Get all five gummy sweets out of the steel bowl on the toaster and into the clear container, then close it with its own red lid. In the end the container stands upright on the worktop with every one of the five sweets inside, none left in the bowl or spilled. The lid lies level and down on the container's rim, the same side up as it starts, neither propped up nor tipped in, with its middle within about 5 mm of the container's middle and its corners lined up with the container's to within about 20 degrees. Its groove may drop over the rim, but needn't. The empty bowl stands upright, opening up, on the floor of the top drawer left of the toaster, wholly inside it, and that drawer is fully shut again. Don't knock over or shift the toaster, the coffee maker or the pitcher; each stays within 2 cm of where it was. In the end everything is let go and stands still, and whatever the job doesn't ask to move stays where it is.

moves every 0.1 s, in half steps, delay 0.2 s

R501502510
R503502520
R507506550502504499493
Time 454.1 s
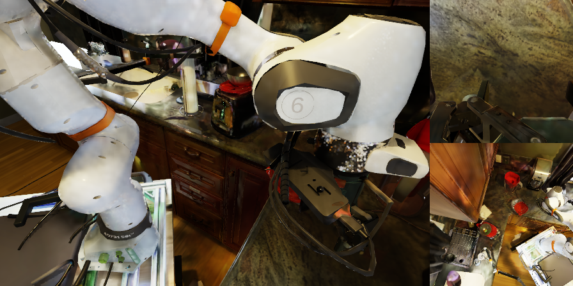C537 R549600312504600493464508593085e433501338

R510512577503508501493
R513516608504510501487
R514520624504512501493
R515522633504512501487
R515522633504514501493
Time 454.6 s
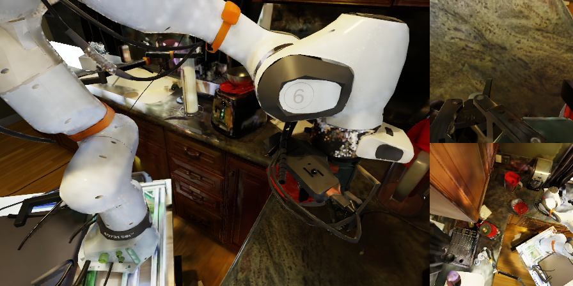C537 R551601322503600493466507594073e434501339

R517522632504514501486
R521522631504514501490
R523520630506514500486
R526518629506514500492
R529516630504514501486
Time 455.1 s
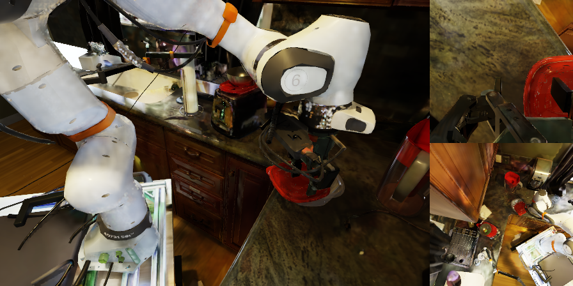C537 R553605347502600495472505596057e438500341

R532516631504516501493
R532518633504516501487
R532518633505514502493
R533522628505514502488
R531522625507514502494
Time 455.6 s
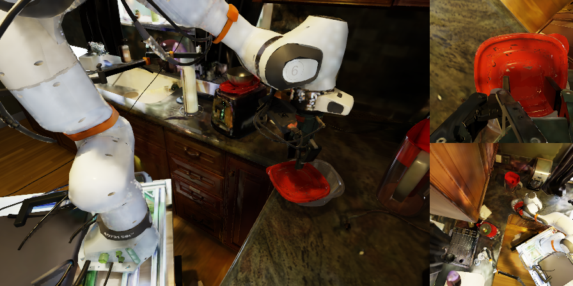C537 R555609371501600497479503598038e446500345

R530526602504512501492
R525530582504510501500
R520528550504508501500
R515522531503506501500
R512512517
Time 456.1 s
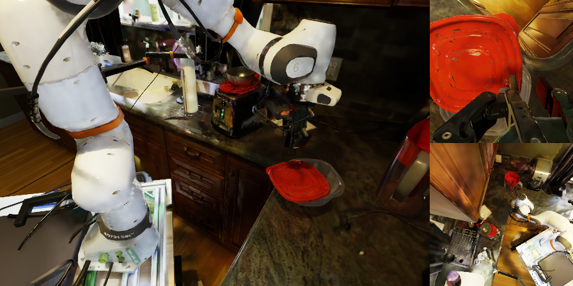C537 R559614391500600499484501599025e455501350

R508504512
R508500512
R506498511
R506498511
R506498511
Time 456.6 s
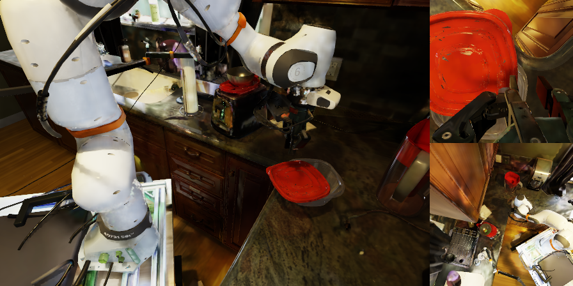C537 R559616392500600499485501599025e458502351

R506498511
R503500508
R502502506
hold
hold
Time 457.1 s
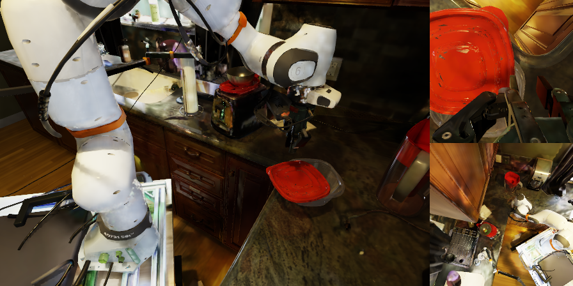C537 R560615393500600500486500599025e458502351

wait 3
R499502498
R501504496
R500510494
R502516493
R501516491
R500518489
R499520485
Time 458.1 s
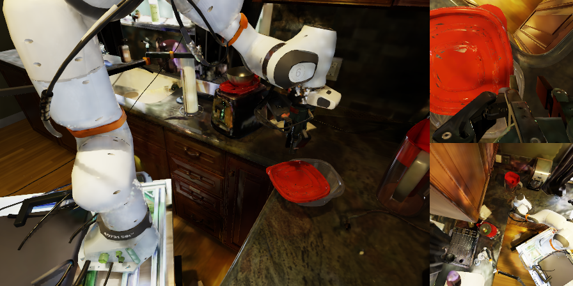C537 R561617394500600500486500599025e460502351

R499516485
R500518483
R500520481499498498500
R498518482
R497520480
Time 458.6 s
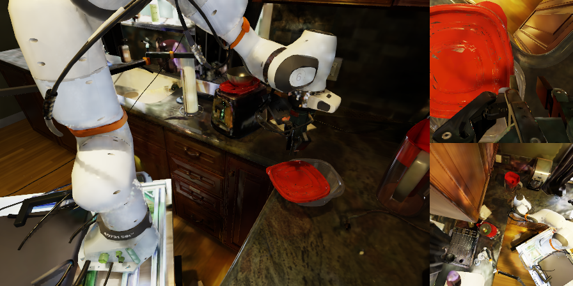C537 R561619394500600500487500599025e461502352

R496520478
R496518478
R496518476
R498520475
R498516477
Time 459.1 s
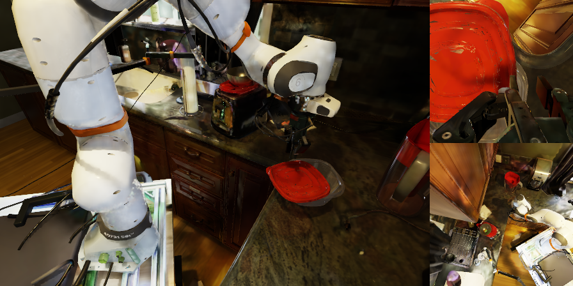C537 R562622393500600500487500599025e462503352

R496518478
R497516480
R495518480
R495518480
R495518480
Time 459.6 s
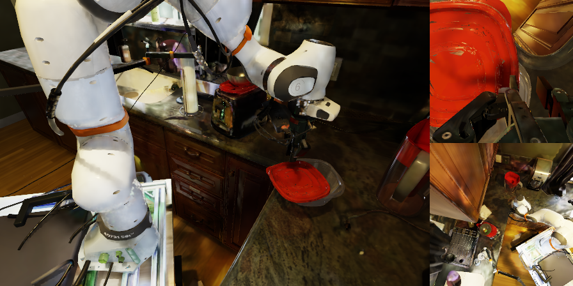C537 R562624393500600501488499599025e463503352

R497518480
R495518480
R495518479
R493520479498494501500
R493520479498494501500
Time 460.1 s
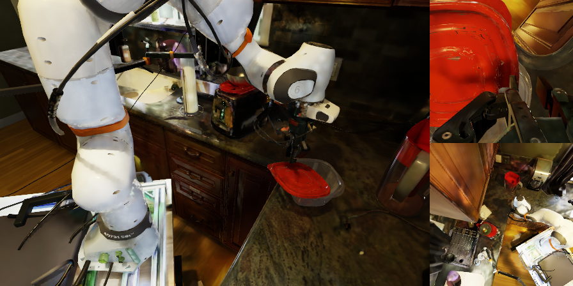C537 R562625393500600501488499599025e464503352

R493520479498494501500
R493522479
R491522480
R490522478
R490522478498494501474
R490522478498494501474
R490522478498494501477
R491518480498494501486
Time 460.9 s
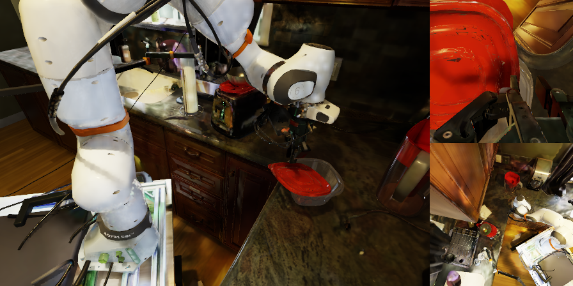C537 R562626393501600501487499599019e464503353

R492510484498496501494
R496502489
R501496496
R501492497
R501492497
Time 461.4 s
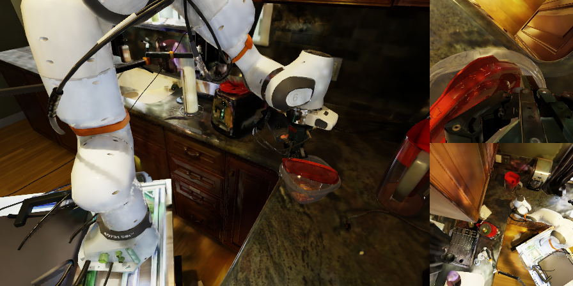C537 R561629390500600501485499599000e465504352

R501492497
R502492499
R500494500
R500496500
hold
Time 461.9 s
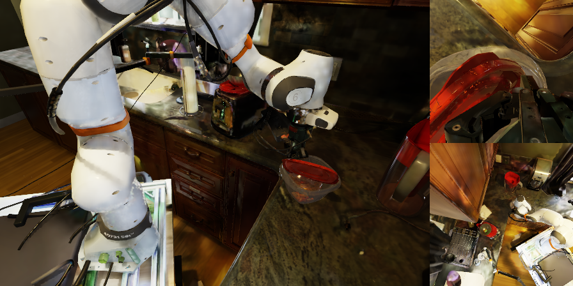C537 R561629390500600500485500599000e465503352

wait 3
R497500499
R497498499
R497494499
R497490499
R497484499
R497480499
R496478499
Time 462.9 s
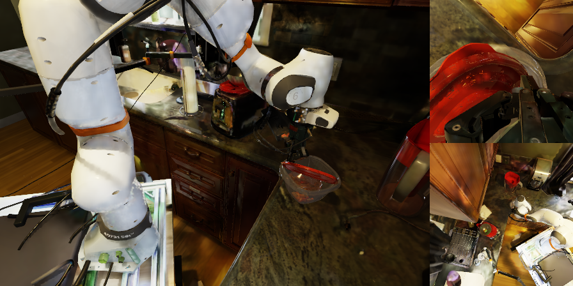C537 R562628390501600501485500599000e464503352

R496476499
R494472500
R496468499
R499460503499500504514
R503452508
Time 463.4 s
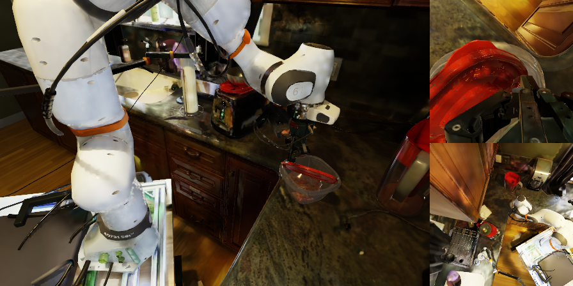C537 R562625390502600501485500599000e462503352

R512440515499500504510
R521434522
R526434531499502504508
R528436537500502506510
R521452535500502506511
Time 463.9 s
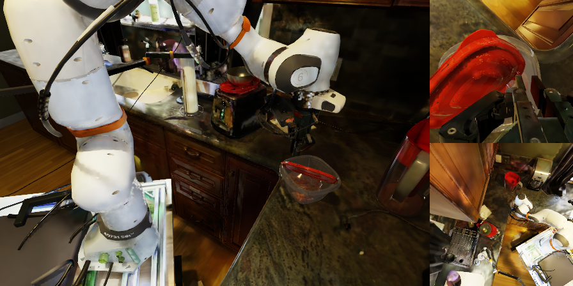C537 R564614391502600500485500599014e459502351

R516466533500502506500
R510484528500502506500
R506496523500502506500
R504504522500502506500
R503506520500502506500
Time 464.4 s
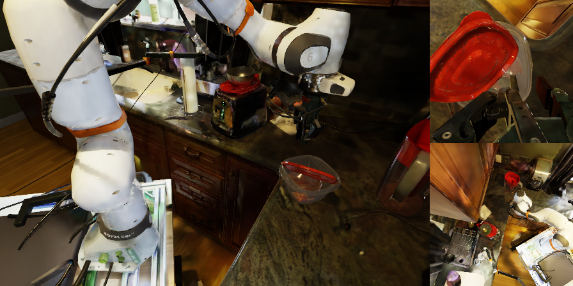C537 R567607393503600500485500599025e459502351

R503504520500502506500
R503502520500502506500
R502502518
R503502514
R501502508
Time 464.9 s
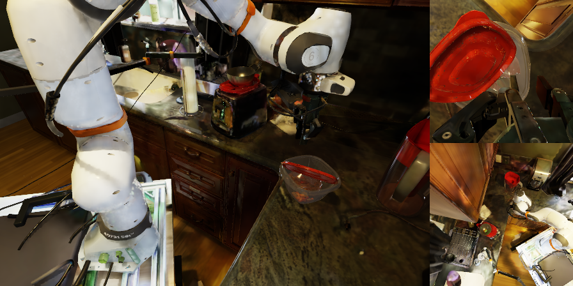C537 R567607394501600500485501599025e461502351

hold
hold
hold
R497498497
R497498497
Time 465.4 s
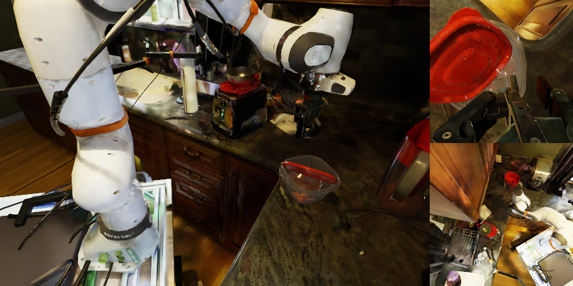C537 R567608396499600500486500599025e463503352

R499498496
R499498496
R499498496
R499498496
R499498496
R499498496
R499498496
R497500497
R497500497
R497502497
R497502497
R496502495496502501500
R497502491494504500500
R498500482485512501500
R500500475477520500500
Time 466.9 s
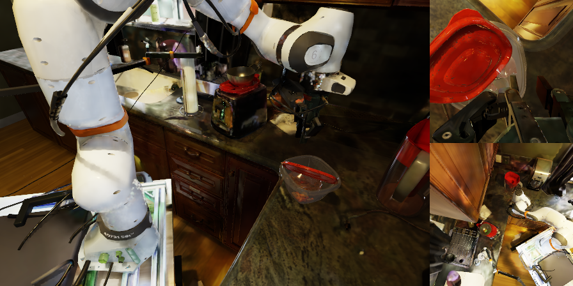C537 R567608395499600500486500599025e462503352

R501498466468528501500
R505494466462532501500
R510494467460534501500
R515496469458536500500
R517502471458536500500
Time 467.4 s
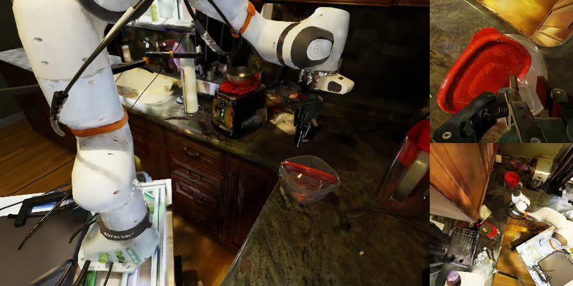C537 R564607387495598483501517599025e463503353

R520504472456536501500
R522504473456536501500
R524504472456536501500
R525504474456536501500
R525504474456536501500
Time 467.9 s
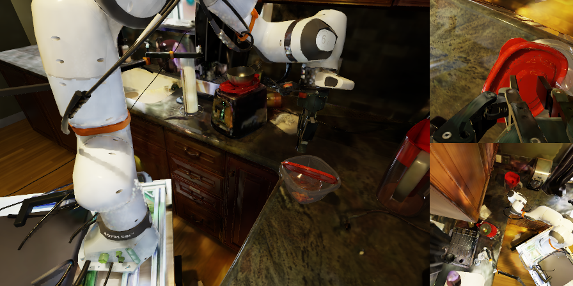C537 R562606379486591461522541588025e470506356

R527504486468526499500
R528504488470522498500
R525504487471522497500
R523502486471522497500
R523504494478516497500
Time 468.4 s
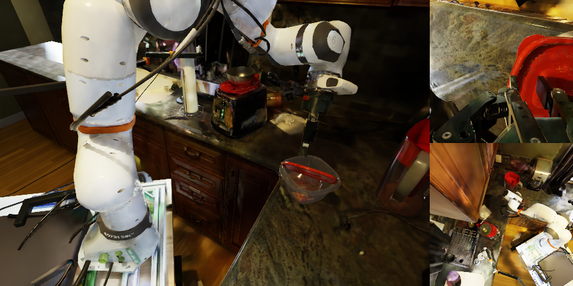C537 R562606373476581447535558573025e478510360

R523504494478514497500
R523504494478514497500
R523504492476514498500
R523506494478512497500
R524506496480512498500
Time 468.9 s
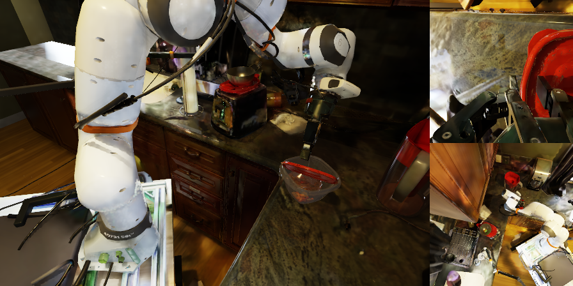C537 R561605370470576442541565563025e482512362

R523506500484508497500
R523506505488504496500
R524506507490500497500
R522504509492500496500
R520504510492500496500
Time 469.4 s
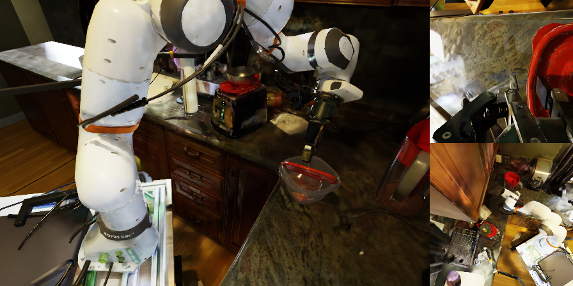C537 R562605368465571439544570556025e486515364

R520506508492500496500
R517508507494500496500
R512506504
R507504502
hold
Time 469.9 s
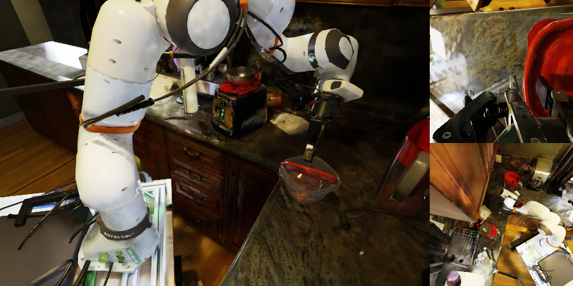C537 R564606369466570437545571554025e487516365

hold
R497496499
hold
hold
hold
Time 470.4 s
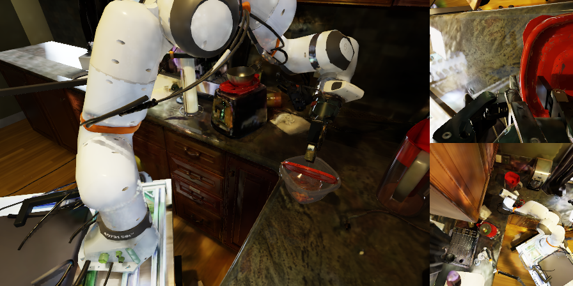C537 R565606370467570437546571554025e488517365

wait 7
R496502499
R496502499
R497502499
hold
hold
hold
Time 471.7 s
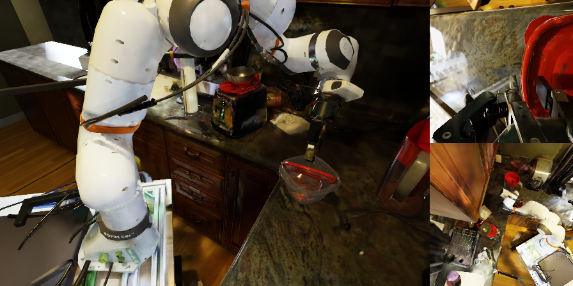C537 R564606369467570437546571554025e488517365

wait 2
R500504500
R499508498
R498512494
R497514491
R499514492
R500516489
R502518489502498499500
R505516490
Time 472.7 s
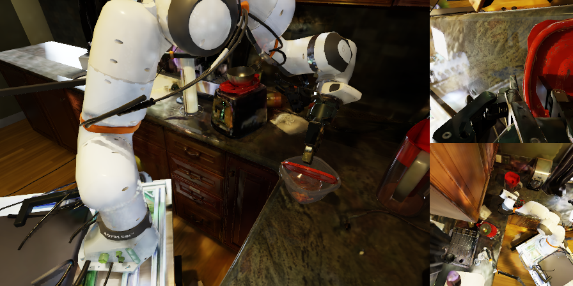C537 R563607368465569436545572553025e488517365

R506518487
R506518487
R509516488
R509516488502498495500
R509514488502498495500
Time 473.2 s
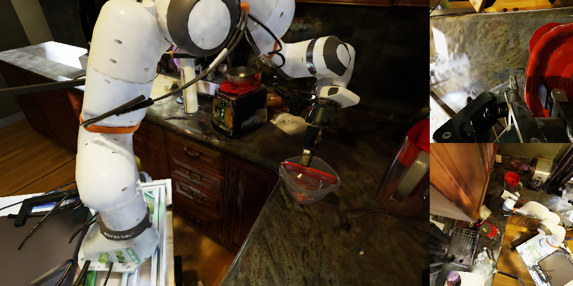C537 R561609367465568436544573553025e487516365

R509514488502498495500
R508514487
R509512488
R511512488
R512510492502498495475
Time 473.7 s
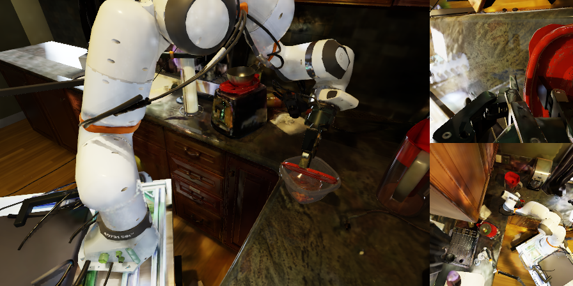C537 R561610366465568436543573553025e487516364

R513508493502498495475
R513506493502498495477
R513506493502500495486
R511504494501500496491
R507504495499500498492
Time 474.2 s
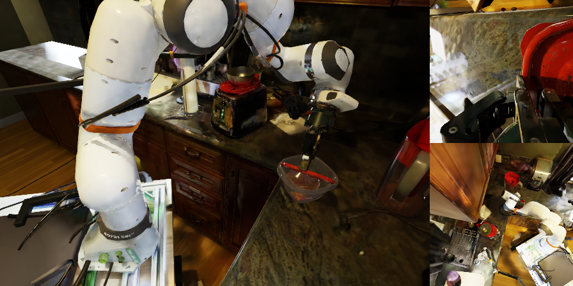C537 R561611365465569436544572554008e487516364

R506502498499500498492
hold
hold
hold
hold
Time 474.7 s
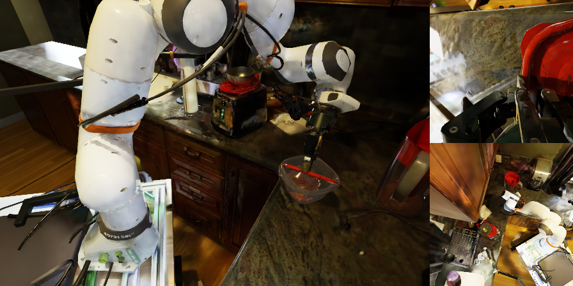C537 R562612365467570437545571554007e486515363

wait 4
R500498500
R499498498
R498492494
R495488493
R494480489
R491474486
R486464479
R480456473
R473444467
R468434463500498506492
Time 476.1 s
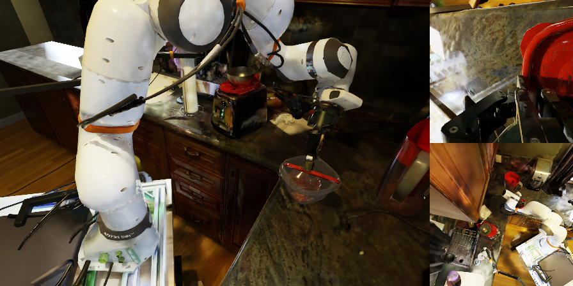C537 R562609363468570437547570554007e484514362

R462434454504498505492
R461438450508498504492
R457460439516498498492
R457482432525498493492
R455510427537498485492
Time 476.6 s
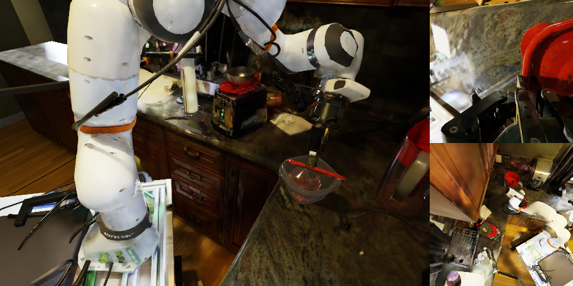C537 R559599355468572438548568555007e476509357

R452530426548498481492
R448540425554498479492
R444542426555498476492
R446540430555498474492
R447540434555498474492
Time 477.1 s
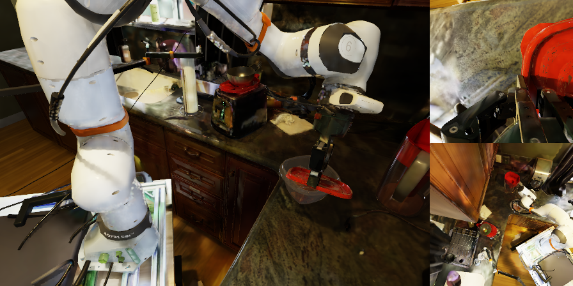C537 R556604339478588458556546569007e460502347

R451540439552496473492
R453540440552496473492
R460548448545496478492
R464554453539498480492
R473566467529498486492
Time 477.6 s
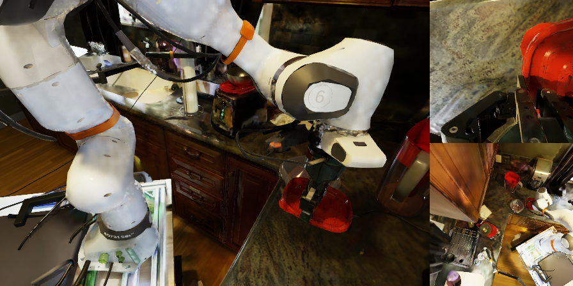C537 R549612326492598485561517577007e445500339

R481576475518496490492
R490556489511496494492
R495558491506496498492
R500556489
R502558487
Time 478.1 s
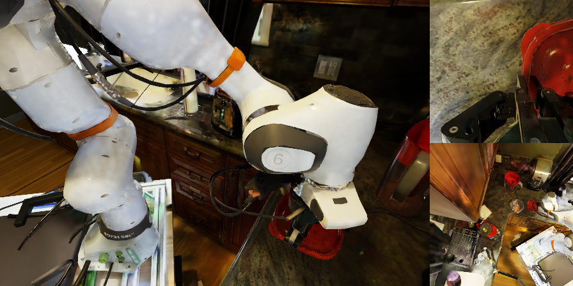C537 R544624319500600498562502579007e441500336

R504544486
R504538486
R504532488
R504530488
R504526488
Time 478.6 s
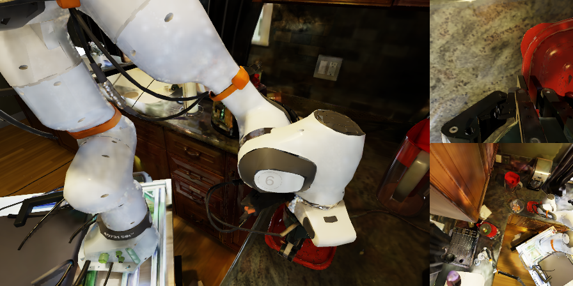C537 R543633317500600498561502579007e447500336

R504524488
R505520490
R505518490
R505518490
R505518490
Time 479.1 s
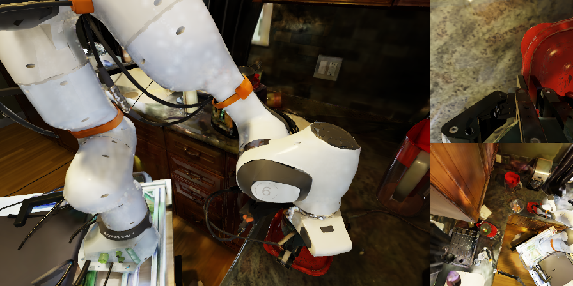C537 R542638316500600498561501579007e451501337

R505512490
R506508492
R506504494
R506502494
R506500494
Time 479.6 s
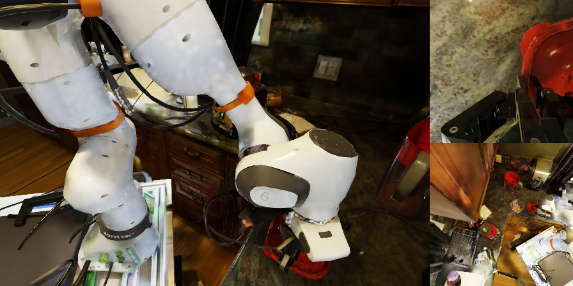C537 R542640315499600498561502579007e452501337

R506500494
R506500494
R507500495
R507500495
R506498498
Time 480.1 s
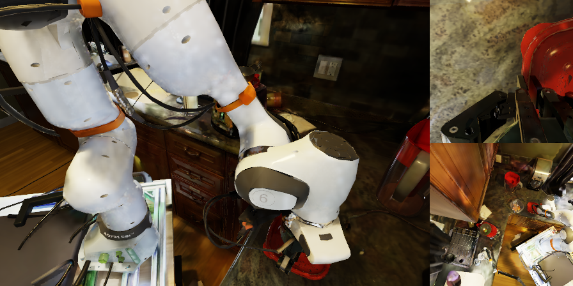C537 R542640315500600500561500579007e453501337

R506498498
hold
hold
hold
hold
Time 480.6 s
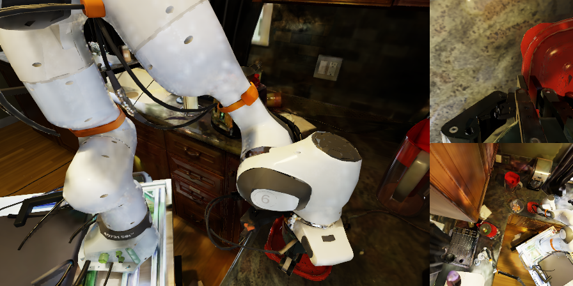C537 R543640315500600500561500580007e454501337

hold
R497502503
R497506503
R497512503
R499516503
R499516503
R501518502
R503520501
R503516503
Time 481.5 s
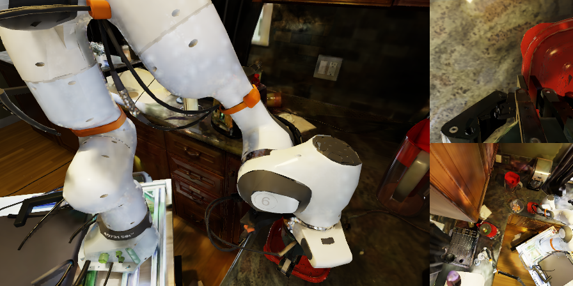C537 R542642314499600500561501579007e455501337

R503518503
R501520504
R501516504
R502518506
R502520506
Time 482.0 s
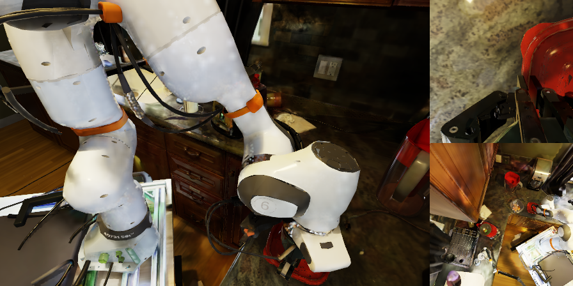C537 R543644314499600500561501579007e458502338

R502516506
R500516506
R501514508
R501510508501500497518
R501506508501500497518
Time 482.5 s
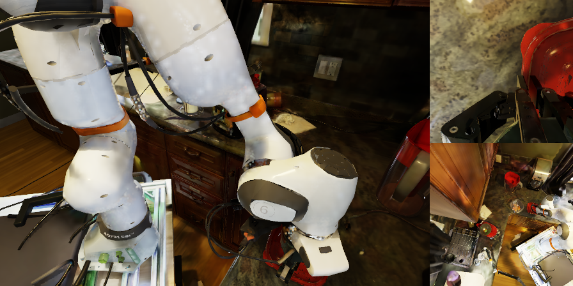C537 R543647314499600500561501579007e461502338

R501504508501500497518
R500502506501500497516
R500502506499498498508
R500502506
R498502505
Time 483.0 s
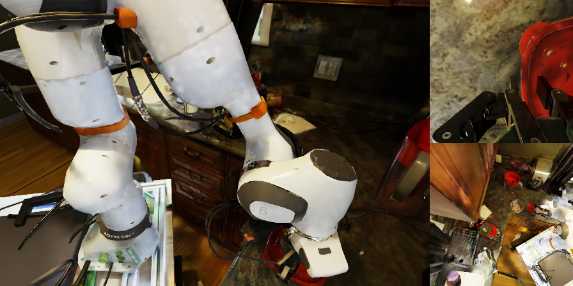C537 R543648314499600500561501579025e462503338

R496502501
R496502499
R495500498
hold
hold
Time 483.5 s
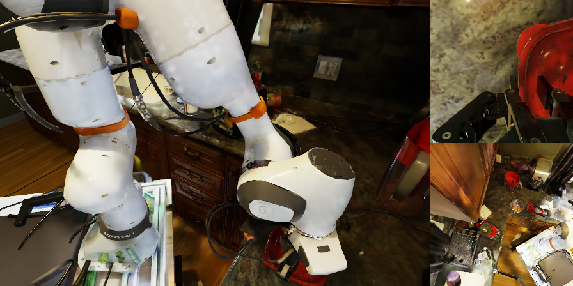C537 R543648315499600500561500580026e462503338

hold
hold
hold
hold
R501490502
R501484502
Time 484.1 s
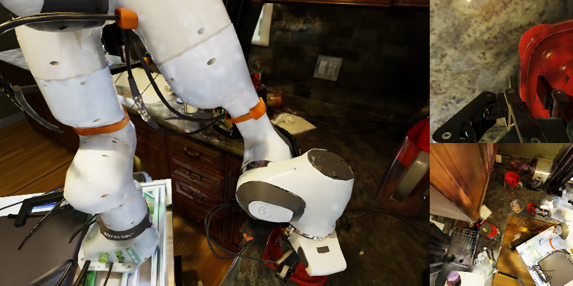C537 R543648315499600500560501580026e461502338

R501458508
R499434515
R494402532
R491376546
R488366568
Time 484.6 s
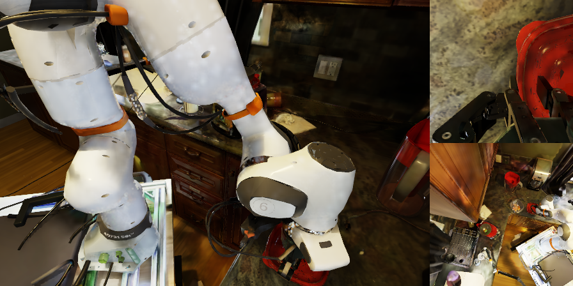C537 R544644315501600499559501580026e457502338

R487364583503502501500
R482386604501498502500
R476408619499494504500
R470432631499492504500
R467450641500490506500
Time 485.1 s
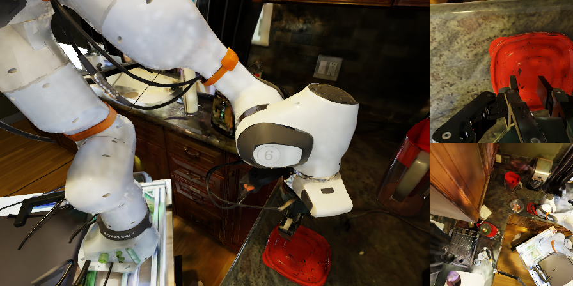C537 R543623329502600500558498581026e438500336

R465460648500490506500
R462462651500490506500
R460464650502490506500
R457466649502492506500
R444472643503494503500
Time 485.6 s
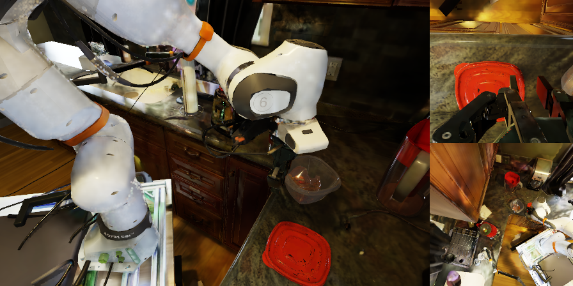C537 R540615355503600499551499586026e430501337

R434478636503498501500
R413490626504502499500
R395500618504506494500
R383508613506508492500
R380510610508508487500
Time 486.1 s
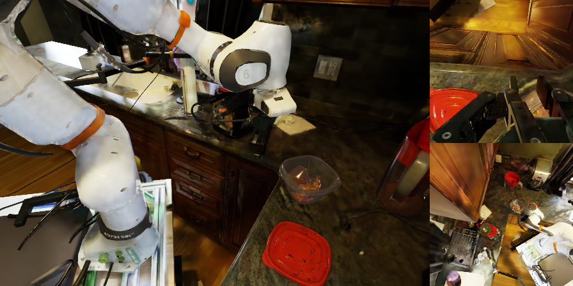C537 R529611384505600501546497589026e425502336

R382512610510508486500
R383514607509510484500
R387514606509510484500
R389514607507510485500
R389516607508510487500
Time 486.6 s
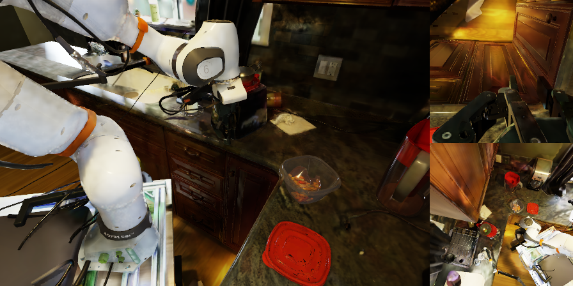C537 R508614406514599504548490587026e415506332

R390516609508510487500
R391518611508510487500
R391518613508510487500
R391526613509510488500
R390530615509508490500
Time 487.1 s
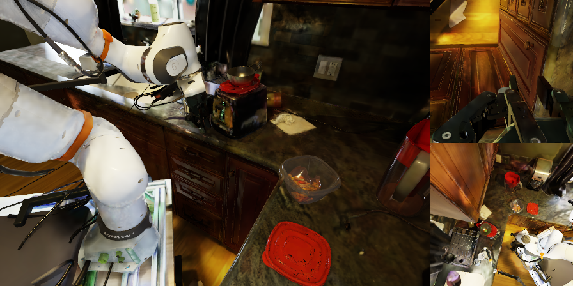C537 R491616424524597507550481585026e410508331

R395550605513508493500
R402570596515506495500
R420592573519506493500
R435606557519506493500
R446610540519504493500
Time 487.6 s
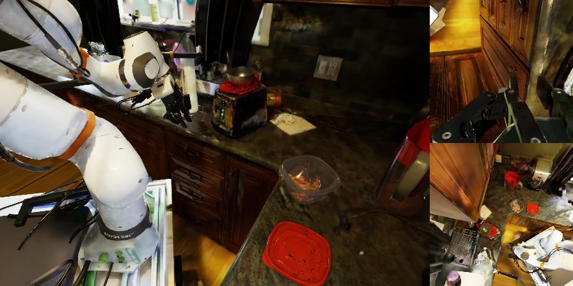C537 R471624443537592516549467581026e407509338

R451608530519504493500
R452602527520502495500
R454596527520502495500
R455594529519502493500
R456594531520504491500
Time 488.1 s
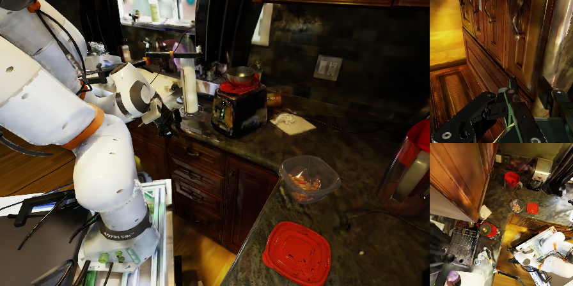C537 R463641448542587526546454576026e402511353

R466594535521504488500
R476596545523504486500
R497592558523504486500
R516590569521504486500
R530580572519504487500
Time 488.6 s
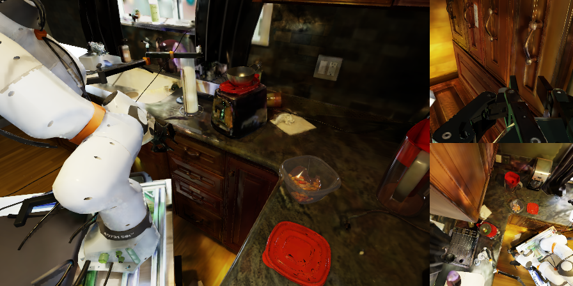C537 R456659450547580537543443570026e390526370

R534572573518504490500
R525558565515504495500
R513546555512502498500e496568561
R496532544511502500500e502540542
R485520535508500504500
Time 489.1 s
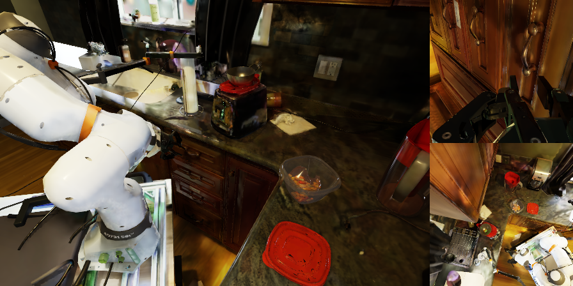C537 R464669457554574541539435566026e381543382

R479514531506500506500
R478510527505500507500
R479508524505500507500
R479508524505500507500
R479508520502500506500
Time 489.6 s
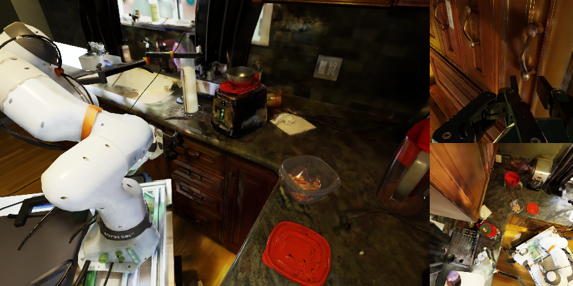C537 R465672459555572543538433564026e381548386

R486504514
R492502507
hold
R498500494
R498498494
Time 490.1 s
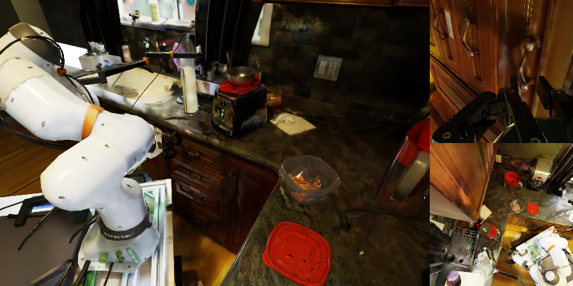C537 R463673463553572544539433562026e382548387

R500498494
R500500494
R502500493
R504500492
R504500492
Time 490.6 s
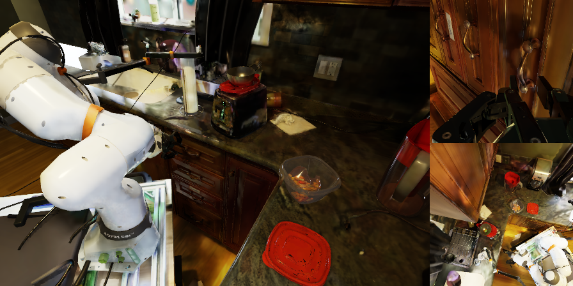C537 R462673463553573544540433563026e382547388

R502500493
hold
hold
hold
hold
hold
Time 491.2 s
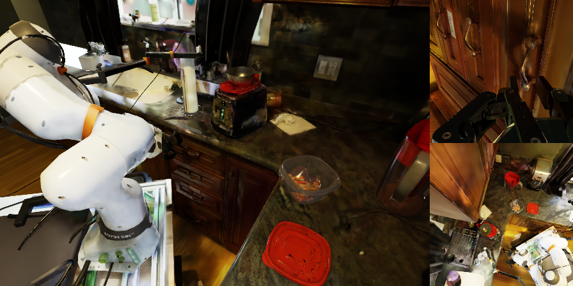C537 R463673462553573543540433563026e382547388

R506506504
R512514509
R523528517
R532540525
R529538528
R529540534
R525538536506494498500
R520534533506494498500
R518534532506494498500
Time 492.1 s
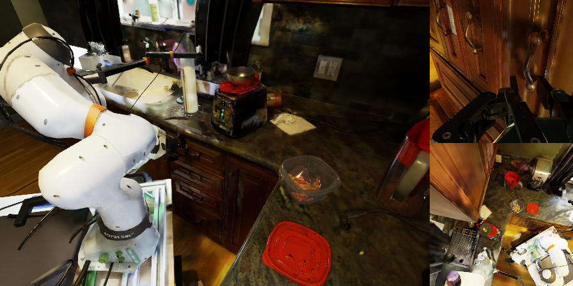C537 R467677463554574540543435563026e385549393

R515530531506494498500
R513530529506494498500
R513528529504494499500
R512528528504494499500
R512528528504494499500
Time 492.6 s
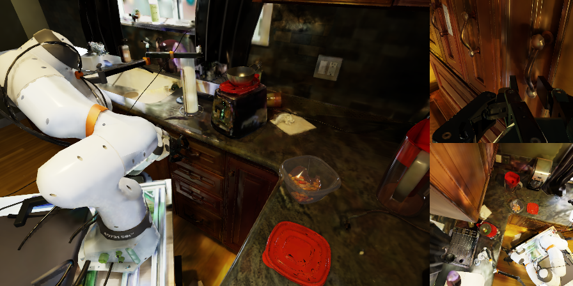C537 R470681465554574541542435563026e387553397

R511524524506494500500
R507522521506494500500
R505518520506494500500
R502516518504494501500
R502514516504494501500
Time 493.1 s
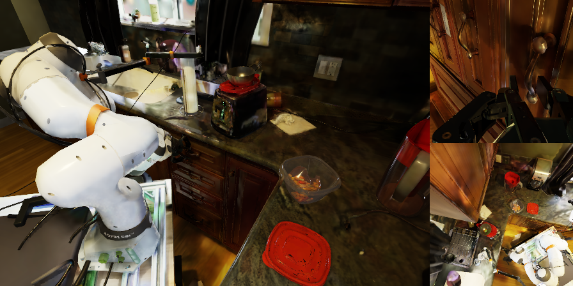C537 R471682466554574541542435563026e388555399

R502514516504496501500
R505514513
R503510509
R500506506
hold
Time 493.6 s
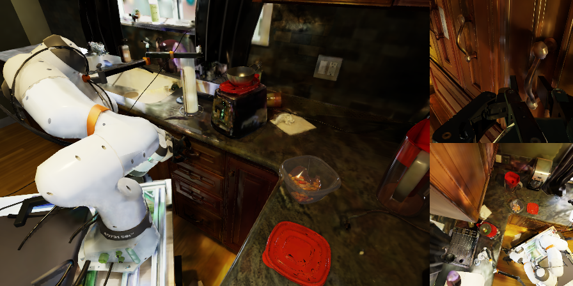C537 R472684468553573543540434563026e388557401

hold
R497498499
R497496497
R499496496
R499496496
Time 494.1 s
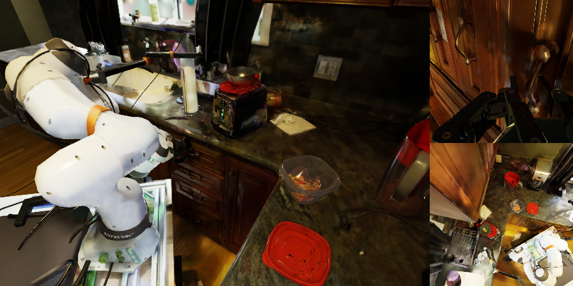C537 R471685469553573544540433563026e388559401

R499496496
R499496496
R499496496
R499496496
R499496496
R499496496
R499496496
R499496498
R501496497
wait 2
R502498499499500498474
R501500502499500498474
R501500502499500498476
R500502500499500498485
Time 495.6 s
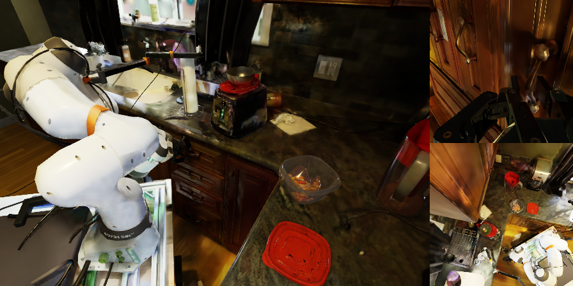C537 R471684468553573543540433563019e388558401

R499504498500500500488
R499504498500500500488
R499504498500500500488
R499504498
R499504498
R499504498
R499504498
R497504492
R494504489
R484504474496500501490
R475504460
R463504443493500505490
R453504427491500505490
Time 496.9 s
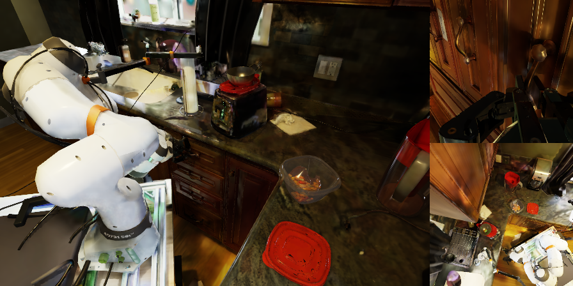C537 R471684468553573544540433563012e387558400

R447504415490500508490
R442504408488500508490
R444504414488500508490
R448504419488502508490
R458504436490502508490
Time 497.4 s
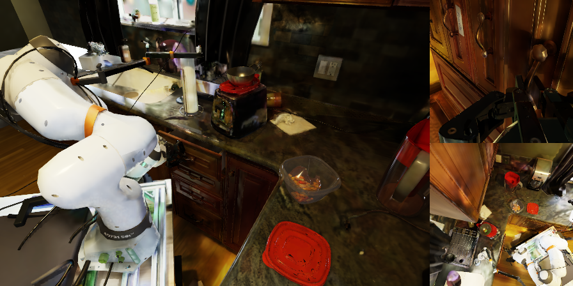C537 R465684458552574542540435565012e383555394

R467504450492502507490
R477504466494502506514
R485504476494502506512
R490504482495502504512
R492502490495502504505
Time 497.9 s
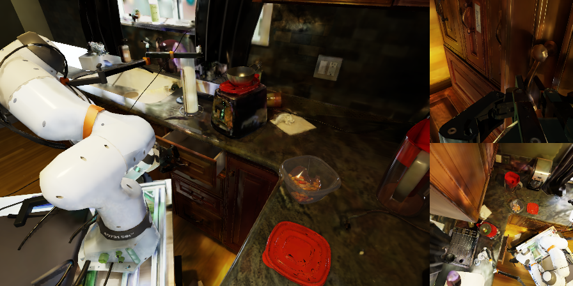C537 R459684450551576540541438567019e381552389

R495500493e515480507
R495500493
R496500495
R496500495
R499502496
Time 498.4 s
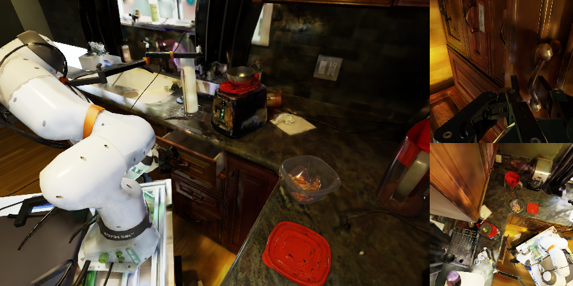C537 R459684449550577540542438567024e381551389

R499502496
R499502496
R495498493
R492492490
R483474483
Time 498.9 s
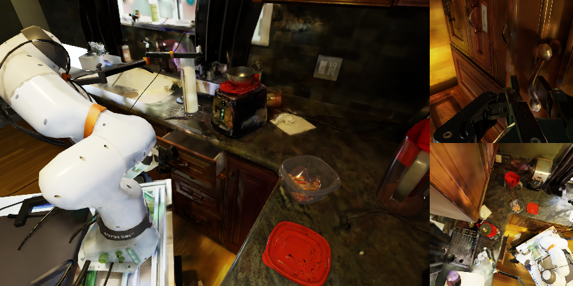C537 R458684449549578538543440568024e383548389

R474458475
R471432472496502499510
R468410471492502501510
R474390481486502503523
R481380490483502506514
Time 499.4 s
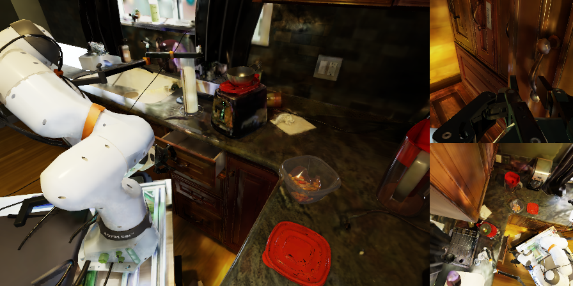C537 R455678444550579535544442569034e383541381

R496388508482502510529
R508398523483502512521
R526426548486502514522
R538444571489500512514
R543472585493498509506e552480558
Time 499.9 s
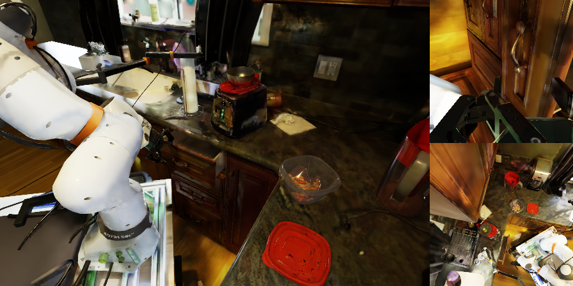C537 R454662443547585524547453574062e388524367

R545488592494498508500
R537510580496498506500
R527528565498496505500
R515538548497496503495
R509540537498496501495
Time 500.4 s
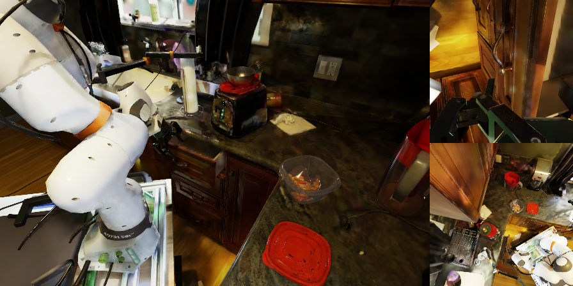C537 R460662451538591516552465578072e400519375

R506528528503496497487
R503518520505496496491
R495506504504496494486
R483506481501496496494
R469504460499496498494
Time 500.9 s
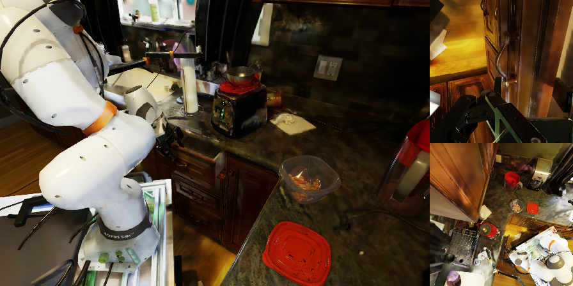C537 R459667452535593514553469579058e405520382

R455504438496498501500
R448500425494498502500
R445498422493500505500e481480439
R454498436495502504500
R462498446
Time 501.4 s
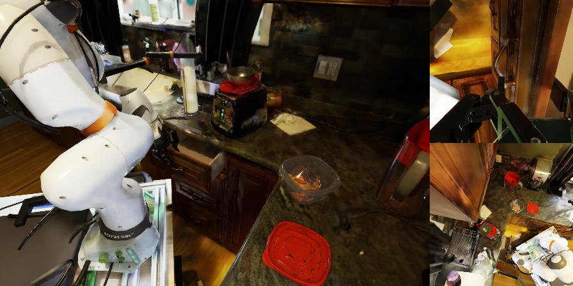C537 R454668445533593513551471581051e404518379

R471496459496500501500
R480494469
R486492477498502501500
R492492488
R495492491
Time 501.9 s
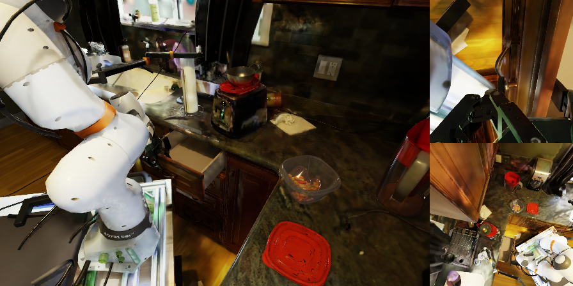C537 R447669434530595509551476583051e403515371

R495492493
R495492493503504497500
R495492491503504497500
R497492497503506497500
R499492498505506496500
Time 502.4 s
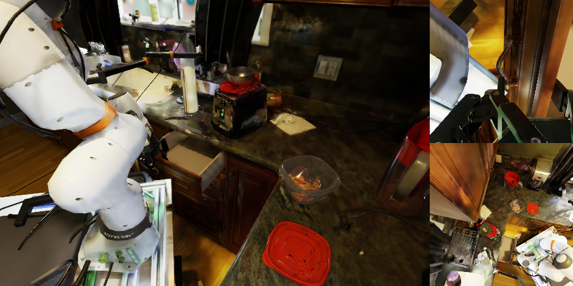C537 R445668431529595508551478583051e404514369

R500492500505506496500
R501492504505506496500
R504492505505506496500e478508485
R505492509505506496500e478508485
R506492511504504494500
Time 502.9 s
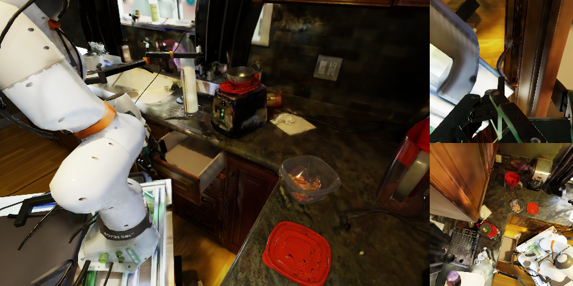C537 R444668429528596507551478583051e404513367

R508492512504502494500
R509492514504502492500
R509492514504502492500
R511494513504500494500
R511496513504502494500
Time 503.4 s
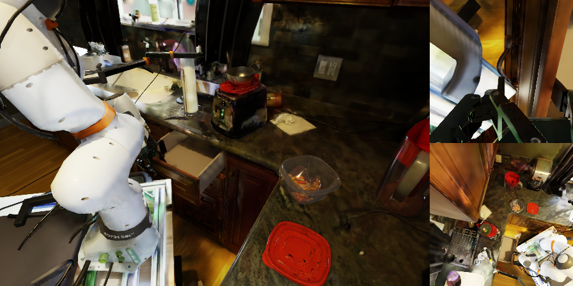C537 R443668428528596507553478582051e403513366

R511496513
R509496514
R504496511
R501498508
R499500504
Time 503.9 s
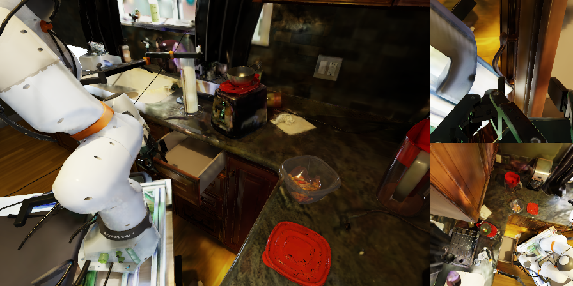C537 R444668429531595508552476582051e401514365

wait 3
R498492501
R499486503
R501466502
R499452498
R502434495496496501500
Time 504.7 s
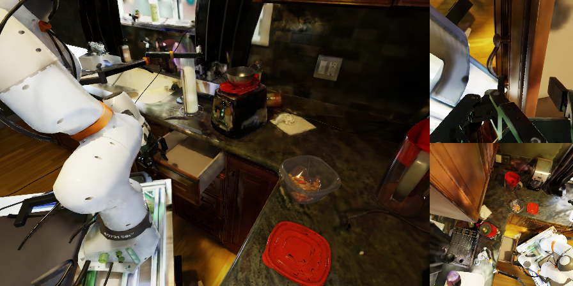C537 R445665432531595510553474581051e401514362

R507422491494492502500
R518408491494488502500
R528398494493486505500e495500379
R539384497493484505495
R547372500496482506495
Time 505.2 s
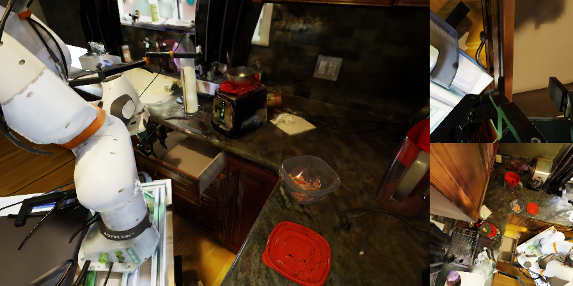C537 R445651435528595512553475581051e402511348

R547360507496480508494
R546356509497480510500
R545354507495478510500
R547356507493478511500
R546360505493478511495
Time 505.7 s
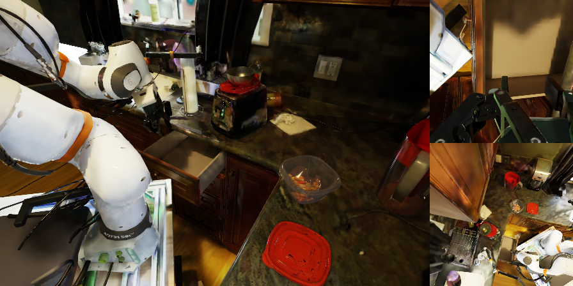C537 R453626439522596516547476585044e401513330

R547364507491478512495
R547366507491480512494
R551368507491480512500
R562378512489478512500
R572388517489478512500
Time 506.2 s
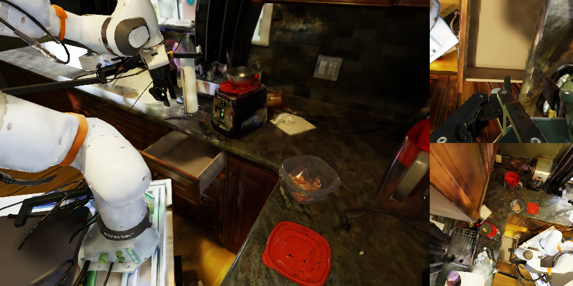C537 R461594445513597520537476590037e402513325

R593416529489474510500
R610442540489472510500
R632470549488468508500
R645490557486466509500
R654502562486466509500
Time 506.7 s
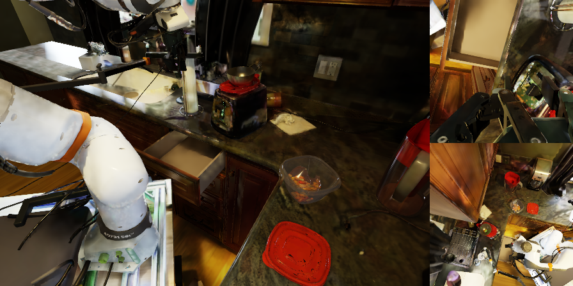C537 R475572451509597523524475594037e411508332

R656504568488464508500
R656504570490464508500
R657504572490464508500
R654506569489464506500
R652508565489466506500
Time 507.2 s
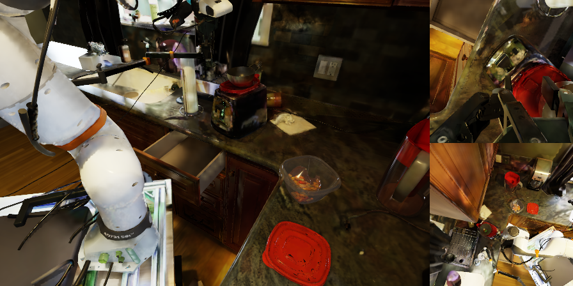C537 R501568463504597523505477597037e432501348

R645518555490472508500
R637528545492476507500
R620538532492484507500
R603546521492488507500
R575544509489492506500
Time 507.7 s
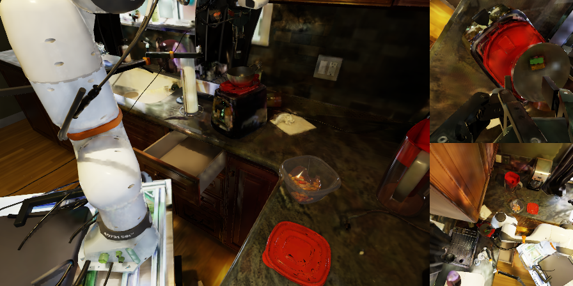C537 R525566474501597523490477597037e454502360

R556542502489492506500
R536536494491494505500
R524532489491494503500
R518530485491496503500
R515532482491496503500
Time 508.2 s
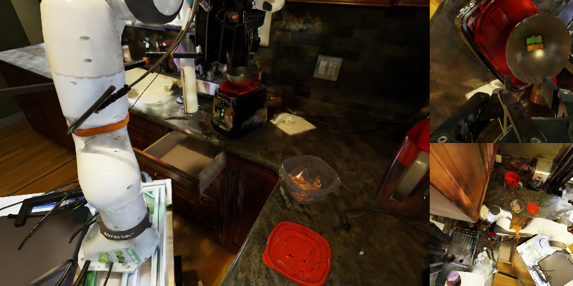C537 R534568478500597523489477597037e463505365

R515532482491496503500
R513534483491496503500
R514530485491496503500
R511522490494498502500
R507510495
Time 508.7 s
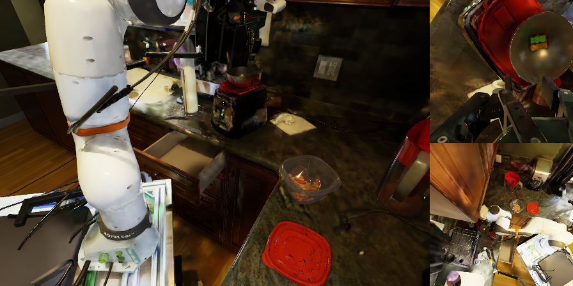C537 R535570476498598520488480597037e465506366

hold
R497496499
R496494499
R496496499
R496498499
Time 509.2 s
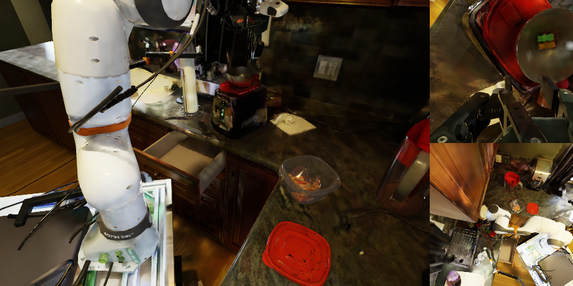C537 R536572476498598519488481597037e466507367

R496500499
R496500499
R496500499
R496500499
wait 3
R499502496
R499502496
R499502496
R499502496
R495510498
R493518498
R483540500
R475558502
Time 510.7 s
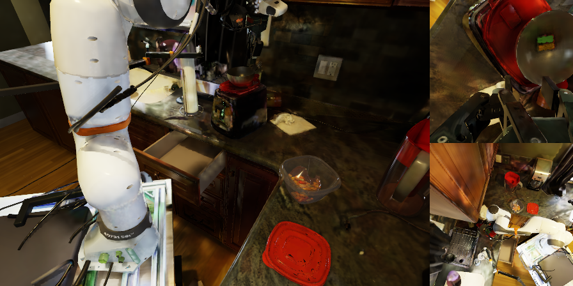C537 R535572476498598519487481597037e466506366

R474568509
R476566511
R483548512506502498500
R491538512506502498500
R496530514508502497500
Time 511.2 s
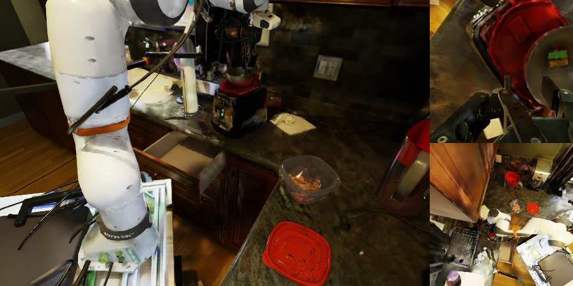C537 R531583475497599516486483598037e465506366

R500524517508504497500
R500522519508504497500
R500520519506502498500
R503518520506502498500
R503518520506502498500
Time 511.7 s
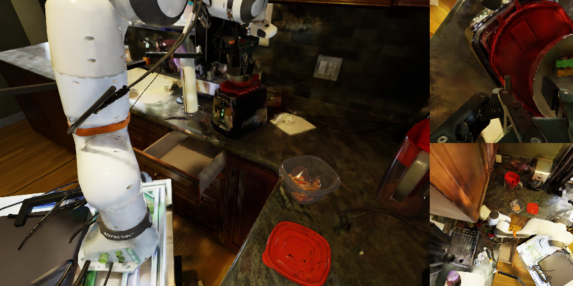C537 R530589475497599516487483598037e464506366

R505514521506502498500
R506516523506502498500
R506516523508502497500
R509514525508502497463
R508510523506502498463
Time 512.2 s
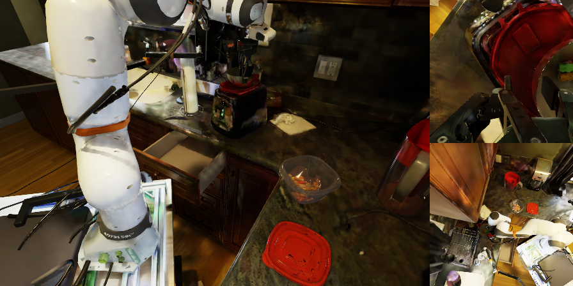C537 R529591475497599516486483598037e464506366

R508506523506502498465
R508504523506502498474
R508504523506502498483
R506506517504502501491
R502510512503502501493
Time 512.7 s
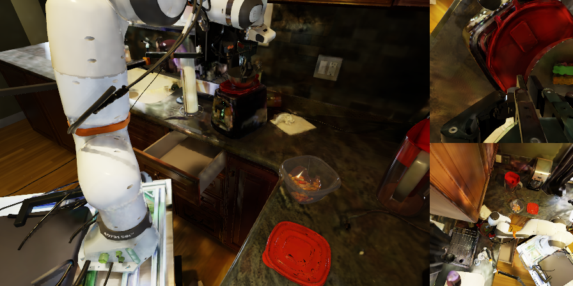C537 R529591476498598518487482597008e464506366

R503508508501502502493
R500508506501500502494
R501508504
R501508504
R501508504
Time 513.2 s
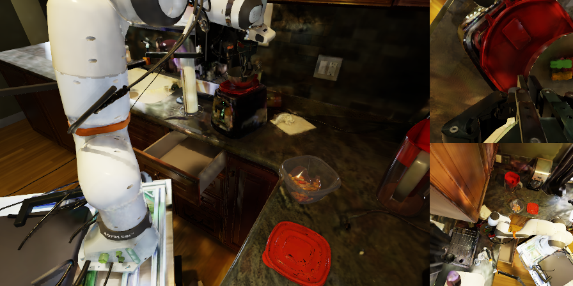C537 R530591477498598519487481597006e465506366

R501508504
R501508504
R501508504
R501508504
R501508504
R501508504
R501508504
R501508504
R501508504
R501504504
R501500504
R501486504
R501470504
R502442499
R502416495
R509408471499492503494
R514408449499488503494
R523428409499478503494
R530446381499470504494
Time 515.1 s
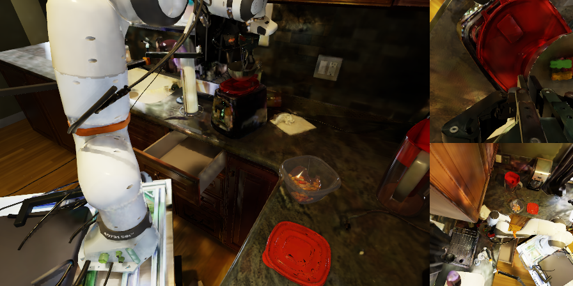C537 R532583476499598519486481597006e464505365

R535462358499464504494
R532476344499462504494
R526482340501460502494
R522484341501458502494
R519486345503458501494
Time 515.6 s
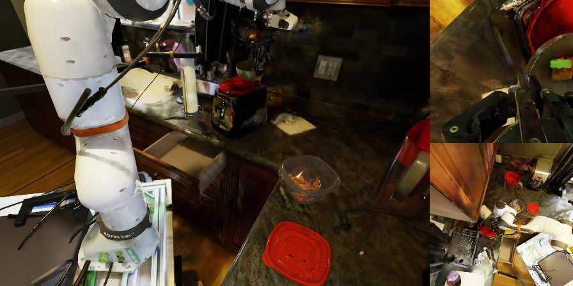C537 R542579455495598517468482593006e460503360

R520488347503458503494
R523502354503458503494
R525512362503458503494
R529530371505458502494
R531544379505458502494
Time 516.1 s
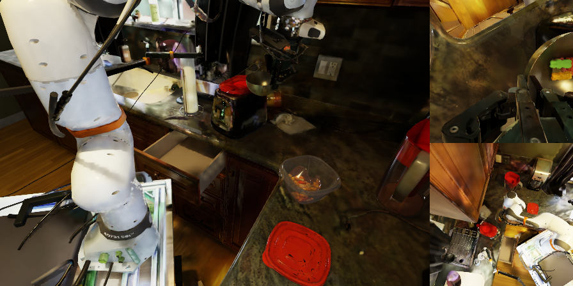C537 R550581430491599515449483584006e456502355

R535552384505458502494
R543558389505456502494
R553562392504456501494
R560564394504456499494
R559558403503460497494
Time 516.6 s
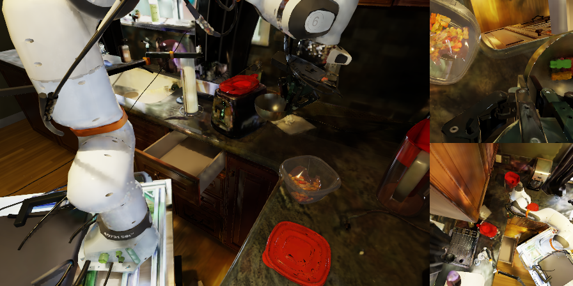C537 R559594405485598512428481567006e460502352

R553552411505464496494
R542532434505472496494
R532516453503478497494
R520500474503484497494
R515488488502490495494
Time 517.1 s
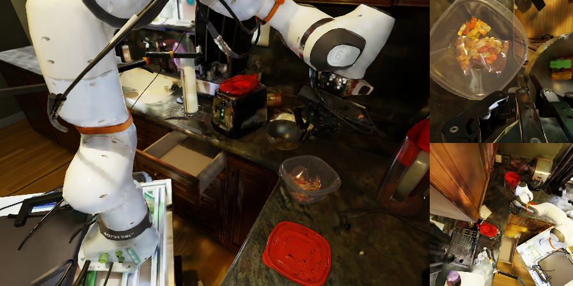C537 R567606389482598509418480553006e468504351

R513480495502492495494
R511478496502494495494
R511478496503494497494
R512478498503494497494
R509480497
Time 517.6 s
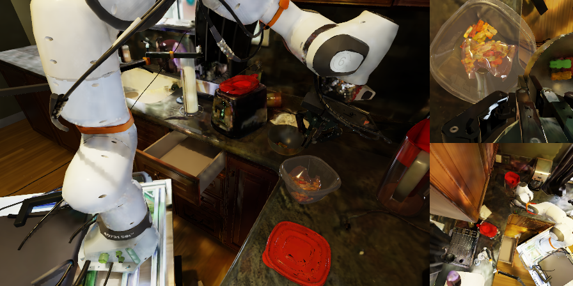C537 R568607388482598509416480550006e469505351

R505486496
R499492496
R495496498
R491498499
R492498501
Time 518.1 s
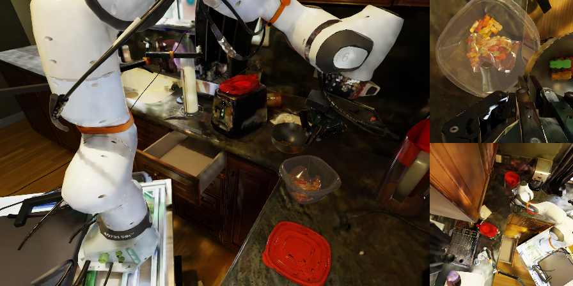C537 R570605387484598509414481548006e469505351

R492498501
R492498501
R494498500
R496500501
hold
hold
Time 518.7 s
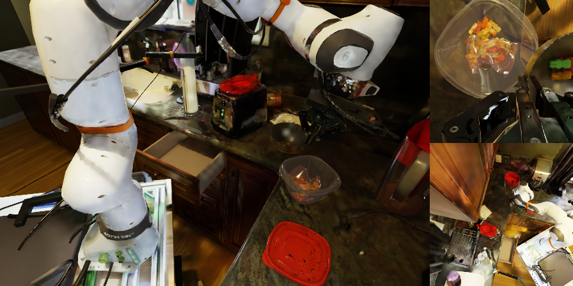C537 R570604387483598509414481548006e469505351

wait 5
R502502495499502496494
R506504492495500491494
R517506481489500481494
R528510471483500470494
R539512461477502459494
R540512458473502452494
R536510464471502449494
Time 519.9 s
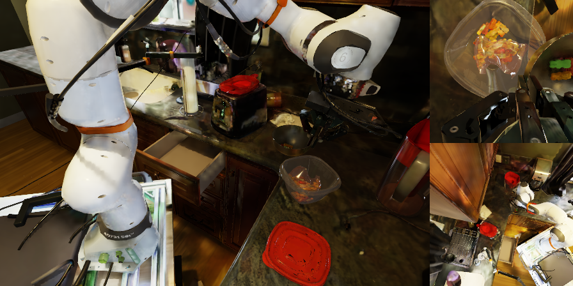C537 R573605384492600505413490549006e466504350

R530506472471502447494
R522500484472500446494
R516494492472500446494
R512490498474498445494
R510488503474498445494
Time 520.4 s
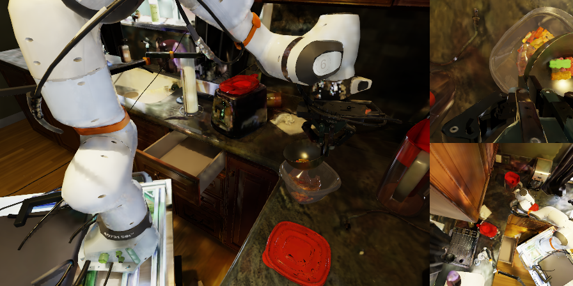C537 R580607376521597485416526548006e460502350

R510488503476498445494
R510488505477498447494
R508490506479496448494
R508490510479496448494
R503490514479494448494
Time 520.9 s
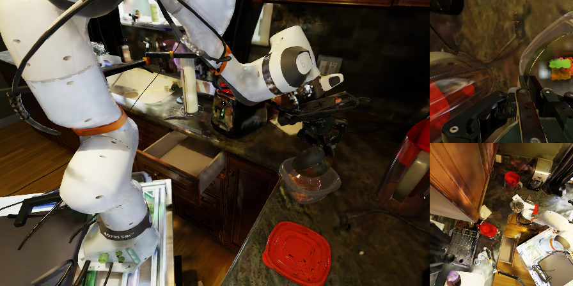C537 R582605374550580467430560539006e455501351

R496490518480494450494
R488488519478496450494
R483486523476496449494
R480486526475496447494
R479488531476496449494
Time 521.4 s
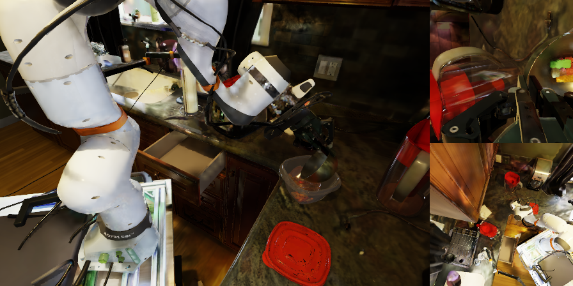C537 R583605374569558457449581528006e454501353

R479492535478494449494
R480496539478494449494
R479500542478492450494
R479504543476492451494
R479506548477490453494
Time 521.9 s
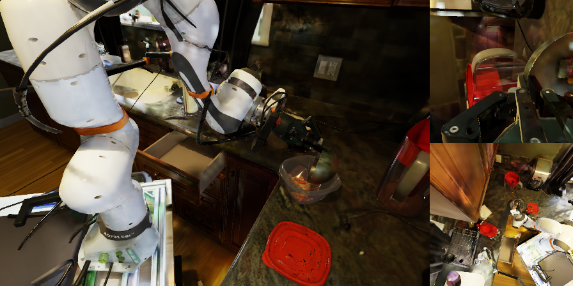C537 R577601374583521448481598509006e458503357

R478508550477490453494
R478510550480490454494
R476512551480490456494
R476512553482490460494
R478512552483490464494
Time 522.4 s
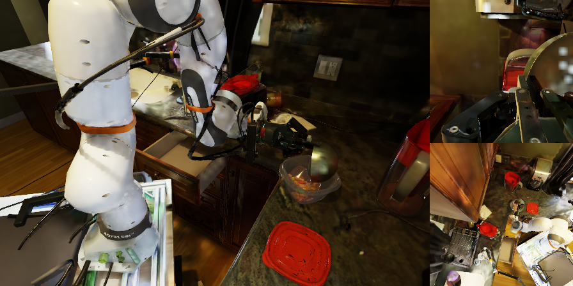C537 R572598377584489447508599492006e472507361

R482510551485490463494
R484508550485490465494
R485508548486490467494e566572561
R486510545487492471494
R489510542491492474494
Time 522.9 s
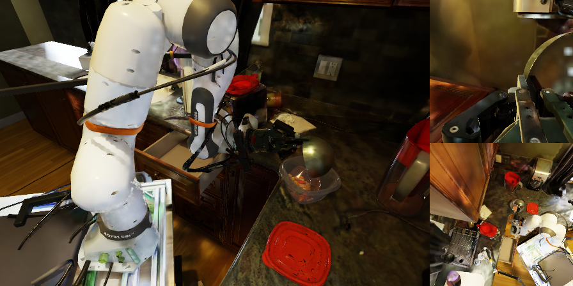C537 R566596381579462452531592478006e486517369

R491508541492490477494
R494508538493490479494
R494508536493490481494
R497512533497490486494
R499514532498490488494
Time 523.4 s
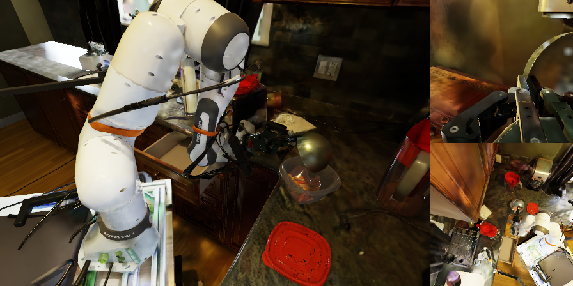C537 R563594383572446456544584470006e493525375

R501512532499490490494
R502512529499490492494
R505514526500490494494
R505516526503490497494
R507516525503490497494
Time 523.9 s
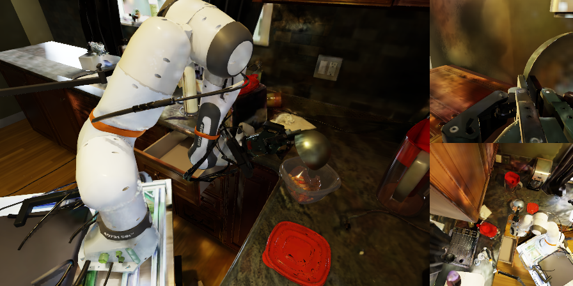C537 R561593385568440458549580466006e495528378

R507516525503490497494
R505514521502492499494
R502512512
R502506506
hold
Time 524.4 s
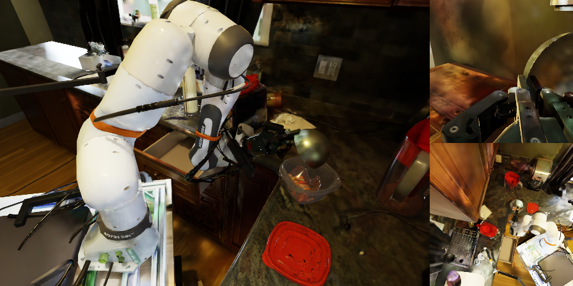C537 R562595388570440460551580469006e496530379

hold
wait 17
R499500498501500504494
R499498498505500507494
R501492497510500518494
R505488496516500528494
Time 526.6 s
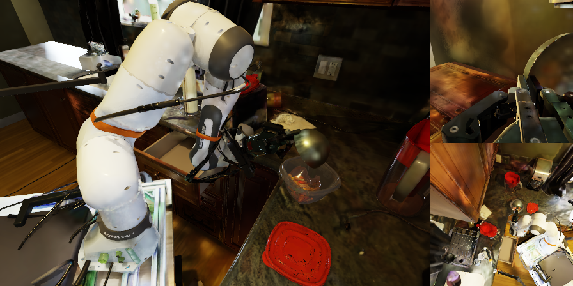C537 R562595388570440461552580470006e494528378

R506480494522502539494
R506470492527502546494
R503464490528500549494
R500460489528500549494
R496462489527498548494
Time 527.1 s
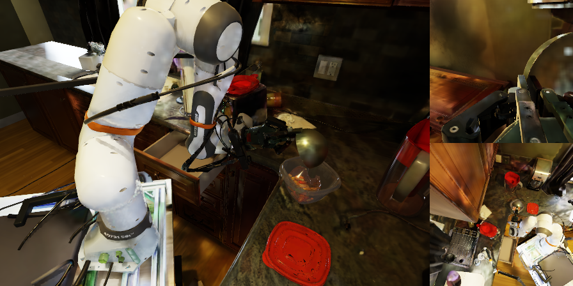C537 R564594388579459454535591479006e485519373

R494468489527498548494
R486478490529500547494
R480486492529500547494
R475494494531502544494
R471502497531502544494
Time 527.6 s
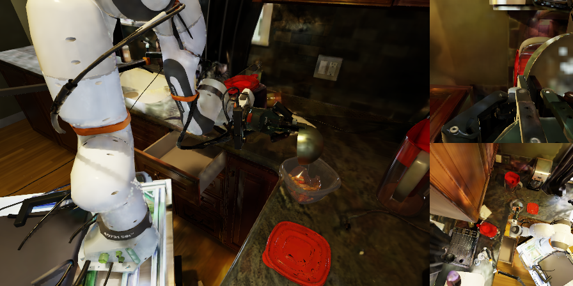C537 R564590386586494449505600496006e458503361

R471506495533504546494
R471510497533504546494
R471508502533504546494
R470508506533502546494
R469510509535502545494
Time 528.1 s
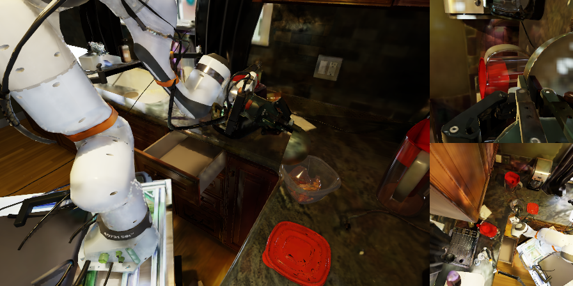C537 R559593384580532448473595516006e436501353

R470510511535502545494
R470512511534502543494
R471514513533502546494
R465518515533500546494
R460520518535500545494
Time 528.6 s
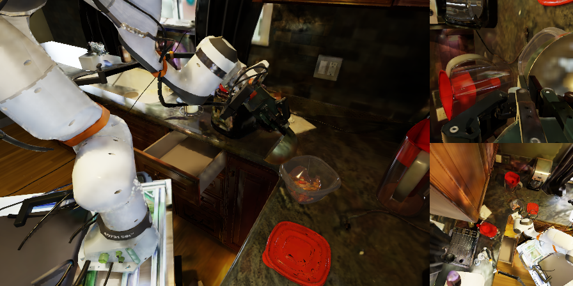C537 R553595383566560454450580533006e428501347

R451526524535498545494
R440530530535498545494
R431536533535496545494
R425540533534496543494
R420540532534496543494
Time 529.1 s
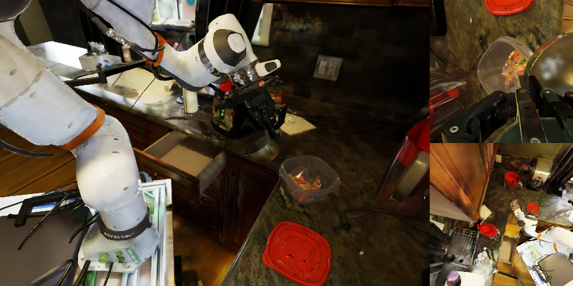C537 R543601385541586469429551548006e426502339

R418540531535496545494
R417538529533496546494
R416536527533498546494
R414534533530498542494
R413532541527498541494
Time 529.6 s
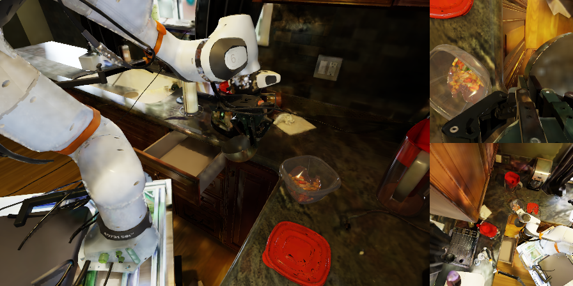C537 R530610389519597488419522554006e426503332

R436520535519498529494
R439516545514500523494
R441512555510500518494
R439512562510500516494
R438512571507502514494
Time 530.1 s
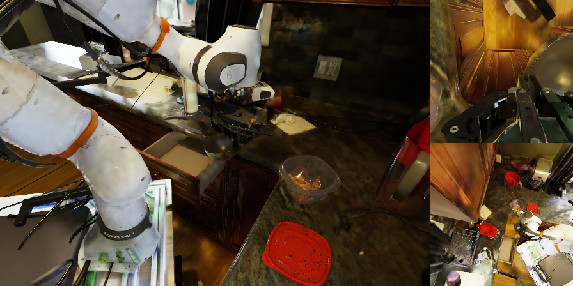C537 R517616395499600501416499554006e429503327

R440514576507504513494
R441516585503506509494
R459512570503506508494e521490531
R460516573502506506494
R462518577504506505494
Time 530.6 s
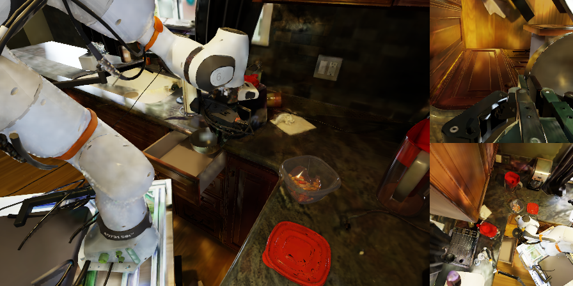C537 R503619407492600505415490551006e431503327

R454520586505508507494
R464516572504508505494
R461516575504508505494
R461516582505508507494
R452518591505506507494
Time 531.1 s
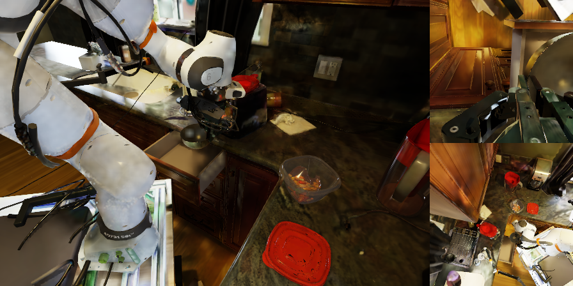C537 R495622417489599507415487551006e434502331

R464514578503506508494
R461516582502506506494
R459518587502508506494
R450520594505508507494
R442528595502508506494
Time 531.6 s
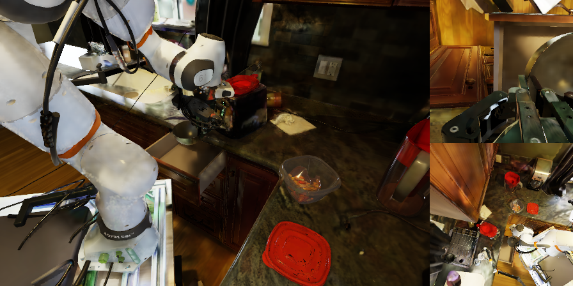C537 R487625426487599509415484551006e437501335

R438532594502506506494
R443532586502506506494
R443540584502506506494
R442544582499508504494
R449542573499508504494
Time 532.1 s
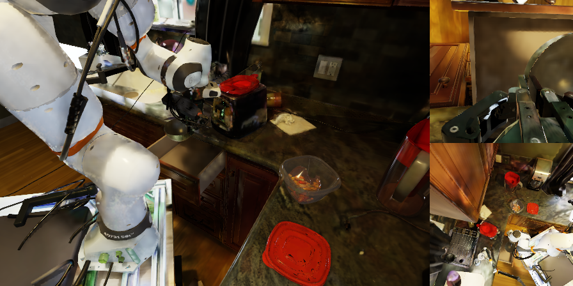C537 R476630438485598510415482550006e440500343

R452556568499508504494
R457570564499508504494
R468562554499508504494
R476576547499508504494
R483584542501508504494
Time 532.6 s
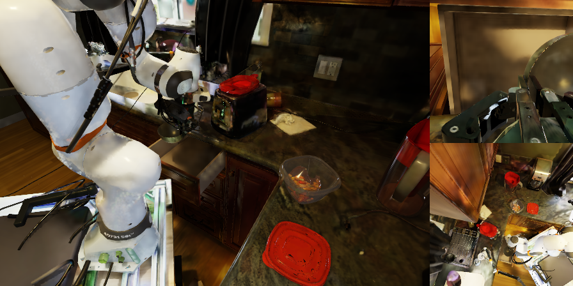C537 R467639445486598510415483550006e445500353

R486582539501508504494
R487592534499506504494
R487598534499504504494
R489592534
R489598536
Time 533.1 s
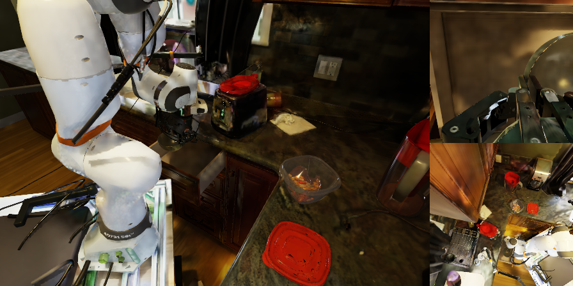C537 R465652447486598510416483552006e450503366

R489602536
R490596533
R490590531
R494580530501504504494
R495570529501504504494
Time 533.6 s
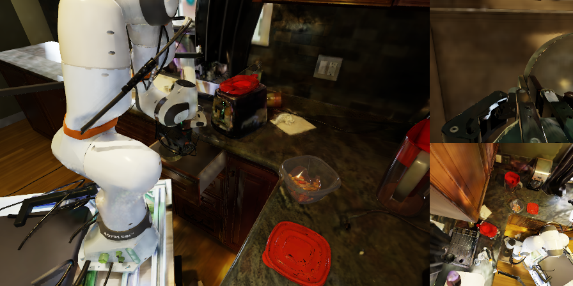C537 R463668448486598510416483552006e457510381

R497554529501504504494
R499548526501504504494
R500540525501504504494
R500538523501504504494
R499532522501504504494
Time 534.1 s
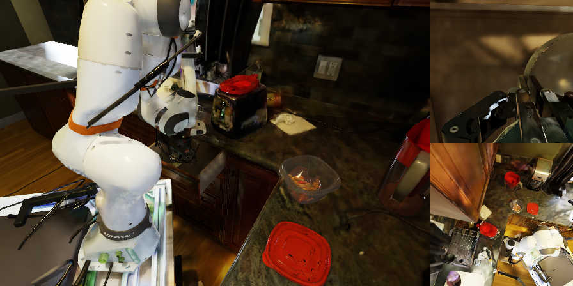C537 R463677449485598509416482551006e461516389

R499532522503506503494
R498532520503506503494
R498530520
R498528518
R498526520
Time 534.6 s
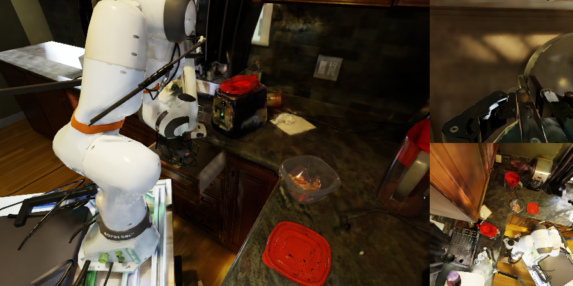C537 R463680449485598510416482552006e463518392

R498522520501504502540
R500518519501504502540
R500516517501504502539
R500516517501504502531
R499516515501504502523
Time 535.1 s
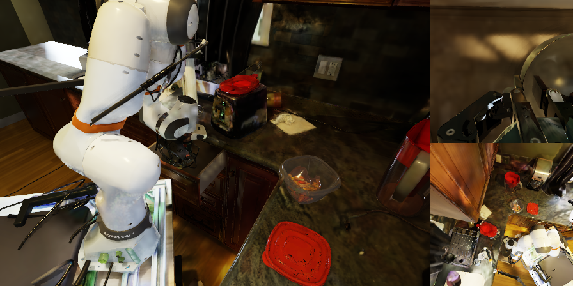C537 R463682450485598510416482552020e464520394

R499516515501504502515
R498516513501502502506
R497512510
R498508507
R499502503
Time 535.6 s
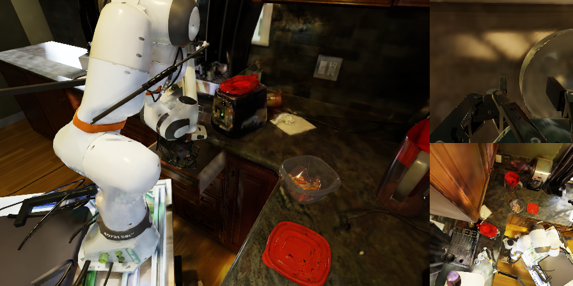C537 R463683451484598511417481553047e465521395

hold
R499496498
R499496498
R501496497
R501496497
R501496497
R501496497
R501496497
R501496497
R501496497
R501496497
R501496497
R501496496
R499498496
R498498494
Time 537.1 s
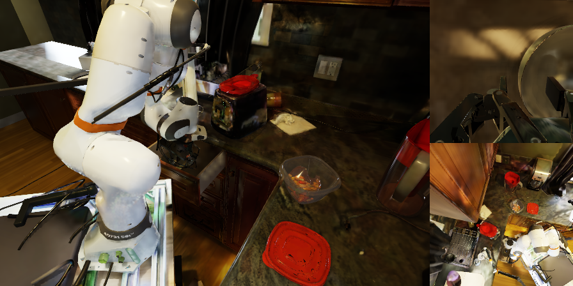C537 R463684452484598511417481553046e466522396

R498500494
R499500496
hold
hold
hold
R498492501
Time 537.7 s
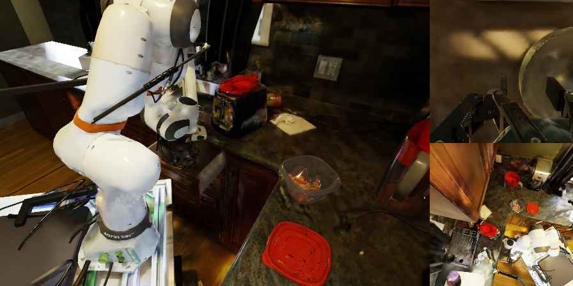C537 R463684452484598511417481553046e465522395

R498486501
R497466499
R495448498
R488420496
R478396493
R464374489
R454362484
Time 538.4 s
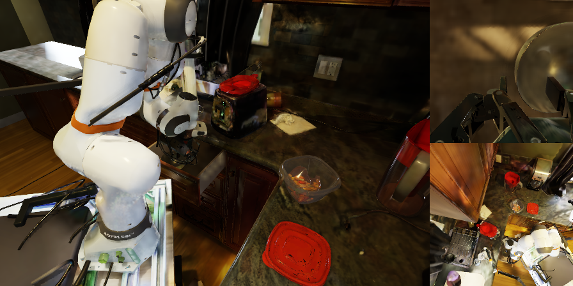C537 R463676453484598512417480551046e461516388

R438374475494504494500
R429390466493504487500
R417428457491506480489
R411458453489506476489
R428480458491506480492
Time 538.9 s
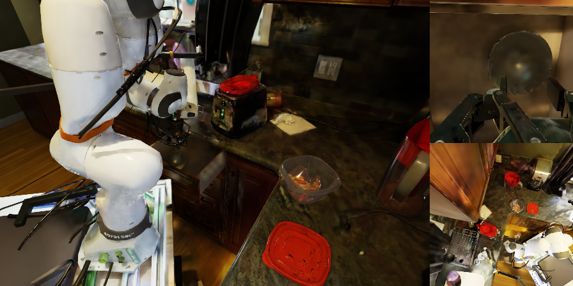C537 R453656451487599511416483551045e450505373

R427490462491506480493
R426494465490506478494
R431494472492506477494
R424494472492506477493
R420494473493506475493
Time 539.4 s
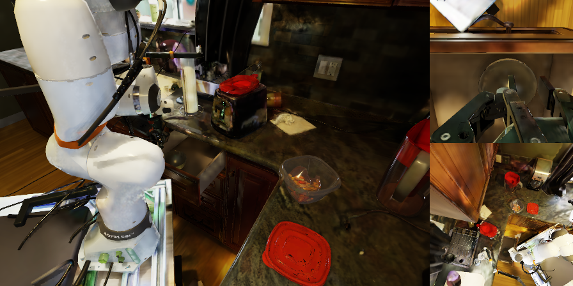C537 R439653444500600506415497553029e444502364

R431494478494506477495
R433502485496506476500
R438510492496504478500
R453530504500504481495
R464552511502504487495
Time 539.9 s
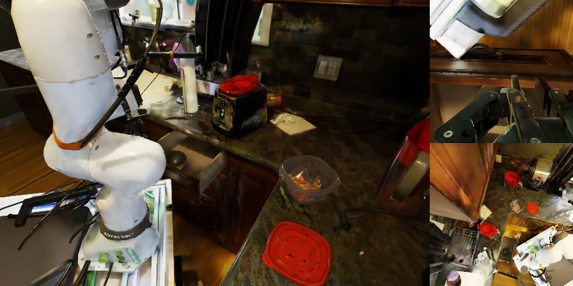C537 R425653437514599501416511554022e440502363

R479568518501504491495
R487578524502506495500
R492572532503506497500
R494566538506504498500
R496550544508504497500
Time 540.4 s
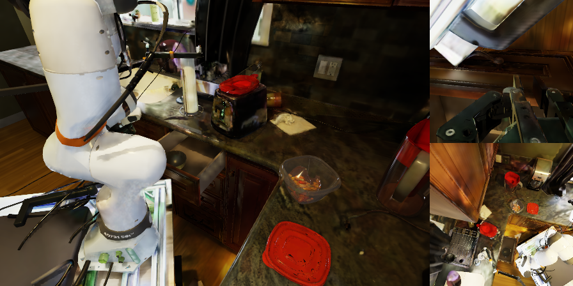C537 R423662435524597503418519554016e441505372

R500538547509502497500
R509528554511502494500
R514522559513502493500
R530520572518504490500
R545518586521504486500
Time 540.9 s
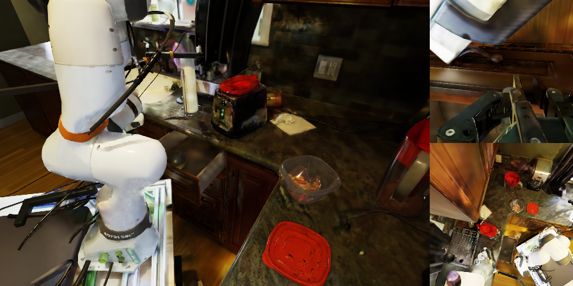C537 R425667439527596506419519555016e442508381

R557518596524504483500
R568520601525504481500
R575520603526506478500
R577520604528506477500
R578520606528506477500
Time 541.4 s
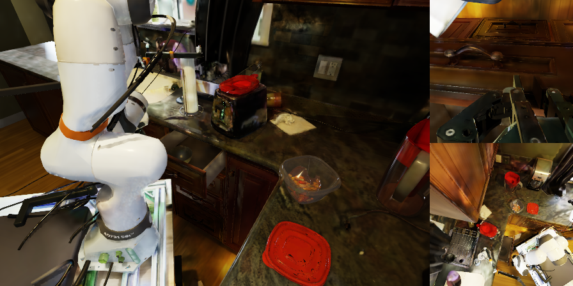C537 R433668449533593517420518557016e443511385

R580520605530504477500
R579520604527504475500
R576520600527504475500
R557520582521504482500
R548520574518504485500
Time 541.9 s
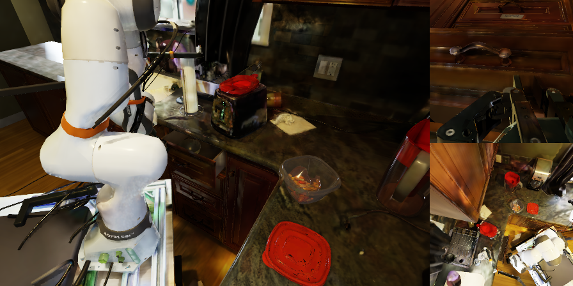C537 R446669462544585531423518561016e444515392

R541518568517502488500
R533516558513502489500
R532516554511502490500
R529516553510500492500
R525516546508500493500
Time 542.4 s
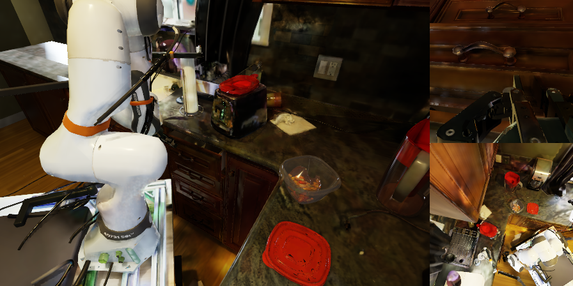C537 R453670471550579537425518564016e444518396

R524514544506500494500
R522514543504500494500
R521514541504500494500
R521514541504500494500
R522514543
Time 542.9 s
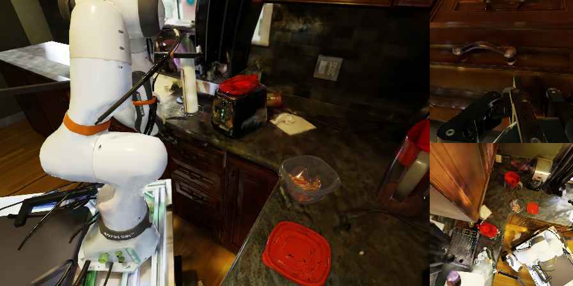C537 R455670474551577538426517565016e445520398

R520514539
R520514538
R519514536
R516514533
R514514529
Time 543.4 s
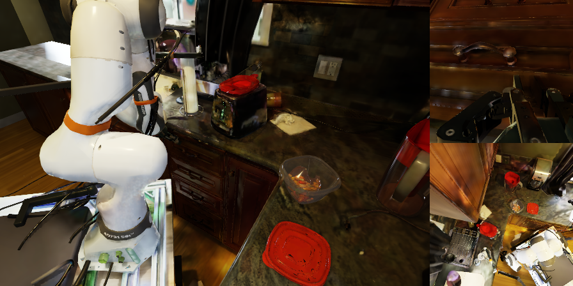C537 R457670477551577538426517565016e445520399

R514514527
R512514528
R512514528
R511514526
R509512520
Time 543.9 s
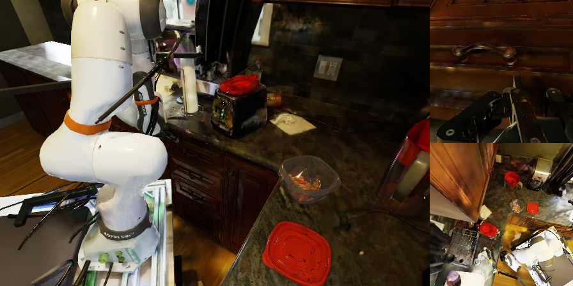C537 R457671477551577538426517565016e445521399

R506510517
R503506509
R501502508
R503496508
R503494508
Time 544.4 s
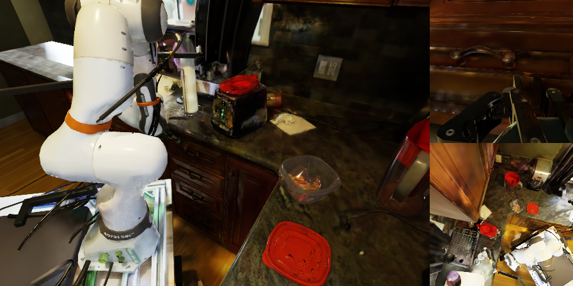C537 R458673479552576539426518564016e445523401

R503494508
R503494508
R500488500500500500500
R499484492
R492472471495500504500
R486460450491502505500
R478440421486504509500
R472424396483504512500
R471404383481502519500
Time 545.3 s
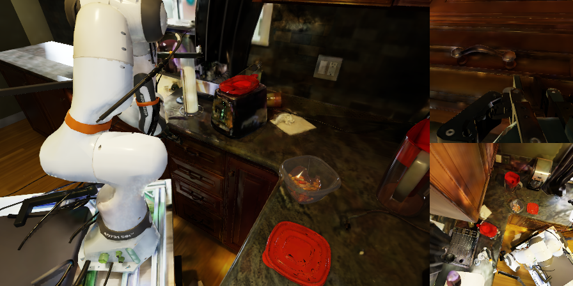C537 R458672479552576537426520564016e445522400

R478390378481502524500
R495372385480502528500
R511360392479504531500
R518354400482504532500
R520354406484502533500
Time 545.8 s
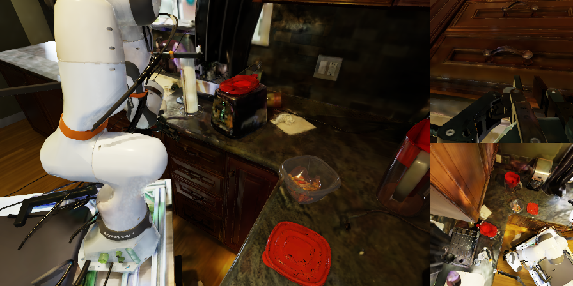C537 R457657467546585526426521563016e445510383

R520358408486500533500
R524364407486500533500
R540382392488502527500
R548400383490504525500
R558430369491504522500
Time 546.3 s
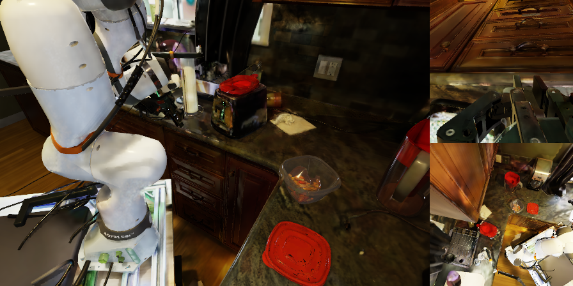C537 R466629456529595512424515563016e445501352

R566454362494504519500
R570470356496504518500
R574478355498506518500
R576480356500506517505
R576478361500506517505
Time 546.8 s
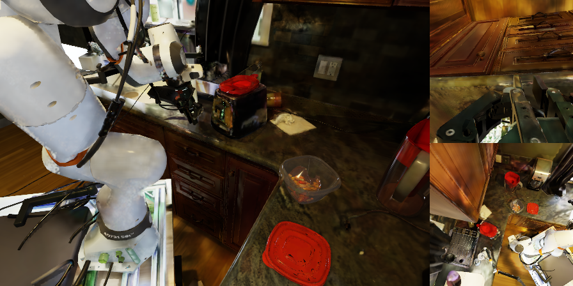C537 R484619436520598505425512565016e445502330

R573478364502506518505
R572480368502506516500
R572480373502506516500
R572482375501506515500
R576480378501504515500
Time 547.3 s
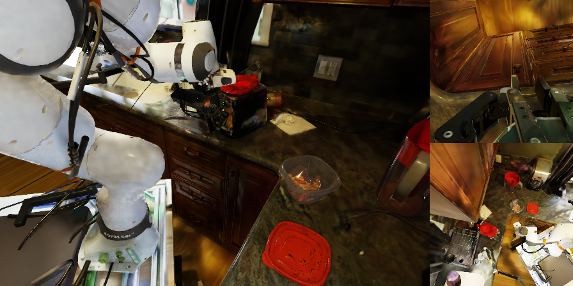C537 R502615415512599502427507568022e443505315

R581476382500504513500
R582480384500504511500
R580484385500502511500
R571498382499498509500
R563512378498494507500
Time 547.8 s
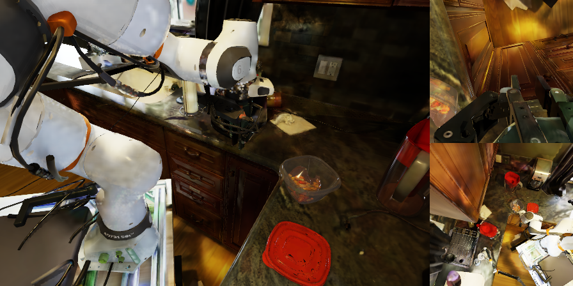C537 R522612389503600501429502570022e439509308

R555530374499490504500
R548542373499486503500
R541552377501486502500
R540556386502486499500
R534570403504488499500
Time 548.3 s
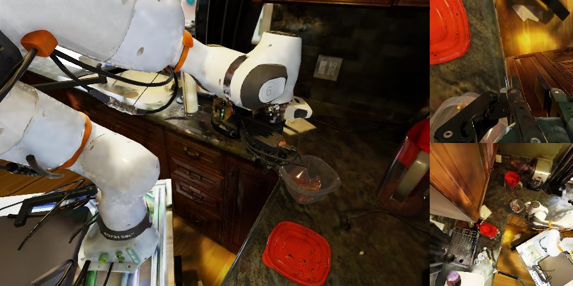C537 R535616364499600498425500566022e438509307

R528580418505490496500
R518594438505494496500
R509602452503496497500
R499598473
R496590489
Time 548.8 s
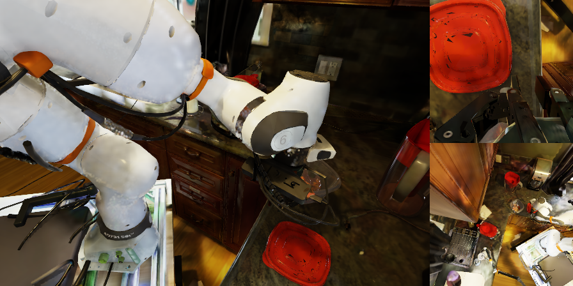C537 R541630344499600499422500563022e442508310

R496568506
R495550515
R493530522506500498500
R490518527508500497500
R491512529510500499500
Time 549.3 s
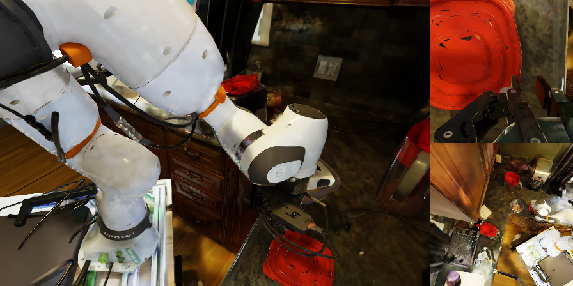C537 R542641339499600496421502562022e450505317

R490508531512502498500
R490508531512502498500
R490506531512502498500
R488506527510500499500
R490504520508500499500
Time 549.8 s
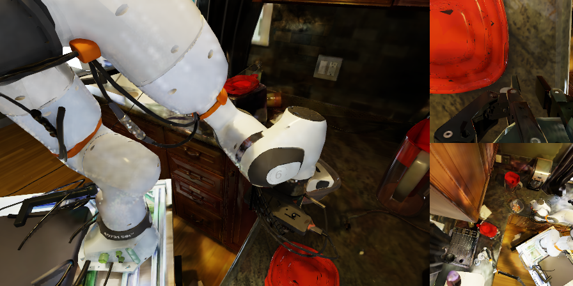C537 R542642340499600497421502562022e451505318

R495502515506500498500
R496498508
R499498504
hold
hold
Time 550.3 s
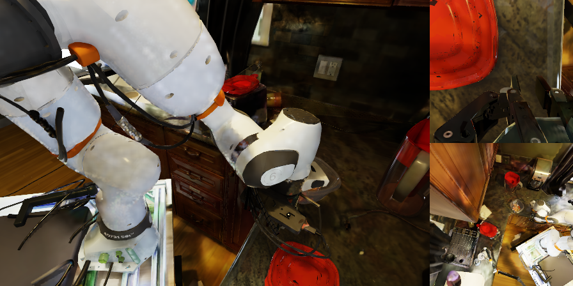C537 R541643343500600500421500562022e451505318

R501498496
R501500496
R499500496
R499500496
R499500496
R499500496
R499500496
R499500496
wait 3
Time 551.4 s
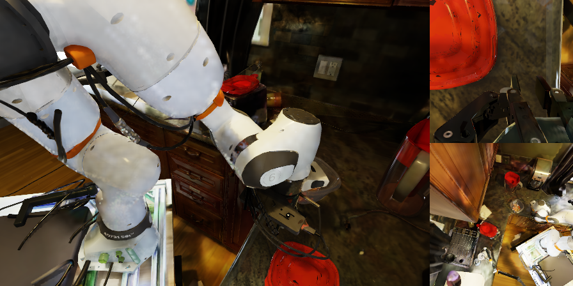C537 R540643343500600501422500562022e451505317

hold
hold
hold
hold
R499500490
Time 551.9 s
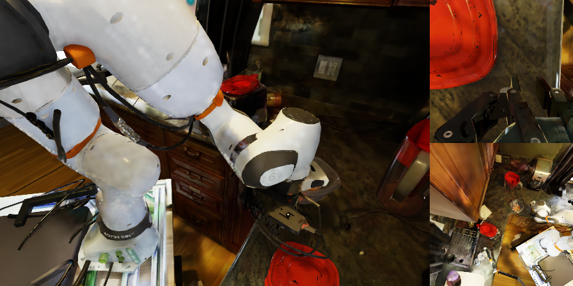C537 R541643343500600500421500562022e450505317

R498500482
R496500459501498502500
R493498445
R492498448501494502500
R492498452503494501500
R492496460503494501500
R490498465503494503500
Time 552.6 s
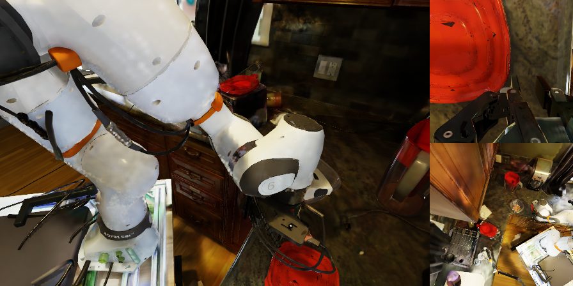C537 R540643335501600499421501561022e449505316

R490498472503496503500
R491498475503496503500
R493498479503496503500
R493498479503496503500
R493498479503496503500
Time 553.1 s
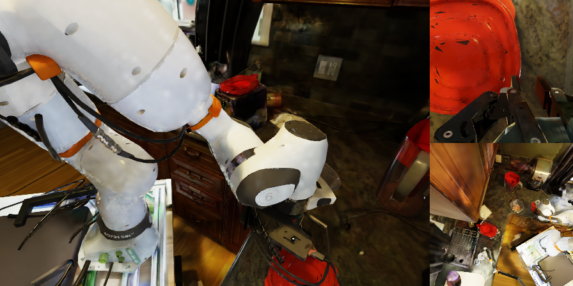C537 R540643329501600499420502560022e446506314

R495496479503496503500
R495496485
R496496489
R497496492
R498498494
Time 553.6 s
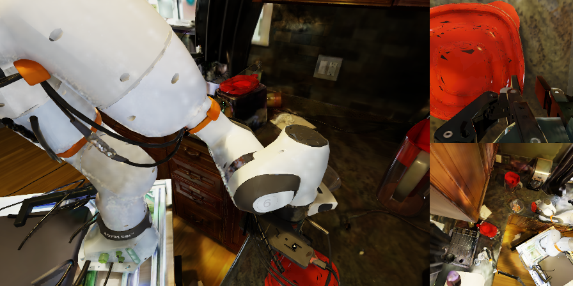C537 R539643326501600499420501560022e445506313

R498498494
R498498494
R501496496
R504496499
R504496501
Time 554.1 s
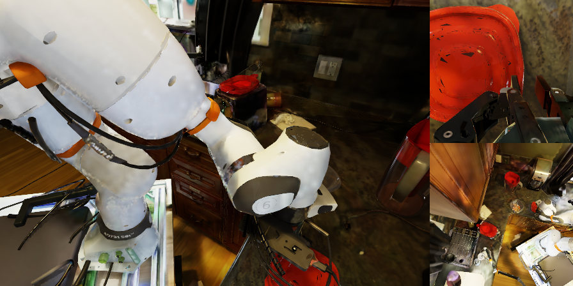C537 R538643325500600500419500559022e444507313

R505498502
R503500503
hold
hold
hold
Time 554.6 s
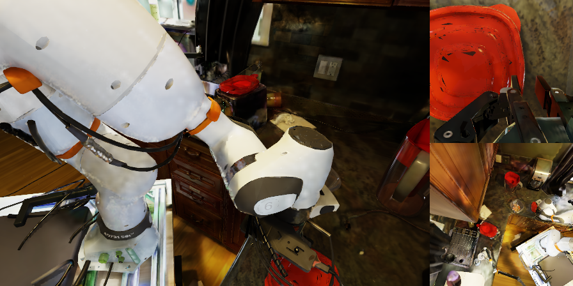C537 R539642326500600501419500558022e444507311

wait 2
R501504497
R502508499
R502512499
R505516502498504501500
R507514502
R510516503
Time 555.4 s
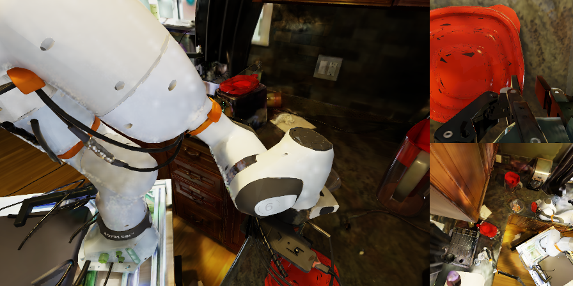C537 R538644325499600500419499558022e445507312

R512518504501506496500
R513516506501506496500
R512516504501506496500
R512516504501506496500
R512516504501504496500
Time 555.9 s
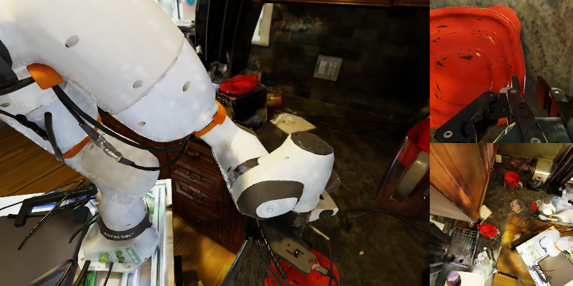C537 R538646325498600500419498559022e448507313

R511514502501504496500
R510514503500502494500
R510514503500502494500
R510514503501502496500
R506514504
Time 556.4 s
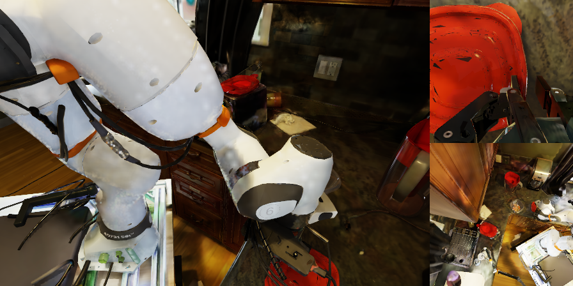C537 R539648325498600499420499560022e452506315

R506512504
R500500500500500500500
R500500500
hold
hold
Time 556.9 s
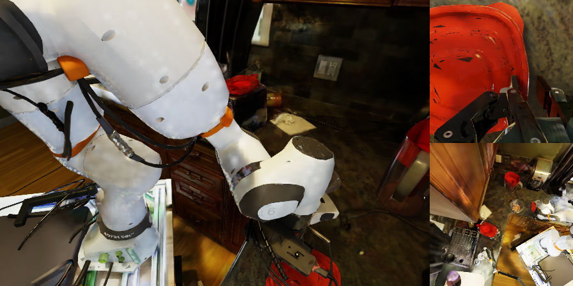C537 R540649325498600499420499560022e453506316

R498500501500500500478
R498500501500500500478e499500498
R498500501500500500480e499500498
R498502501500500500489
R496502501500500500491
R496502501500500500492
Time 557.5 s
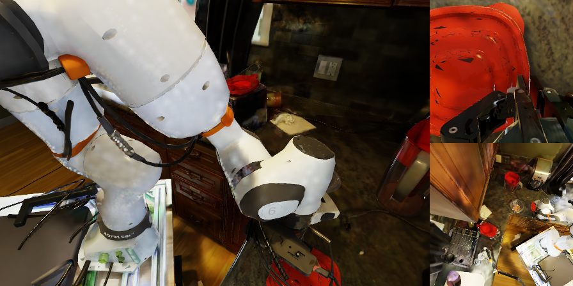C537 R540649325498600499420499560009e453506317

R496502501500500500492
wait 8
R498496501
R498492501
R498470501
R500446500
R506408500
R511378500505504496492
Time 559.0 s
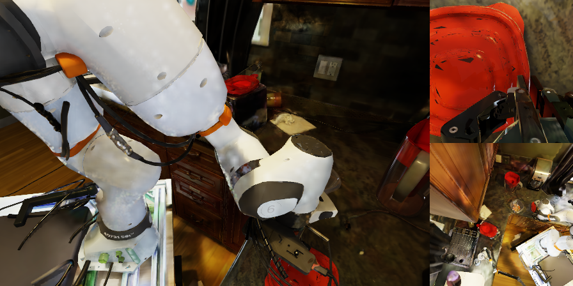C537 R539648325497600498420499559008e451506316

R516356503505504496492
R518346504506506494492
R525364529506512494492
R529386553505520496492
R536426577506524498492e511492513
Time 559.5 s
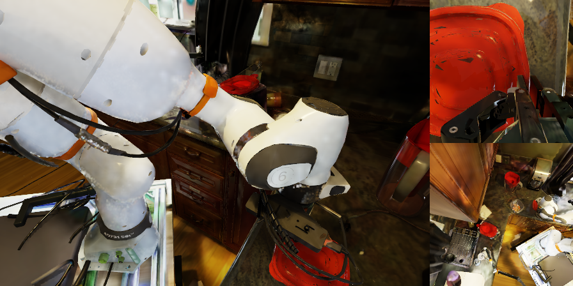C537 R540626326498600497420500560008e437508310

R540456590504528501492
R545476597501530504492
R540488571499522504492
R547492573499522503492
R552492575500526500492
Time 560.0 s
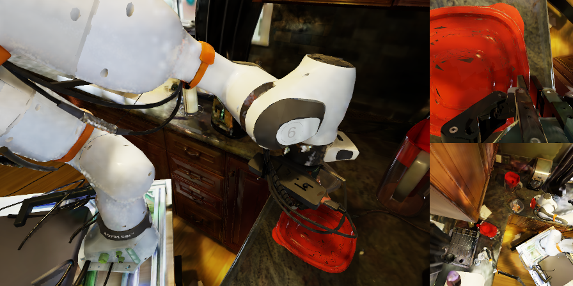C537 R544616340499600500430499572008e436508311

R559490589500530500492
R555492576499524498492
R558494579499524498492
R560494585499526498492
R565494594501528497492
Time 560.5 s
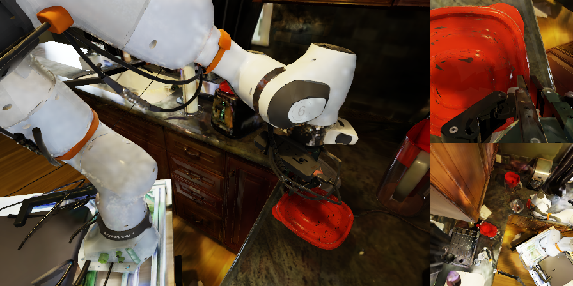C537 R549616352498600499441499581008e445505318

R558494579501524496492
R560494580499524496492
R560494585499526496492
R564492596501530496492
R558494581501524496492
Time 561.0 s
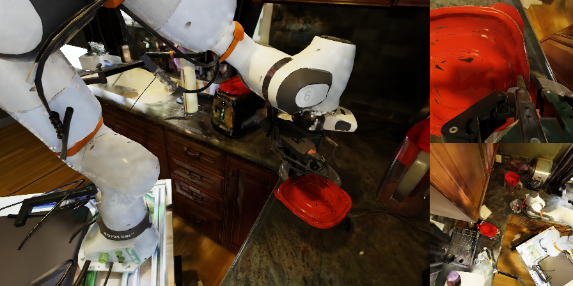C537 R555615364498600500452499588008e452502327

R560496585499524496492
R561496589499526496492
R564494598501528496492
R558494586499524496492
R559498587499524496492
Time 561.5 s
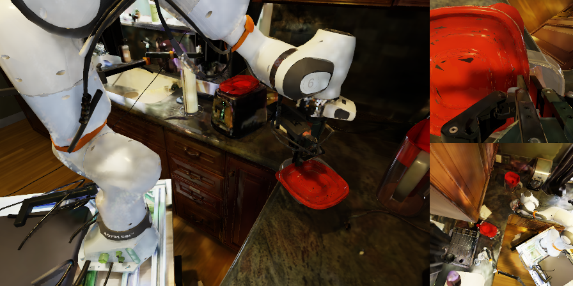C537 R562615379498600501468499595008e459502341

R559502587499524496492
R556502586499524496492
R551514577499520496492
R543522568499518496492
R536522553499514498492
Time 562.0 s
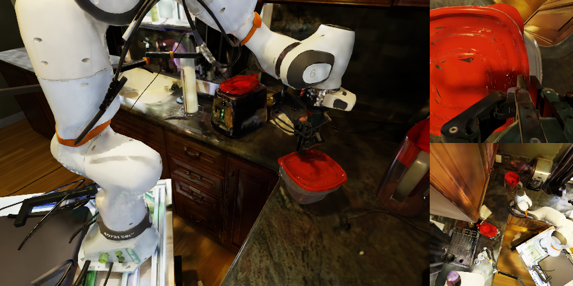C537 R568615391499600501480499598008e464503352

R531524540501508496492
R528522530501504496492
R524520525502504495492
R521518524
R521510524502502495492
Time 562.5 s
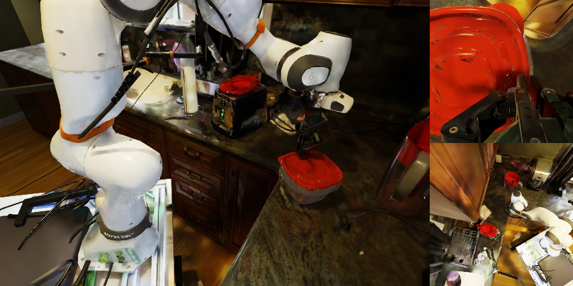C537 R570621396498600499486501599008e468506361

R519512523
R519512523504500494492
R519512523504500494492
R516512522505500496492
R516510520505498496492
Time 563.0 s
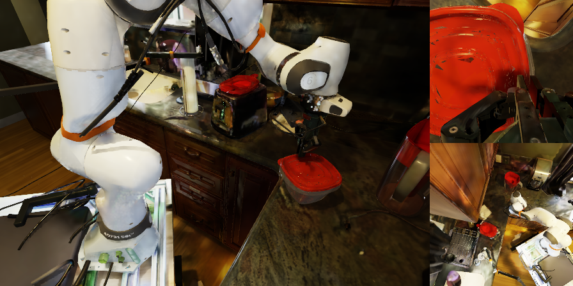C537 R571624396498600498487501599008e469507363

R516506520505498496492
R516504520504498494492
R516502520504498494492
R516500520505498496492
R515500518505498496492
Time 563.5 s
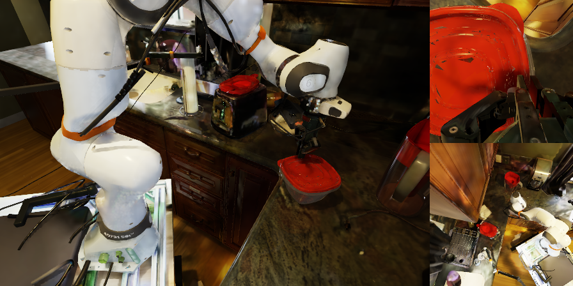C537 R571625396498600498488501599008e469507364

R514500514
R512500509
R508498506
R506498504
R503498503
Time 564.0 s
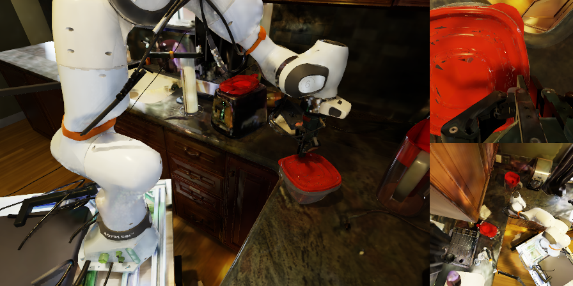C537 R572625398500600501487499599008e469507365

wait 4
R497504499
R497506497
R497510497
R497514497
R497516497498498501492
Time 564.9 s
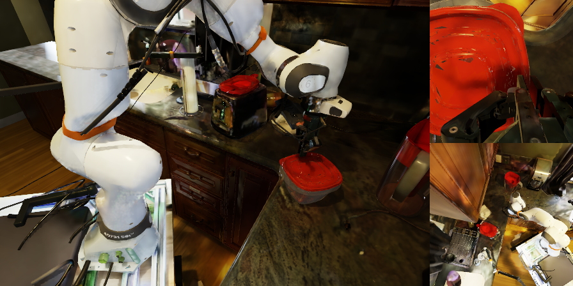C537 R573625399500600501487500599008e470508366

R497516499
R497512499
R500508500
R499504498
hold
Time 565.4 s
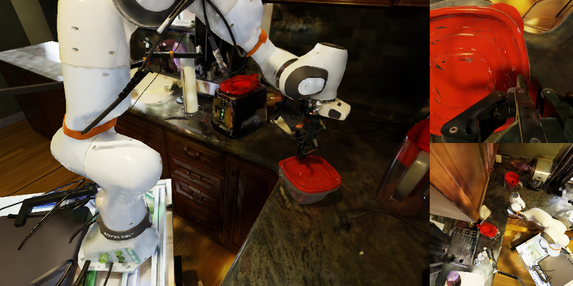C537 R573627399499600499486501599008e470508367

hold
R500502500502500499514
R500502500502500499513
R497502499502500499513
R497502499500500500506
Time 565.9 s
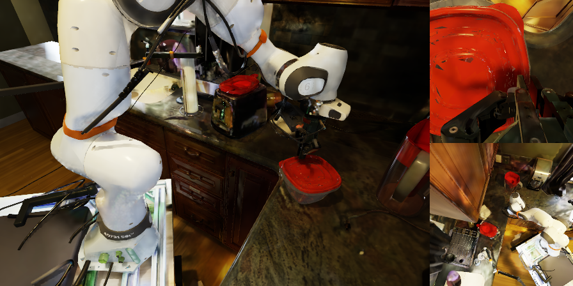C537 R573627399500600500486500599012e471508367

R496502499
R496502499
R496502499
hold
hold
hold
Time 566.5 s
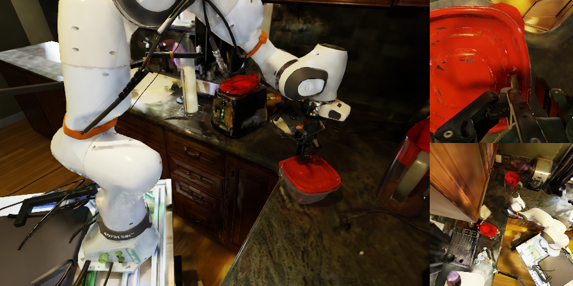C537 R573628398500600500486500599021e470508367

hold
R498494501
R498490501
R497476499
R497460499
R496440495500500500518
R494422489500500500518
R490408482499502503539
R486400477497504503531
R486404477497504503539
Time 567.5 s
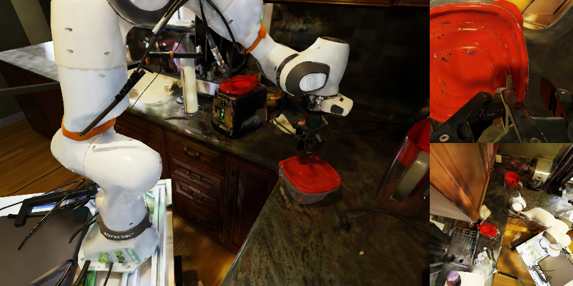C537 R574622398502600501484499599036e469507364

R486412479498504505531
R485432482496504506528
R488450483493504505520
R489468487493504505512
R490480491493504505500
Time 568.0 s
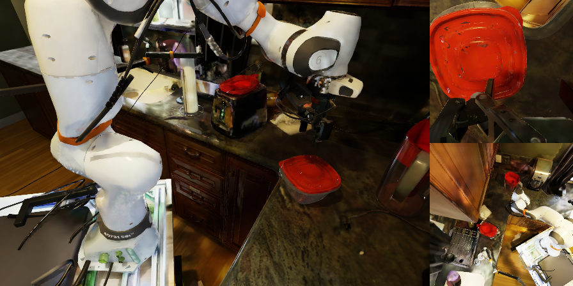C537 R573608396502600503484497599077e465504355

R491486493493504505500
R493488492493504505500
R493488492493504505500
R495488493495504504500
R498490494
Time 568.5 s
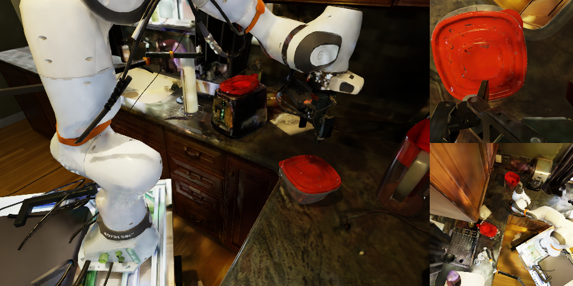C537 R572606395501600502485498599085e464503353

R499494496
hold
hold
hold
hold
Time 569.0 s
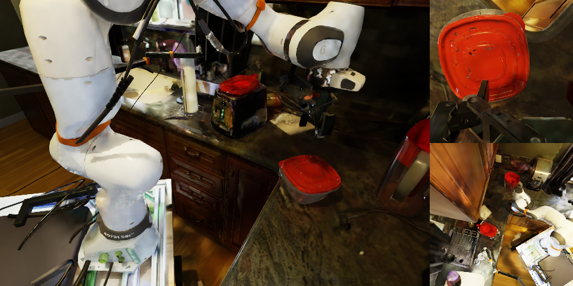C537 R572605394500600500486500599085e464503353

hold
hold
hold
hold
hold
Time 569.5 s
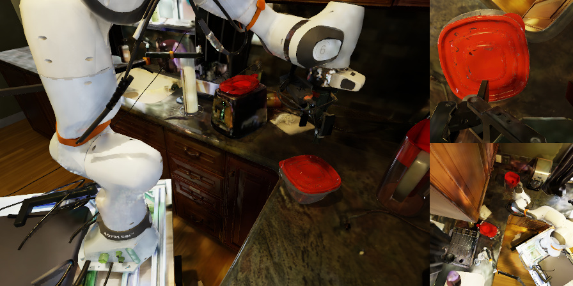C537 R572605394500600500486500599085e464503353

hold
hold
hold
hold
hold
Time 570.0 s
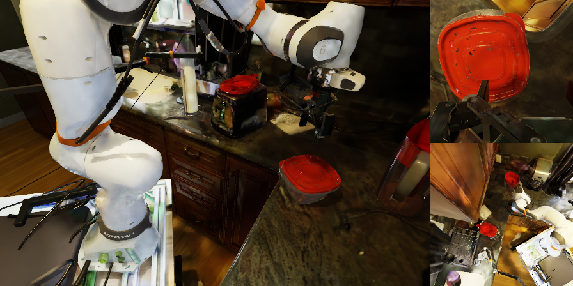C537 R572605394500600500486500599085e464503353

done
